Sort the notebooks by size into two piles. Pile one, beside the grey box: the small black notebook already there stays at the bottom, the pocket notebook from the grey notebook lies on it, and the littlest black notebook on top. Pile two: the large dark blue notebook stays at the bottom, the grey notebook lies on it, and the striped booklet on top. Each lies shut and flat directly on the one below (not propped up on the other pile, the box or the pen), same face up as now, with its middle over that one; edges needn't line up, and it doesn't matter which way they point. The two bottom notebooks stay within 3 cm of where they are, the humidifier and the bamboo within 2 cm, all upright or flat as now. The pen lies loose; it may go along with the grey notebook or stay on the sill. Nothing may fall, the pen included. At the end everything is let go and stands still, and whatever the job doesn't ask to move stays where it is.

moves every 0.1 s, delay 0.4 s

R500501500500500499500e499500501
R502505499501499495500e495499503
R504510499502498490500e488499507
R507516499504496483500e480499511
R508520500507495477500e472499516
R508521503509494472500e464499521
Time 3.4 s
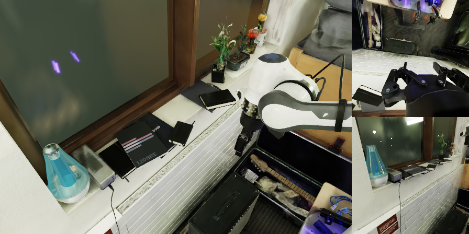C545 R556669382497600493444493418087e643577306

R506521508512493468500e456501525
R504519513516492465500e449503528
R499515519520491464500e444507529
R492510523524490465500e440511530
R482505526528489467500e437515530
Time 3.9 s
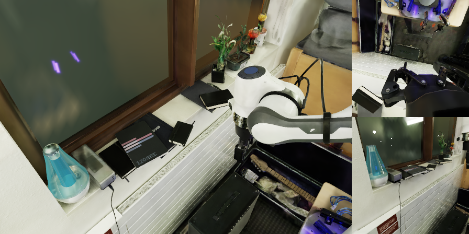C545 R560677381523597502450513414087e635577310

R471500528532488470500e436519529
R459496527534486475500e435524528
R446494524536484480500e436528526
R435492519537483485500e437531523
R427491513537483491500e439535521
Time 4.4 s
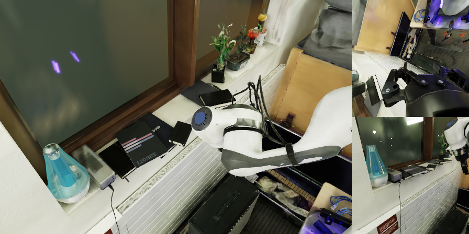C545 R559681388559573535478556420087e617580319

R421492505536482497500e442537518
R419493497534482502500e447538516
R420494490531483505500e451539513
R425495485527484508500e456538511
R431497482523485510500e462536509
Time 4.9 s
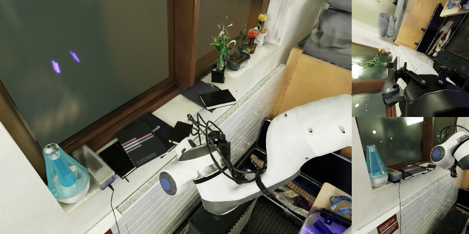C545 R538678394557534575509588453087e598589326

R441498481519487511500e468533507
R452498482516490511500e474528505
R463498485512493509500e479523504
R475498490508496507500e485517503
R485498495504498504500e491511503
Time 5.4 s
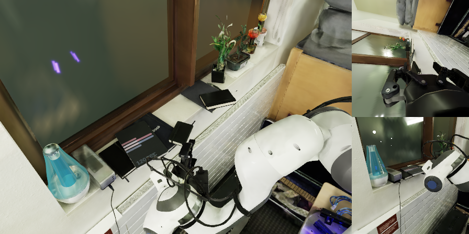C545 R510676389534508594508599489087e583600330

R492498499502500502500
R496497500
R497497501
R498498500
R498499500
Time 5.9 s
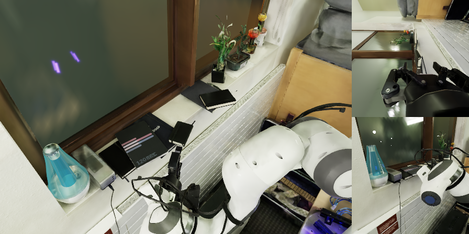C545 R501676385527501596501600499087e578606330

hold
hold
hold
hold
hold
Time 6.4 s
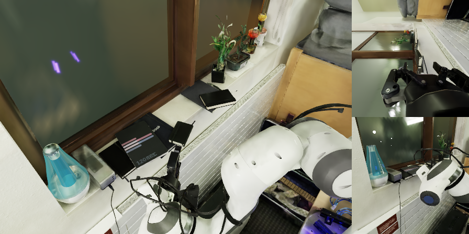C545 R501676385528500596500600500087e577607331

hold
hold
hold
R502501505500499500490
R503503511500499500490
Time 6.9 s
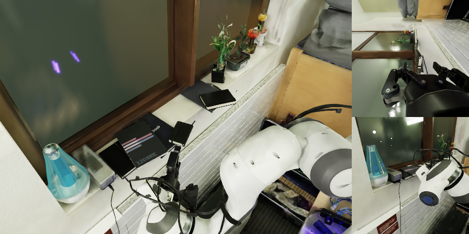C545 R501676385528500596500600500087e577607331

R506507521500499500473
R508511529500499500482
R508511532500498500476
R508510532500498500486
R507507528500498501488
R506505524499497501494
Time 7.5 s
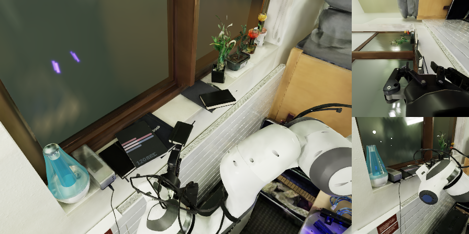C545 R502676389529500596501600500065e578608333

R503503515499497501491
R502502508499497500500
R501500503500497500500
R500500501500497500500
R500500501500497500500
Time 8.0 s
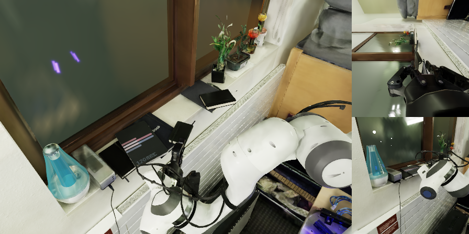C545 R505679399530500595500600500044e579608337

R500500501500497500500
hold
R502497501
R502496500
R501496499
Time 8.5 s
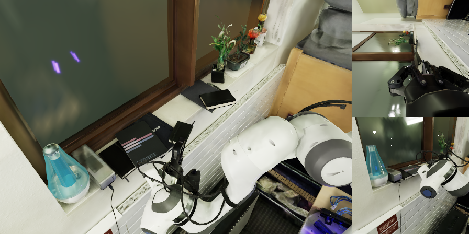C545 R504680400529500596500600499040e579608337

R501498499500500500460
R500500499500500500460
R500502500499500500461
R500503500499501500472
R501502500500501500481
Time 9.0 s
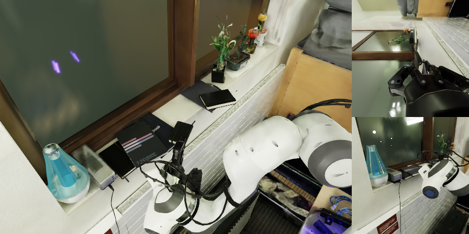C545 R505678400527500596500600500038e580606336

R501501500500501500482
R501501500500501500482
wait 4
R503497502500500500490
R507493504500498500490
R519490512500494500490
R530487520499490500490
R532485521500488500490
R535482526500486500490
R535481528501484500490
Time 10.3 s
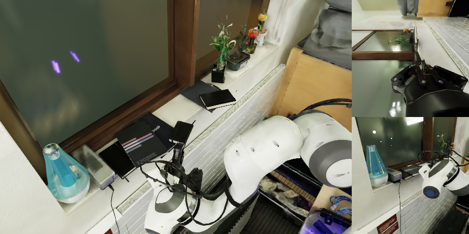C545 R506679401526500596501600500018e583604336

R534482529502484500490
R534482532502484499490
R532483534502484499490
R529484534502485499490
R528484534501485499490
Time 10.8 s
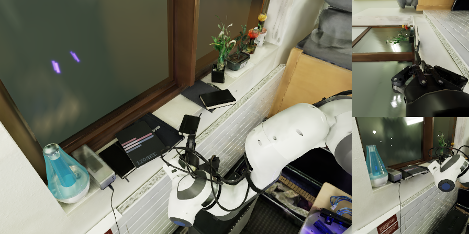C545 R517676411514502599499600498018e594594335

R526484534501485500490
R525484533501485500490
R525487533501485500490
R525490533501485499490
R523493532501486499490
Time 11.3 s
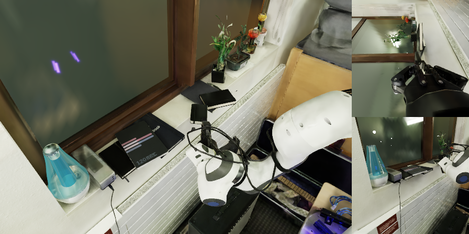C545 R529673426499501600500600499018e607586332

R515494520501489500490
R511496517501491500490
R507498513501491500490
R506498514501491500490
R507499514501492500490
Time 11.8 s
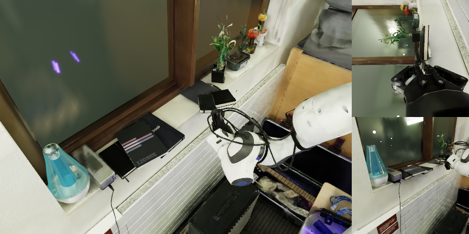C545 R540672441485501599500600499018e615583331

R506498513501493500490
R502498509501494500490
R499499506501495500490
R498499505501495499490
R498501506501495499490
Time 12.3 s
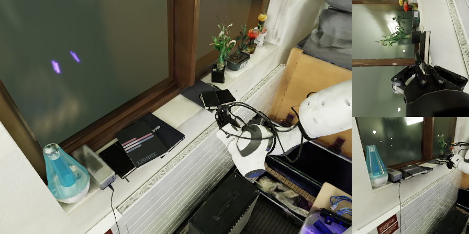C545 R544673446479501598500600499018e617582333

R499502507500494499490
R499502508500494500490
R498502507500495500490
R496501504500496500490
R494501502500497500490
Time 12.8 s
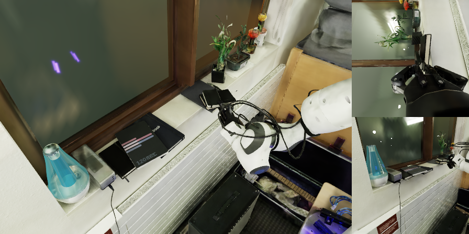C545 R546673449476500597500600500018e618582333

R492500501501497500490
R492499501501497500490
R492499501501497500490
R493499501
R495499502
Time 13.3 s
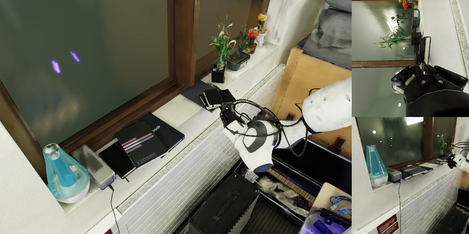C545 R548674450475501597500600499018e618583334

R496499502
R497499502
R498500501
hold
hold
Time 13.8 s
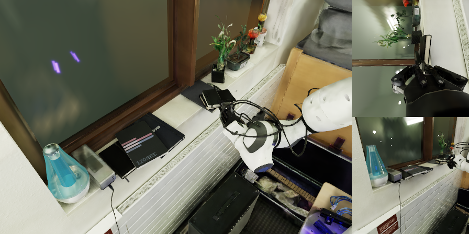C545 R546674450472500596500600500018e618583335

hold
hold
hold
R501503499
R501506498
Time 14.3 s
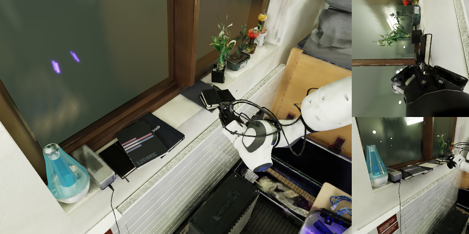C545 R546674451472500596500600500018e618583335

R501507498
R501506498
R501503498
R501502498
R501502498500500500514
R501502498500500500512
R501502498500500500512
R501501498500500500505
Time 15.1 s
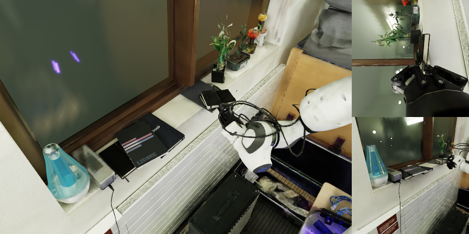C545 R546676450472500596500600500018e617583336

hold
hold
hold
hold
hold
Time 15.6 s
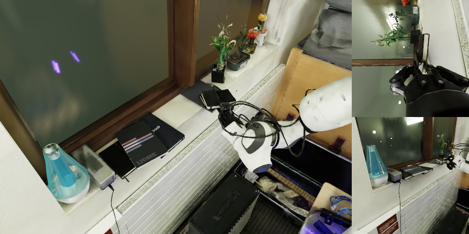C545 R546676450472501596500600499030e617583336

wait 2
R502499491
R505499483
R498499470
R492497461
R489496459
R485496458
R483496459501504499500
R482497460501504498500
R487497471500504498500
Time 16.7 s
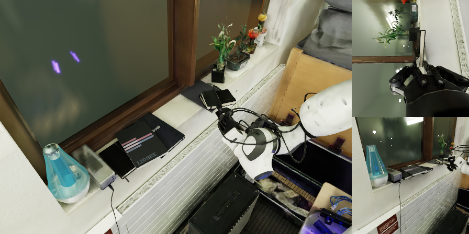C545 R542678441470500595499600499030e617583333

R487498471500504498500
R486498471500504498500
R482499466500504497500
R486499473500503497500
R484501472500503497500
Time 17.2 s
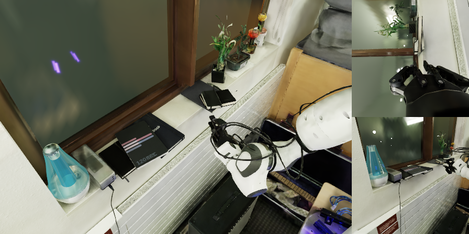C545 R534678427470499595498600500030e614582329

R482502472499504498500
R478504468499504498500
R481505475499504497500
R478505475499504497504
R475506475498504497505
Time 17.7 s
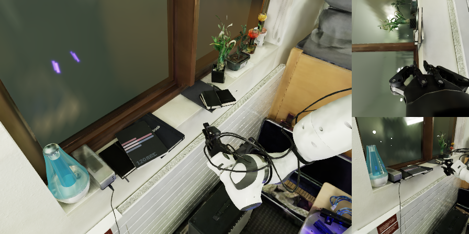C545 R526677416470498596498600501030e612582326

R471507471498505498500
R476507478498504498500
R474508477498504497500
R473508476498505497500
R470508472498505497500
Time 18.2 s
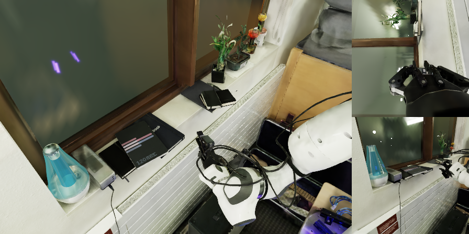C545 R518677404470498596498600502034e609583325

R475508478498505497500
R473509478498505497500
R470509478497505497500
R465509475497505497500
R472509481497505497500
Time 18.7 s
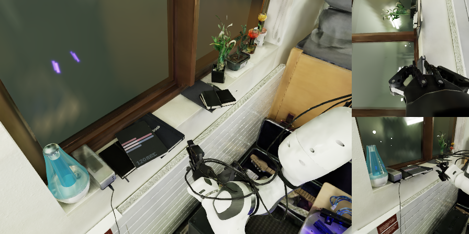C545 R508677392471497596497600502034e603586326

R470510481497505496500
R467511482497505496500
R462510479497505496500
R470510484497505496500
R471511486497506496500
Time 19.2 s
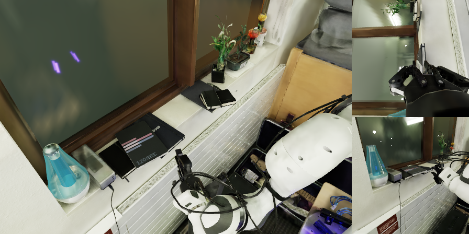C545 R497677383471497596497600502034e596590327

R473512489497506496500
R474511490497506496500
R476511490497505496500
R480511492497505496500
R486511495497505496500
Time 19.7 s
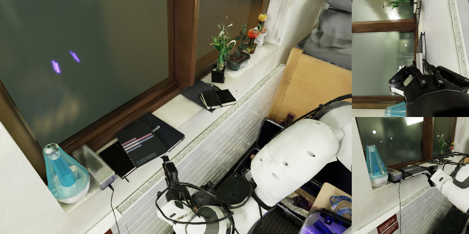C545 R486677376471497596497600503034e589595329

R488510497497505496500
R490510497497505496500
R490509497497504496500
R491509497497504496500
R491509497498504496500
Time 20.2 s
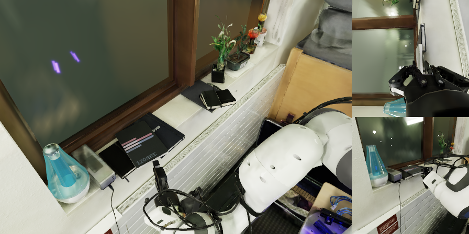C545 R479677373472497596497600502034e584599329

R492509497498504496500
R494509498498504496500
R496509500498504496500
R498509501498504495500
R499508502498504495500
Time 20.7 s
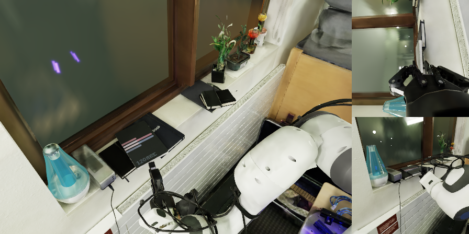C545 R476677371472497596496600502034e582601329

R499508501498504496500
R499508501498504496500
R500508501498503497500
R500506501498502498500
R500503501
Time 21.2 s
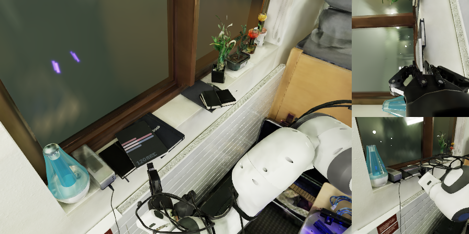C545 R475678371473497596497600502034e581602329

hold
hold
hold
hold
hold
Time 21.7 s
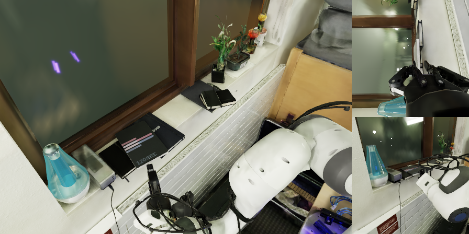C545 R474680371476500597500600500034e580603330

R499500506
R497500512
R494500520
R492500526
R490501528
R488501526
R488501518
R489502510501497499500
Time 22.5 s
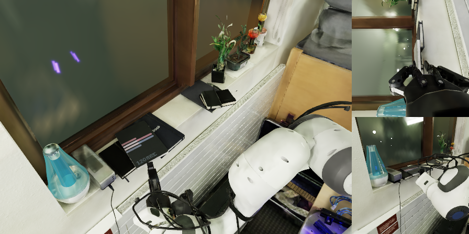C545 R475679375478500598500600500034e580604330

R491502505501497499500
R491502502501496499500
R492501502501496500500
R492501502501496500500
R494501502
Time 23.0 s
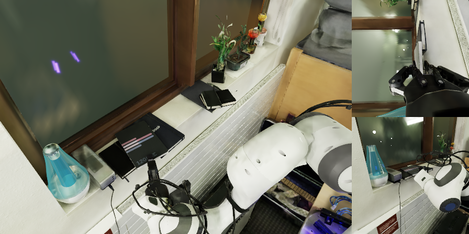C545 R474679381479501598500600499034e580604332

R496502503
R498501502
R499500501500500500465
R500500500500500500465
R500500499500500500467
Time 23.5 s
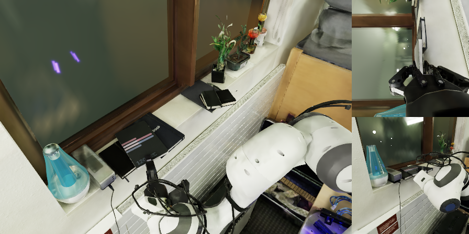C545 R472679381476500597500600500034e580604332

R500500499500500500477
R500499499500500500487
R500499499500500500488
R500499499500500500488
hold
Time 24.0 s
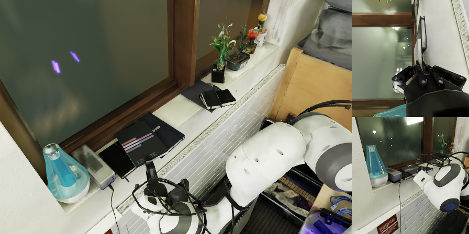C545 R472680382476500597500600500012e581604333

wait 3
R503494500
R506489501500499500490
R519481504500495500490
R532473507500492500490
R545470512500489500490
R554469515501487501490
R555472514502488502490
R550482513502489502490
R542491511502491503490
R533497509502492503490
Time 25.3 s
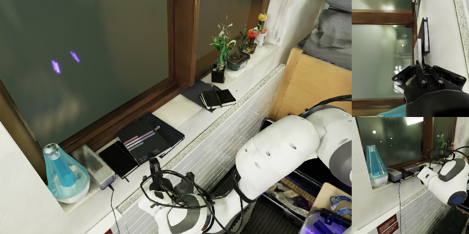C545 R477676385468503595502600498012e588597332

R526499509502494503490
R521498508502495503490
R516494507501496503490
R514492506501497503490
R513491506501497504490
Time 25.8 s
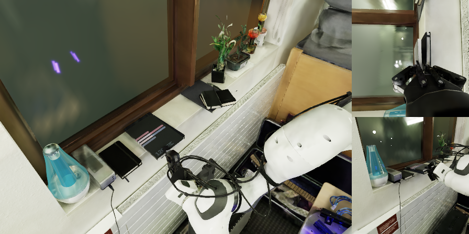C545 R489676389458502591503600499012e600588329

R513491506501497504490
R514492506501497504490
R513492506501497504490
R512491504501498503490
R511490503500498503490
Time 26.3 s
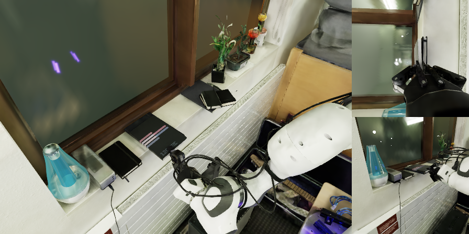C545 R492678391455502589503600499012e601588329

R509490502500499503490
R509490502
R509490501
R509490501500499503490
R507490501
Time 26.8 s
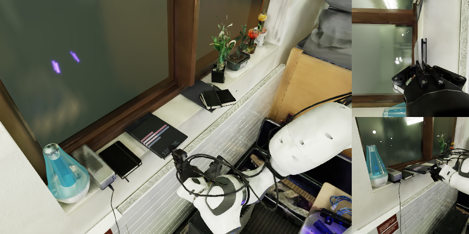C545 R493679393453502588503600500012e602587329

R505491501
R503494500
R500497500
R499500500
R498502500
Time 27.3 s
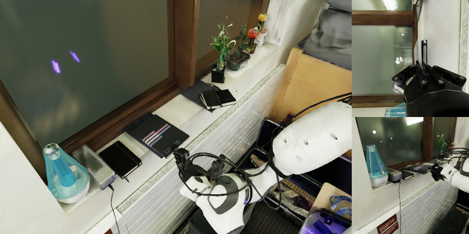C545 R495677393453501588501600499012e604586328

R498503500
R498503500
R498509500
R498515500
R498515500
R498513501
R498508502
R498504502
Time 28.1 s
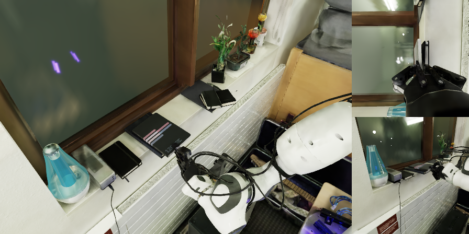C545 R496676393452500588500600500012e605585327

R498503501501502501517
R498503501501502501517
R498503501501501501517
R497504500501501500509
R497504499
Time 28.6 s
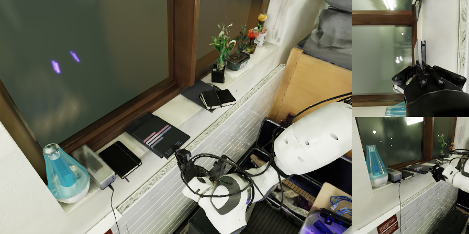C545 R496679393452501588501600499012e604586328

R498504499
R499504500
R500502500
hold
hold
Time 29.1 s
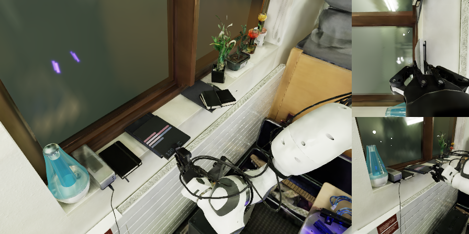C545 R495679393453499588499600500029e603587329

hold
R506499492
R511499484
R526500486
R542500491500503500500
R552497497499504500500
R555494509499505501500
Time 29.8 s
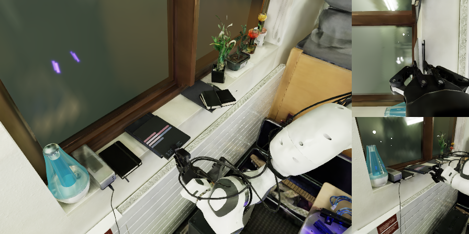C545 R495680392452500588500600500029e603587329

R554491520499505502500
R552492530499506502500
R542494526499505502500
R538496526498503501506
R535497527498502501506
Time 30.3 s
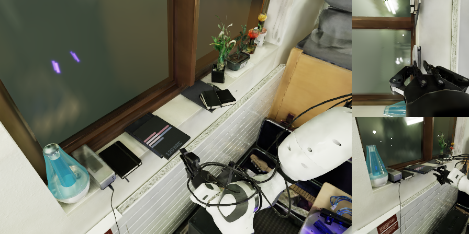C545 R507682392455500589501600501029e606585326

R537498531498502501505
R531498526
R532498526498501501500
R532498527498501501500
R535498531498502501500
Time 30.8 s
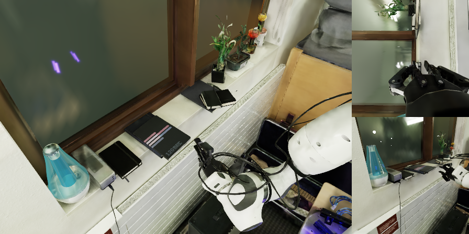C545 R520681404462499592501600502035e610583325

R530498525
R531498525497501501506
R532498526497501501506
R535498530498502501506
R531498524
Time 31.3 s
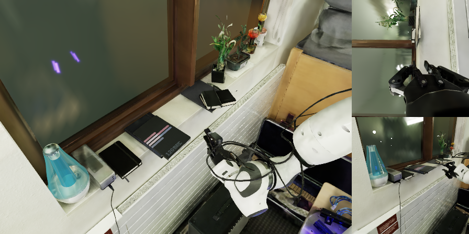C545 R530681416466498594501600502035e613582327

R531499524498502501500
R531500525497502501500
R534500529497502501500
R528500525497502502500
R528499527497502502500
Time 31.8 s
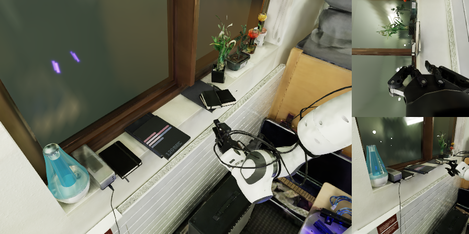C545 R540681427470498595501600502041e615582330

R527499528497502502500
R529499533497502502500
R525500528497501501500
R524501528497501501500
R521502526497501501500
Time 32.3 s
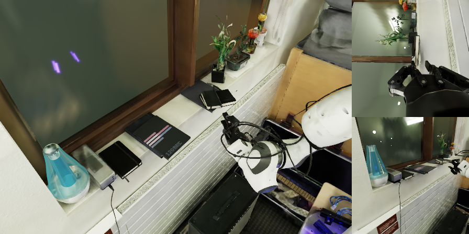C545 R551681438475498597501600502041e617582332

R519503524497501502500
R516504522497501502500
R513506519496500502500
R509506514496500502500
R508505512496500502500
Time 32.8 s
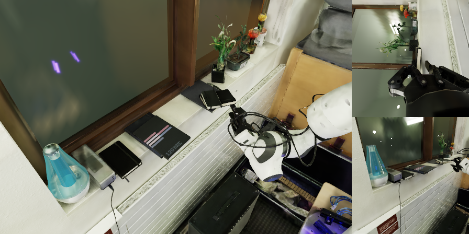C545 R561679448478497597502600503041e619582334

R507505510497500501500
R507505509497499501500
R507505509497499501500
R507505509497499502500
R507505510497500502500
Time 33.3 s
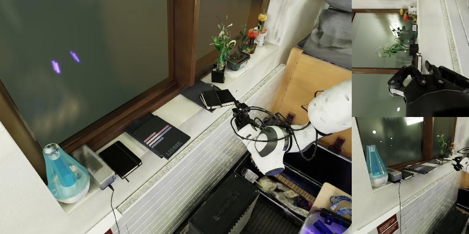C545 R565679453480498598501600503041e620583336

R505505507496500502500
R503505505496499502500
R502505503496499501500
R502505502497499501500
R502505501497499501500
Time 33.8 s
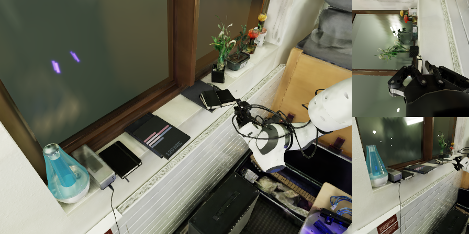C545 R567679456481497598501600503041e620583337

R502505501497499501500
R502503501497499501500
hold
hold
R499499499
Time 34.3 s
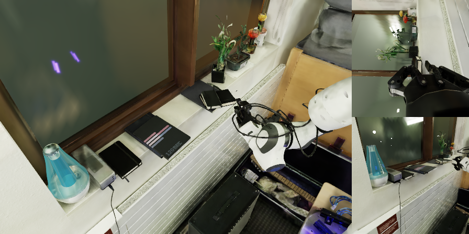C545 R568680457480499598501600501041e620583338

R499499498
R499498498
R499498498
R499498498
R499498498
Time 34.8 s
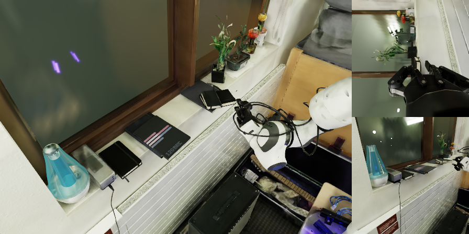C545 R568681457480501598500600499041e621583338

R500498498
R500498499
hold
hold
hold
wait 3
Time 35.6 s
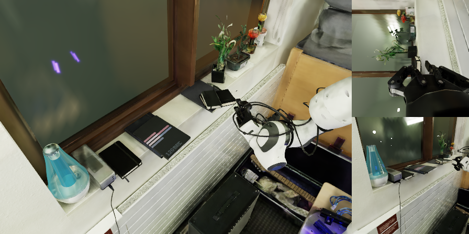C545 R567680457479500598500600500041e621583338

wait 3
R500501506
R499500512
R496500520
R493501528
R491503531
R491506532
R492509525
R493509519
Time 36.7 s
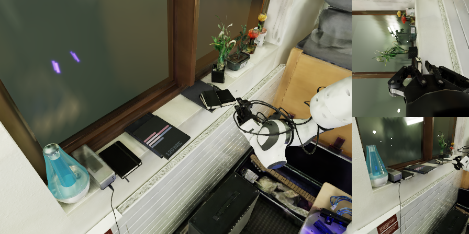C545 R568679459480500598500600500041e621583338

R495509513
R496509510
R496508509
R497507508
R497505506
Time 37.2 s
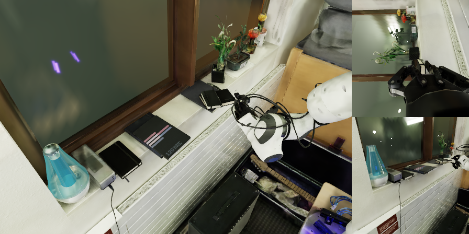C545 R567678465480500598499600500041e620585342

R497503503
R497501500
R498499498501500500460
R500498498501500501460
R501498498501500501460
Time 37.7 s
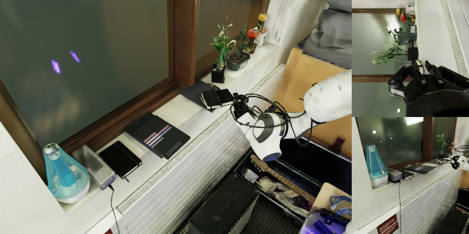C545 R566681468480501598500600499041e620586344

R502498499501501501471
R502498499501501501481
R502498499501501501481
R502498499501501501481
R502498499
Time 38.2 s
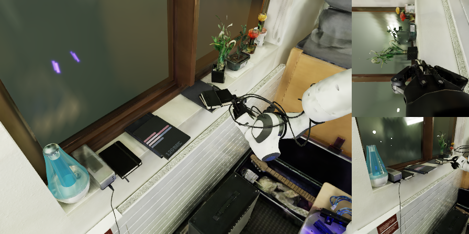C545 R565681468479501598501600499019e619586345

R502498499
R502498499
R502498499
R501491498
R499483497
R492480484500503501490
R485478472499506501490
R482480467499506500490
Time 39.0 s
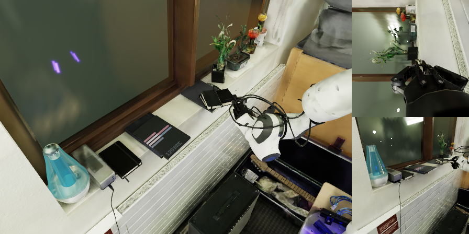C545 R566681467480500598501600500019e619586344

R478481459500506499490
R480480457501507498490
R481481456501508498490
R486483465501506499490
R485482465500506499490
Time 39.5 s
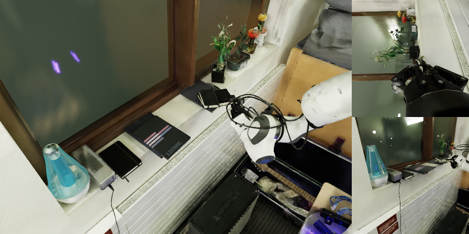C545 R560677461486501599499600499019e618585340

R485482464500507499490
R481480460500508499490
R483482466501505498490
R482482465501505498490
R483482465501506499490
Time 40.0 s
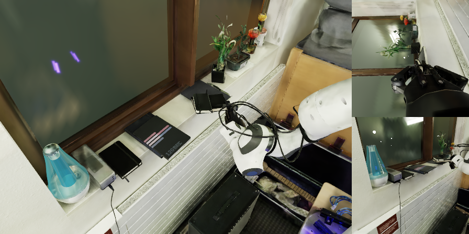C545 R553674448495501600499600499019e616583333

R481481461501508499490
R482483467500506499490
R478482467500506499490
R477481468500507499490
R474480465500508499490
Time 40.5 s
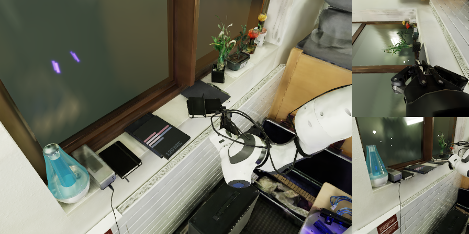C545 R547671434504500600499600500019e614582328

R476484472500506500490
R472488472499506500490
R470491472499507499490
R466491469499508499490
R469494475498507499490
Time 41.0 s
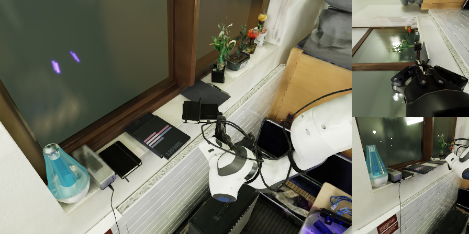C545 R540666421512499599500600501019e611582325

R465495476498508500490
R463495476498509500490
R459495474498510500490
R464498479497508500490
R463499478497509500490
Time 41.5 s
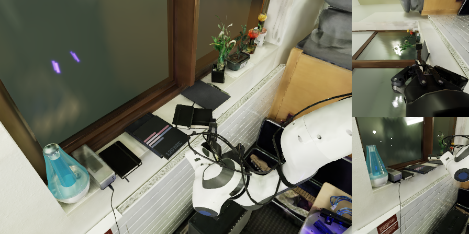C545 R531663409520498598500600502019e605585325

R462499478497510500490
R458497475497511500490
R464499479497509500490
R463500478497509500490
R462500478497510500490
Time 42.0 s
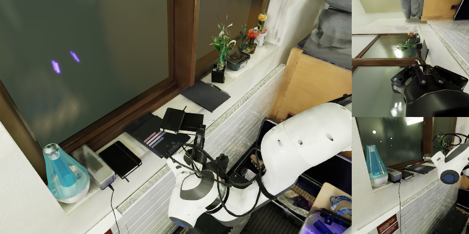C545 R521661400529497596500600503019e595591328

R459499475497511501490
R465500480496510501490
R464501479496510501490
R463501478496511501490
R460500476497512501490
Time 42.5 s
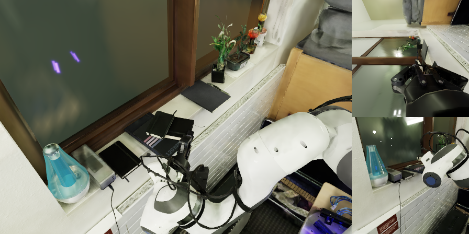C545 R508659390537496593501600503019e584600328

R466500481497510500490
R464500481498510500490
R461498481499510500490
R457496479499511500490
R465498484499510501490
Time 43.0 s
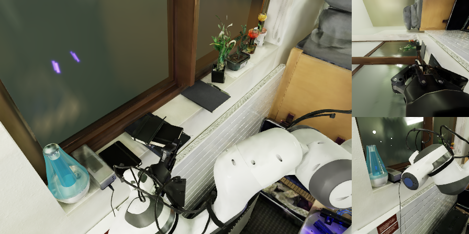C545 R497658380546499589500600501019e572613325

R469502488499509501490
R477502492499509502490
R486501497500508502490
R488499492500504503490
R494496496500503504490
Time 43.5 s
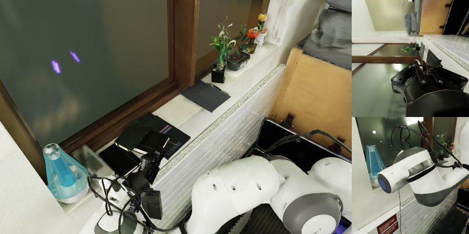C545 R485657371553499585502600500019e561632316

R498495499500502503490e498545482
R500495504e499533489
R499497508e499525494
R495498509
R494499509
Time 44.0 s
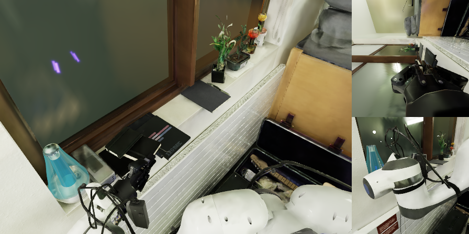C545 R479658366556499583501600500019e556651306

R495500508
R497500506
R499500503
hold
hold
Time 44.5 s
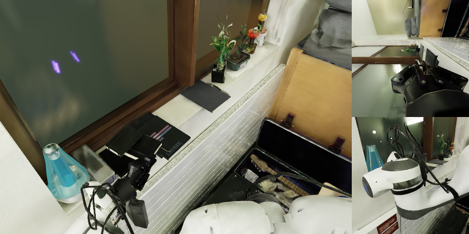C545 R479657367556499583501600501019e556656304

hold
hold
hold
hold
R499506501500498499490
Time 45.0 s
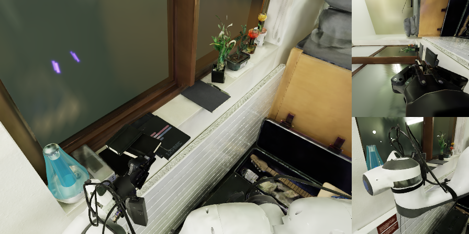C545 R479657368556500583500600500019e556657305

R497513502499495499490
R495525504500491499490e507428516
R495531506500488500490e509419519
R499522504500489500490e510425517
R504518502500492499490
R506516500501494498490
R505515500501495500490
R504513501500496501490
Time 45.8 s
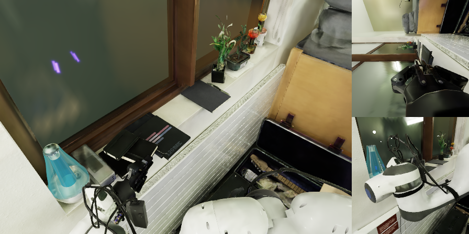C545 R476666370550501586499600499019e556651307

R504509500500497501490
R504506500500497502490
R503505500499498502490
R503505499499498502490
R503506500
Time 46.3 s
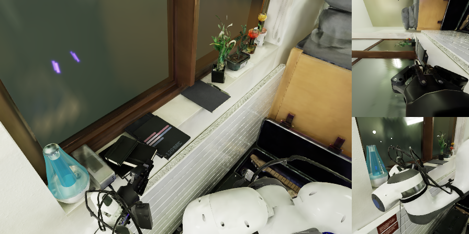C545 R476673372547499588502600500019e557644309

R502506499
R502504498
R502502497
R502501497
R502501497
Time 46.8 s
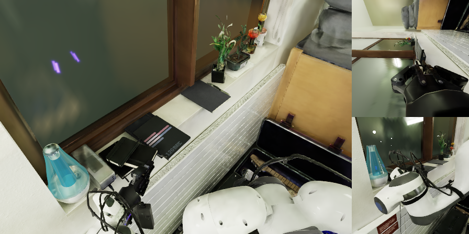C545 R477675373546499589502600500019e557643310

R502500497
R502498498
R502496499
R501497500
R501498501
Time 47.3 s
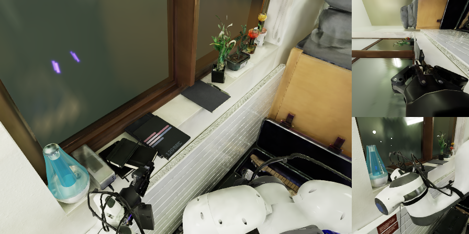C545 R477677373545500589501600499019e557643311

hold
hold
R499502500
hold
hold
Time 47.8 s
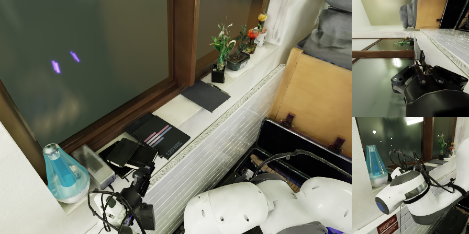C545 R477676372545500589500600499019e558640311

hold
R498505499
R497509497
R498510497
R498510497
R498508497
R498506498
R498504498500500501517
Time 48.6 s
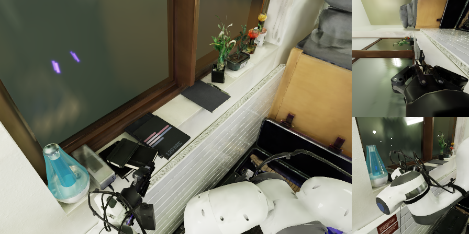C545 R477677372544500590501600499019e558640311

R498504498500500501517
R498503498500500501517
R499503498500500500510
R499503498
R499504499
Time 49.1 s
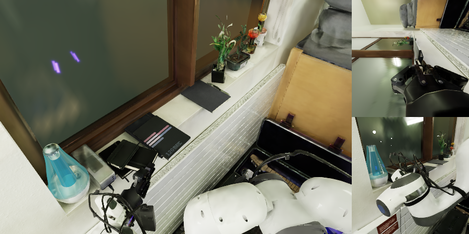C545 R477678372544500590500600499025e558641311

R500504500
R500503500
hold
hold
hold
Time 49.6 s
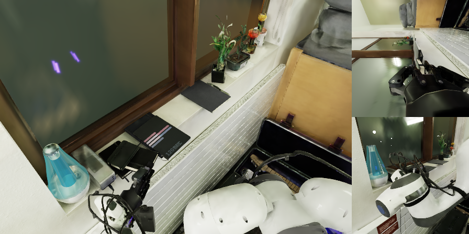C545 R477678372544501590500600499036e558641311

R500498501500495500500
R500498502500490499500
R500498503500482499500
R502495505501477500500
R506491507501473500500
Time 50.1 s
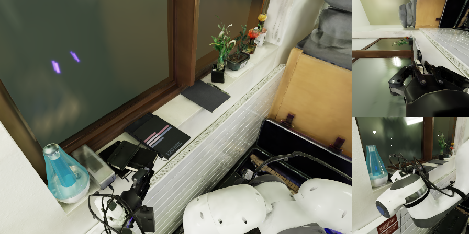C545 R476679372544501590500600499036e558640311

R510489508501471499500
R513489507501472499500
R516491506501474498500
R517492504501481499506
R516494502501487499506
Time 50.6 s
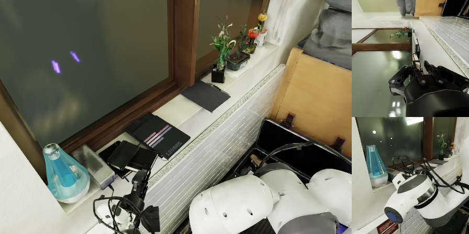C545 R472681373523501597499600499036e562628313

R514494501501492499505
R510495500500494499500
R507496501500495500500
R506496501500496500500
R506497502500497499500
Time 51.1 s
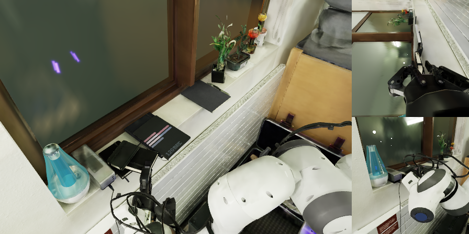C545 R474680374505501600500600499042e570613316

R507501501
R505503500
R503505499
R501504499500500500460
R499502499500500500460
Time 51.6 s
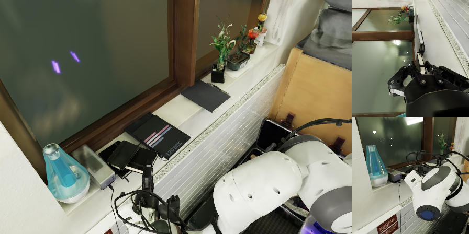C545 R475677374502501600499600499042e572610317

R498500500500500500460
R498500500500500500471
R498500501500501500480
R498500501500501500481
R498500501500501500481
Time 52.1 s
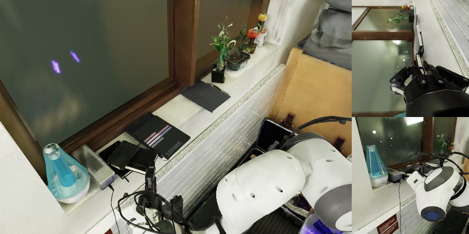C545 R477679374500501600500600499019e573609317

R498500501500501500481
R498500501
R498500500
R498500500
hold
R496498500500503500490
R493496499501506500490
R489496497501511499490
R487497495501515499490
R490500493500513499490
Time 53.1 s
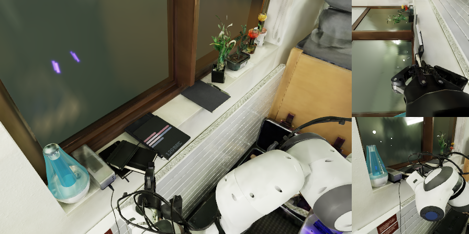C545 R476679374501501600500600499018e572610317

R490503492500514500490
R492503493500513500490
R493502494501513499490
R495501494501512499490
R496501494501511499490
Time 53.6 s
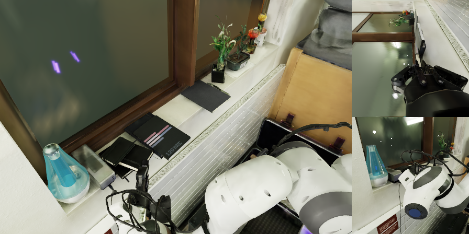C545 R470677374510501599500600499018e567618316

R496501493501511500490
R495500492501511500490
R496499492501511500490
R498500492501509500490
R501501492501506500490
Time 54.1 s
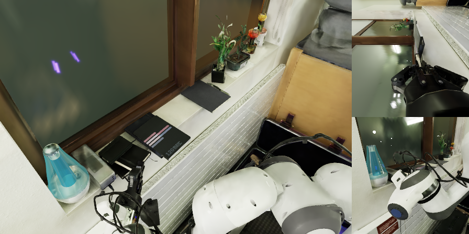C545 R467678374521501598500600499018e561629314

R503500493501505500490
R505498493501504500490
R505497493501503499490
R506497493
R505498494
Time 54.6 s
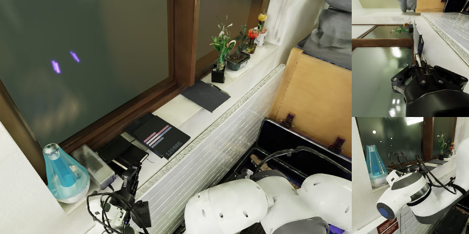C545 R464678374527501596500600499018e558639312

R503499496
R502500498
R501500501
hold
hold
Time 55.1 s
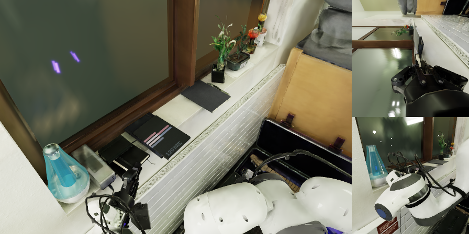C545 R466678372529500596501600499018e558640311

hold
hold
hold
R500502500
R500504500
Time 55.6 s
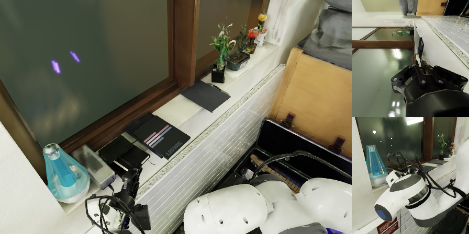C545 R466678372530500595501600500018e558641310

R500504500
R500505500
R499504500
R499503500
R499502500500500501517
R499502500500500501517
R499502500500500501517
R499502500500500501511
R500503500
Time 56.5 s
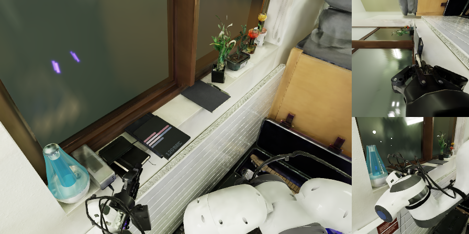C545 R466678372530500595501600500018e558641310

R500503500
R500503500
R500502500
hold
hold
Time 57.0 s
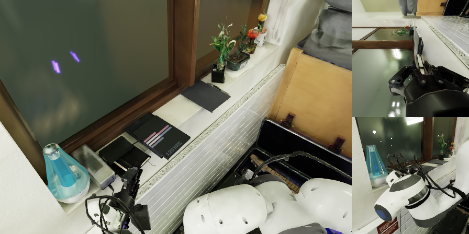C545 R466678372530500595501600500036e558641310

hold
hold
R497500491
R495500481
R501500483500495500500
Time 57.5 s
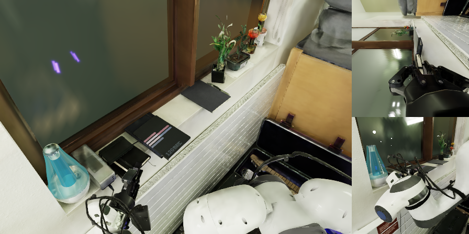C545 R466679372530500595500600500036e558641310

R508500487500493499500
R518500496500488499500
R519496502500488498500
R526493508499482498500
R533492512499477498500
R541492514500472498500
R551496515500469496500
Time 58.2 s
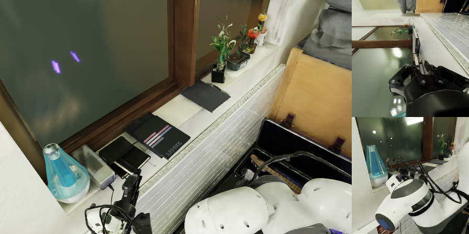C545 R466681367524500597499600500036e560635310

R561508512501467492500
R569521509502467489500
R566530504502475488500
R561532500501482488500
R550521500501484492500
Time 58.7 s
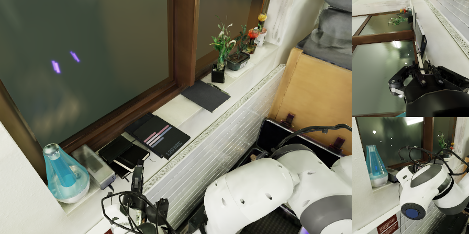C545 R468672373499501600490599499036e571613316

R535505501500485495500
R529496505499486497500
R526493507499488498500
R524493507499489498500
R521495505499491498500
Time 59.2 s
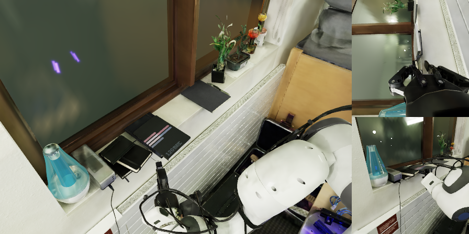C545 R483681374477499597499600500036e584597318

R520497505499491498500
R519497504499491499500
R519498505499491499500
R517498505499492498500
R515497504499494498500
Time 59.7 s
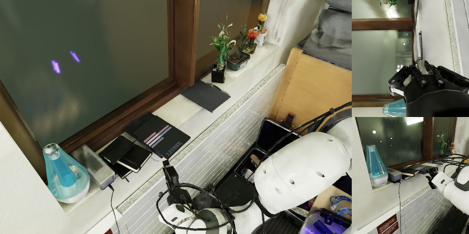C545 R489680375467500595499600500036e591592318

R512497502499496498500
R510497502499497499500
R508498501499497499500
R508498501499497499500
R507498502
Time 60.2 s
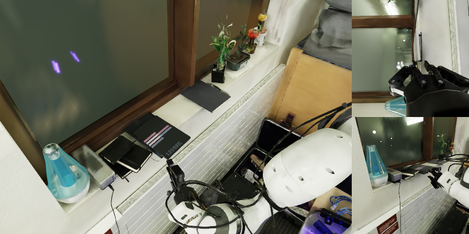C545 R491680376462499593499600500036e595589318

R506497502
R504497501
R501499500
hold
R498501500
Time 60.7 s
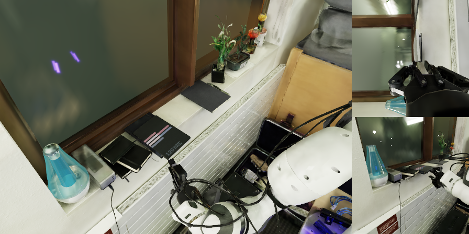C545 R493680376460501592500600499036e597588318

R498502500
R498502500
R498502500
R498502500
R498502500
R498502500
R498502500
R498502500
R498501500
R498500500
R498500500
hold
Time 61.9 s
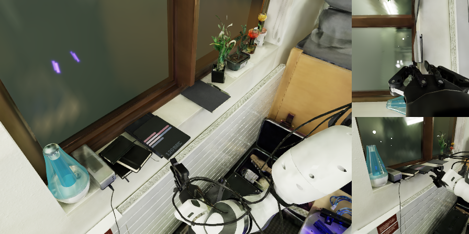C545 R494679376459501591500600499036e598587317

hold
hold
hold
hold
R501499505501504500500
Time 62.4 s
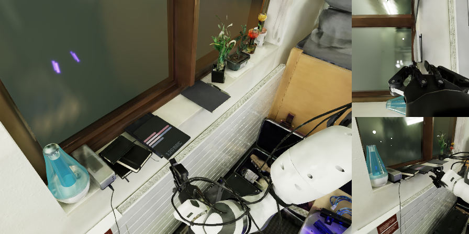C545 R493679376459501591500600499036e597587318

R501499509501508499500
R499500518501510499500
R499502524500511499500
R497503528499509498500
R497503529499507498500
R499503521499505498500
R500503512499504497500
R500503504499502497500
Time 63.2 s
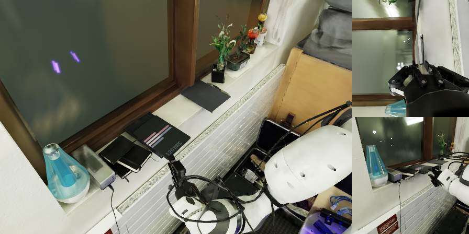C545 R492679381465499594498600500036e595589319

R500503501499502497500
R501502501499502497500
R502502501499502498500
R502502500
R502502500
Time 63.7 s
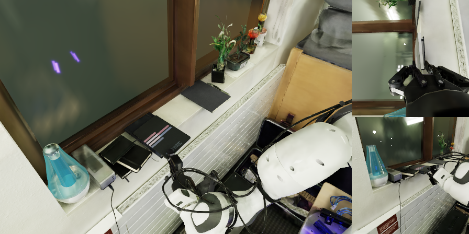C545 R491679386468499595498600501036e593591321

R501502500
R501501499499500499464
R500501499499500500464
R500500499499500500466
R500499500500500500476
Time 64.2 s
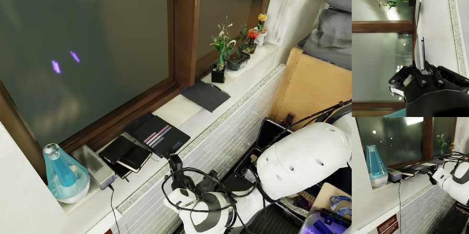C545 R492679387470500595500600500036e593591321

R500499500500500500486
R500499500500499500488
R500498500500499500488
R500499500500499500488
hold
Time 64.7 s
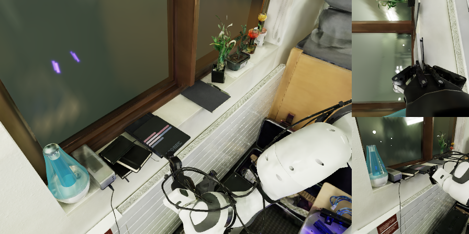C545 R492680386470501595500600499012e593591321

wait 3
R504493503
R509487506
R520483514
R531478521
R536477523
R540476526503498501490
R541477526503497501490
R543479527503497502490
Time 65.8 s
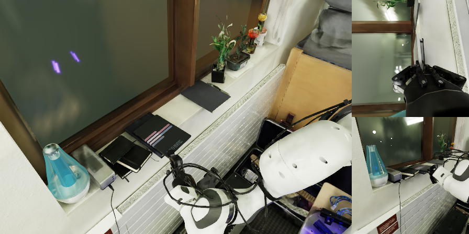C545 R494679389470503595501600497012e596589321

R533482519502497502490
R532485520502497503490
R532487522503497503490
R536488527503497503490
R529489522503498503490
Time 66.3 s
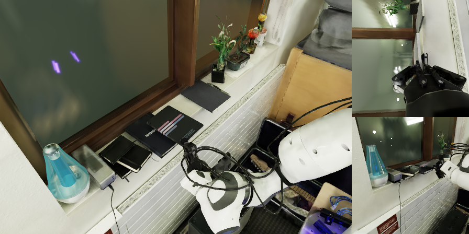C545 R508674400470504595503600497012e606584320

R529489523502498503490
R529488523502497503490
R533488527502497503490
R527487521503498503490
R528487523503498503490
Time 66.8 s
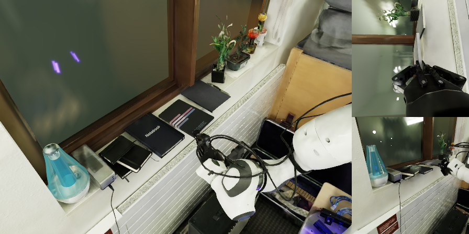C545 R519674409469504595503600497012e613581321

R528488523503497504490
R531489528502497504490
R525489522502498503490
R524490525502498503490
R523492526503497503490
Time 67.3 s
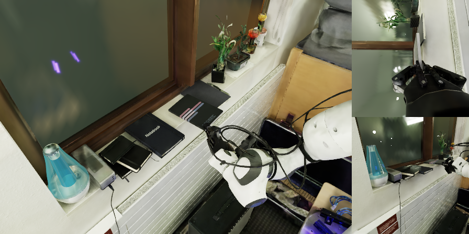C545 R529674418468503595503600497012e617580322

R525494531503497504490
R520494525503498504490
R516497525502498503490
R510500522502497503490
R507501523502497503490
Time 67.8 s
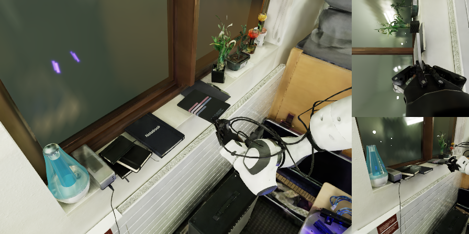C545 R540675428467503594503600497012e620579323

R506502523502498503490
R503501521502498503490
R498499517502498503490
R496498516502498503490
R495498515502498503490
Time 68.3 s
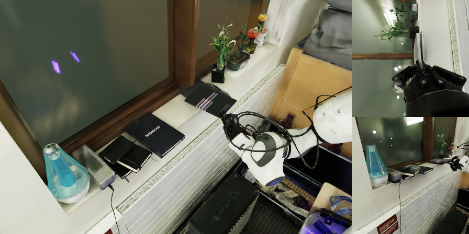C545 R548677436466503594503600497012e621580326

R495498515502497503490
R496498515502497503490
R496498515502498503490
R496497514502498503490
R494496511502498503490
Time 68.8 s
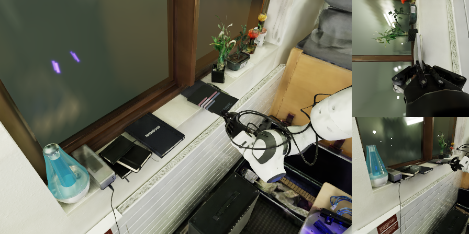C545 R550678440466503594503600497012e620581328

R493495509502498503490
R493494507502498503490
R493494507502498503490
R493494506502498503490
R493494506502498503490
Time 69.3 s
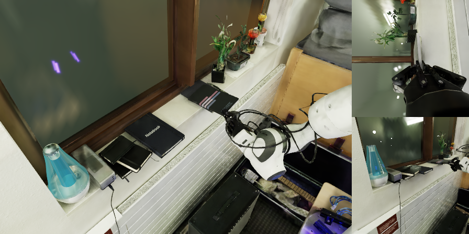C545 R551680442466504594503600497012e619581329

R494495506502498503490
R496496504502499502490
R497498501
R498499499
R498499498
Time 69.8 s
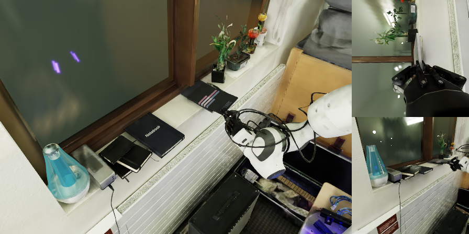C545 R550679444465502594501600498012e618581330

R500499498
hold
R502499499
R502499499
R502500499
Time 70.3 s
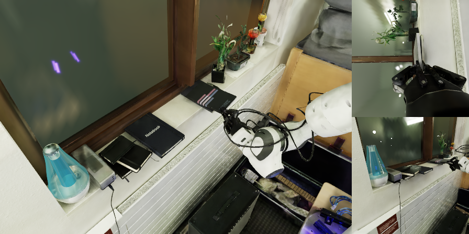C545 R548678444464501593500600499012e617582331

R501500499
R501500498
R501500498
R501500499
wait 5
R498504502
R494508506
R489509510
R484509515
R485508514
R487507512
R491508509
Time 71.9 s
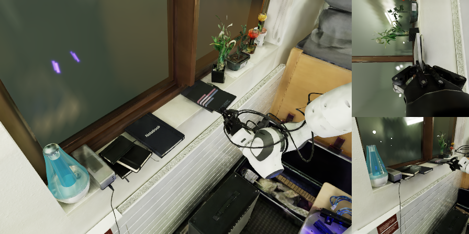C545 R549679444464500593500600500012e617582331

R494507507
R497506504
R498505503
R498504503499500501534
R498504503499500501534
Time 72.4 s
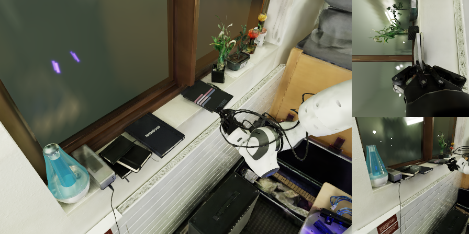C545 R546680447464500593501600500012e614583333

R498504503500500500534
R498505502499500500525
R498506502499500500516
R498507501498500499506
R498507501
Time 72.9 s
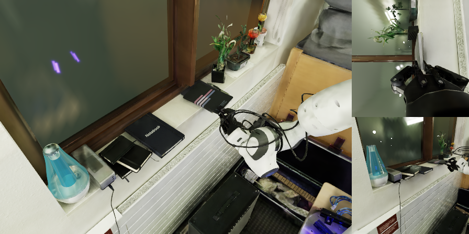C545 R546680447464499593500600501031e614584334

R498506501
R498505501
R498503501
R499502500
hold
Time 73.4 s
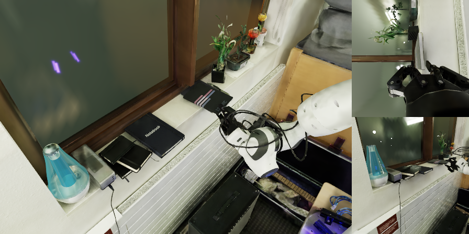C545 R546681447464500593500600501046e614584334

hold
R495501505
R489502511
R483503516501501500505
R480505519501501500505
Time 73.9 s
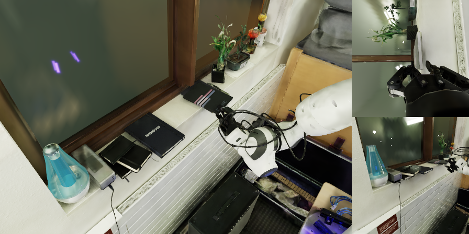C545 R545682447464501593501600499046e613584335

R484506515
R490506510
R495504505
R499502502
hold
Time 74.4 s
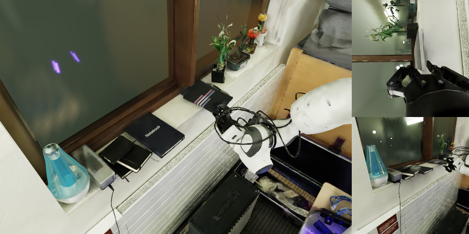C545 R540682452464500593500600500051e610586337

hold
hold
hold
hold
R500500499500500499460
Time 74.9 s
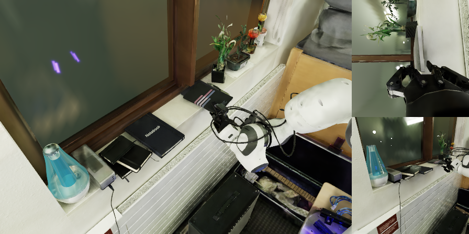C545 R539683453464500593500600500051e608587338

R500500500500500500460
R500500500500500500460
R500500500500500500461
R500500500500500500471
R500498500500500500476
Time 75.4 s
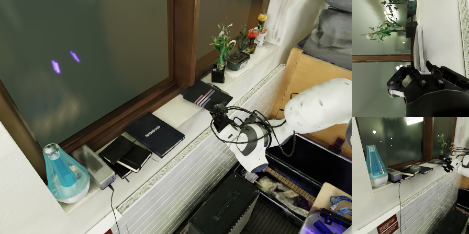C545 R539683453464500593500600500038e608587338

R500497500500500500476
R500497500500500500476
R500497500
R500497500
R500497500
R500497500
R497497495
R493497489
R498496478
R503496468
R513496458
R522495451
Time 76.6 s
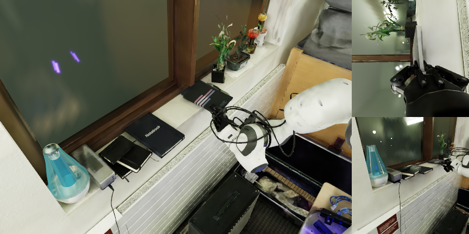C545 R539683453465501594501600499023e608587338

R522495458
R513489457
R502483456503499501490
R493479455503498501490
R487474454504497502490
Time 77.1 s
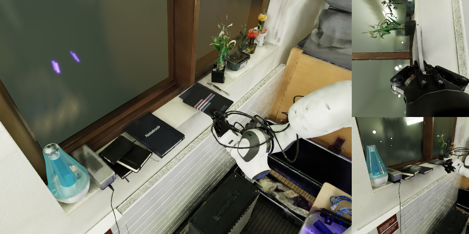C545 R540683442464503593501600497023e611585334

R485470455504496502490
R485466456505497502490
R491469467505498502490
R489469469505498502490
R485469469504497502490
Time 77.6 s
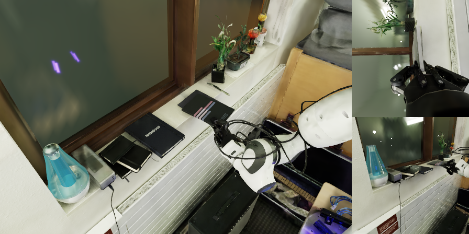C545 R535681428462505592502600495023e615582327

R480469466504497502490
R484472472504498501490
R480474473504497501490
R476475475504497501490
R471475474503497502490
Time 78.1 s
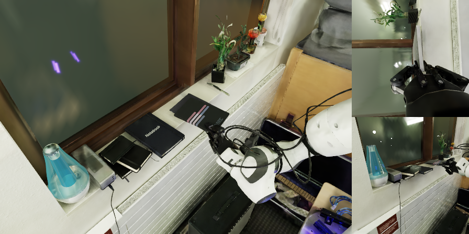C545 R527675415458504591501600496023e618580321

R474477480503498502490
R470481480503497502490
R468486480503497502490
R463490479503497501490
R468493484503498501490
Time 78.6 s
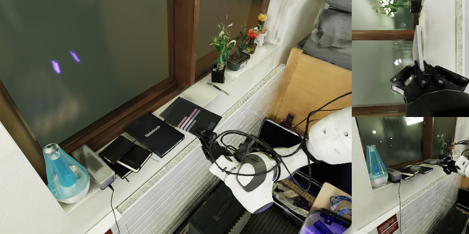C545 R517671405454504589502600497023e619579318

R468499486503498501490
R470503489503499501490
R472505491503499502490
R474504493504500502490
R478501495505500502490
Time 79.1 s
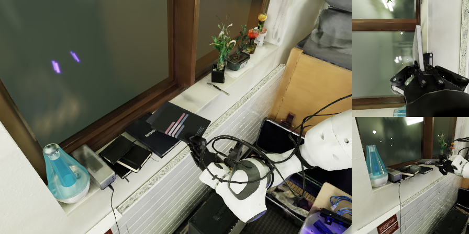C545 R506669396450504586502600497023e616580318

R484497498505501503490
R487496499505501503490
R490495500505501503490
R490494500505501503490
R491494500505501503490
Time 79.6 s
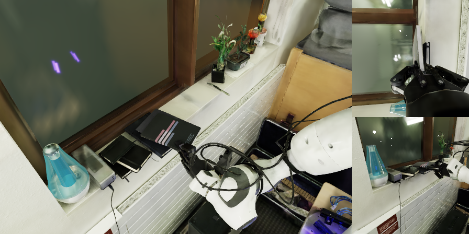C545 R498674391447505585503600495023e610582319

R490495499505501503490
R490495499505501503490
R493494500505501503490
R495492502505502503490
R497491503505502503490
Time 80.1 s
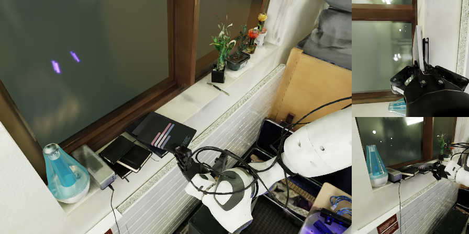C545 R495676390447505584503600495023e607583320

R498490504505502503490
R499490504505501503490
R499490504505501502490
R499492503504501502490
R498494502503501502490
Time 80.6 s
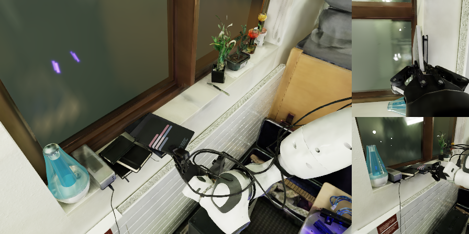C545 R493677389446505584502600495023e605584320

R498496501
hold
hold
hold
hold
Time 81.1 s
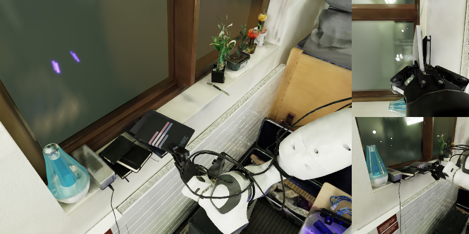C545 R493674390448500585500600500023e605584320

hold
R501508500500499500490
R501515500500498500490
R501515500
R500512500
R499506499
R498501499500497501490
R498499499500497501517
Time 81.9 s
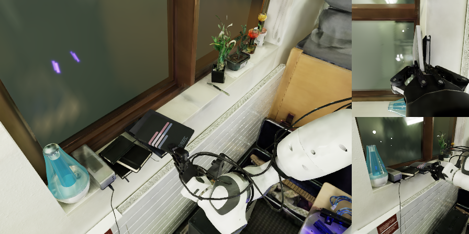C545 R493677390448501585501600500023e603585321

R498499499500497501517
R499500500499498501517
R501502500499499501511
R503505500
R504506499
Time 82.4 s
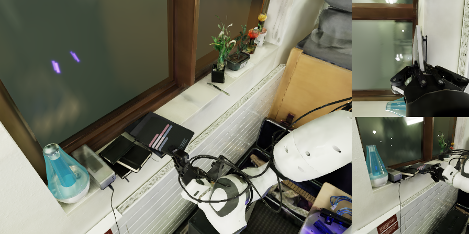C545 R492678390447500585501600501030e602586321

R504506499
R504506499
R503506498
R502505498
R501503499
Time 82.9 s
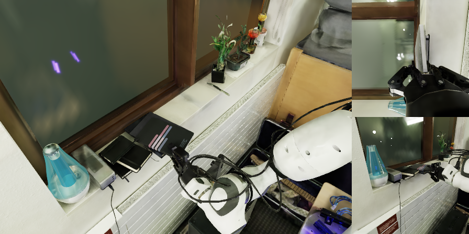C545 R492677390446499584499600501040e602586321

hold
R503500494
R507500489
R515498477499500500507
R521496470500500500507
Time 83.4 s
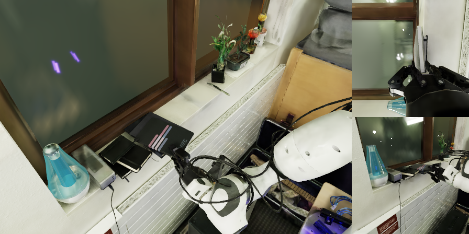C545 R493678390446500584500600500040e602585321

R521494472500501500506
R522490475500502501515
R522488479501503501515
R521487482501504501515
R519488484502504501508
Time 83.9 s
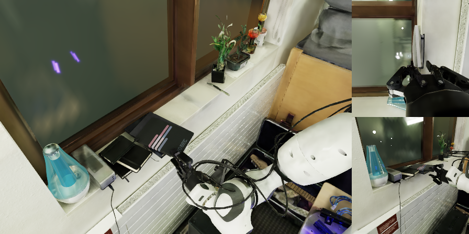C545 R495680383444502583501600499048e604584319

R516488487502504501500
R513490491502504501500
R511490493502504500507
R511491493502503500507
R511490492502503500505
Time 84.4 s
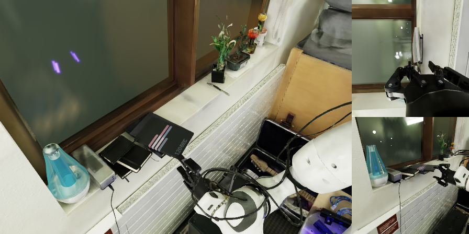C545 R500678376444502583501600498063e610582316

R511490492502503500500
R510490492502504500500
R509491495502504500500
R507492497503504500500
R506493499503504499500
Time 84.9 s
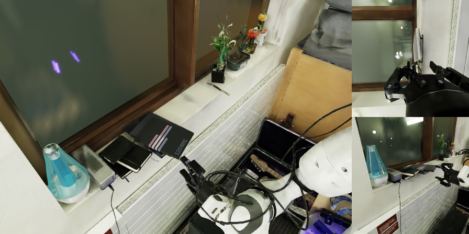C545 R502676374443502582500600497070e612581314

R505494499503504499500
R505494499503503499500
R505494499503503499500
R504495499502503499500
R503497500
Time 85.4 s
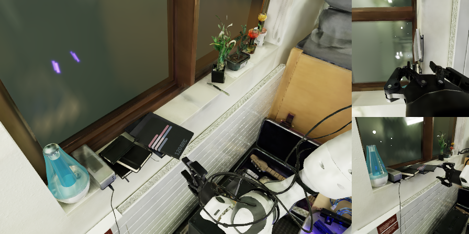C545 R503676372444502583500600497069e614580313

R501498500
hold
hold
hold
hold
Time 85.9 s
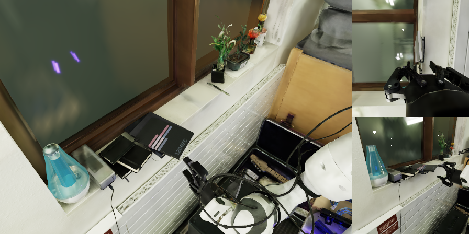C545 R504674372446501584501600500069e614580313

hold
hold
hold
hold
hold
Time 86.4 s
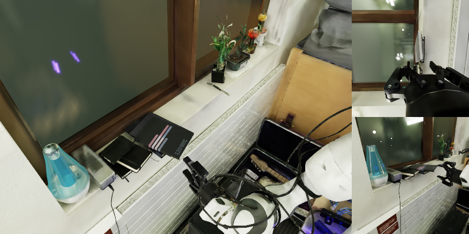C545 R504674372446501584501600500069e614580313

hold
hold
hold
hold
hold
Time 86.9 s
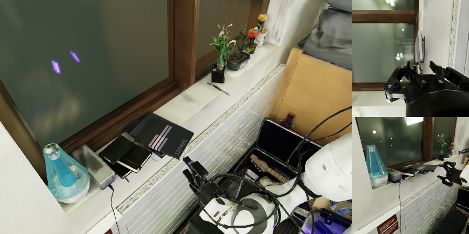C545 R504674372446501584501600500069e614580313

done
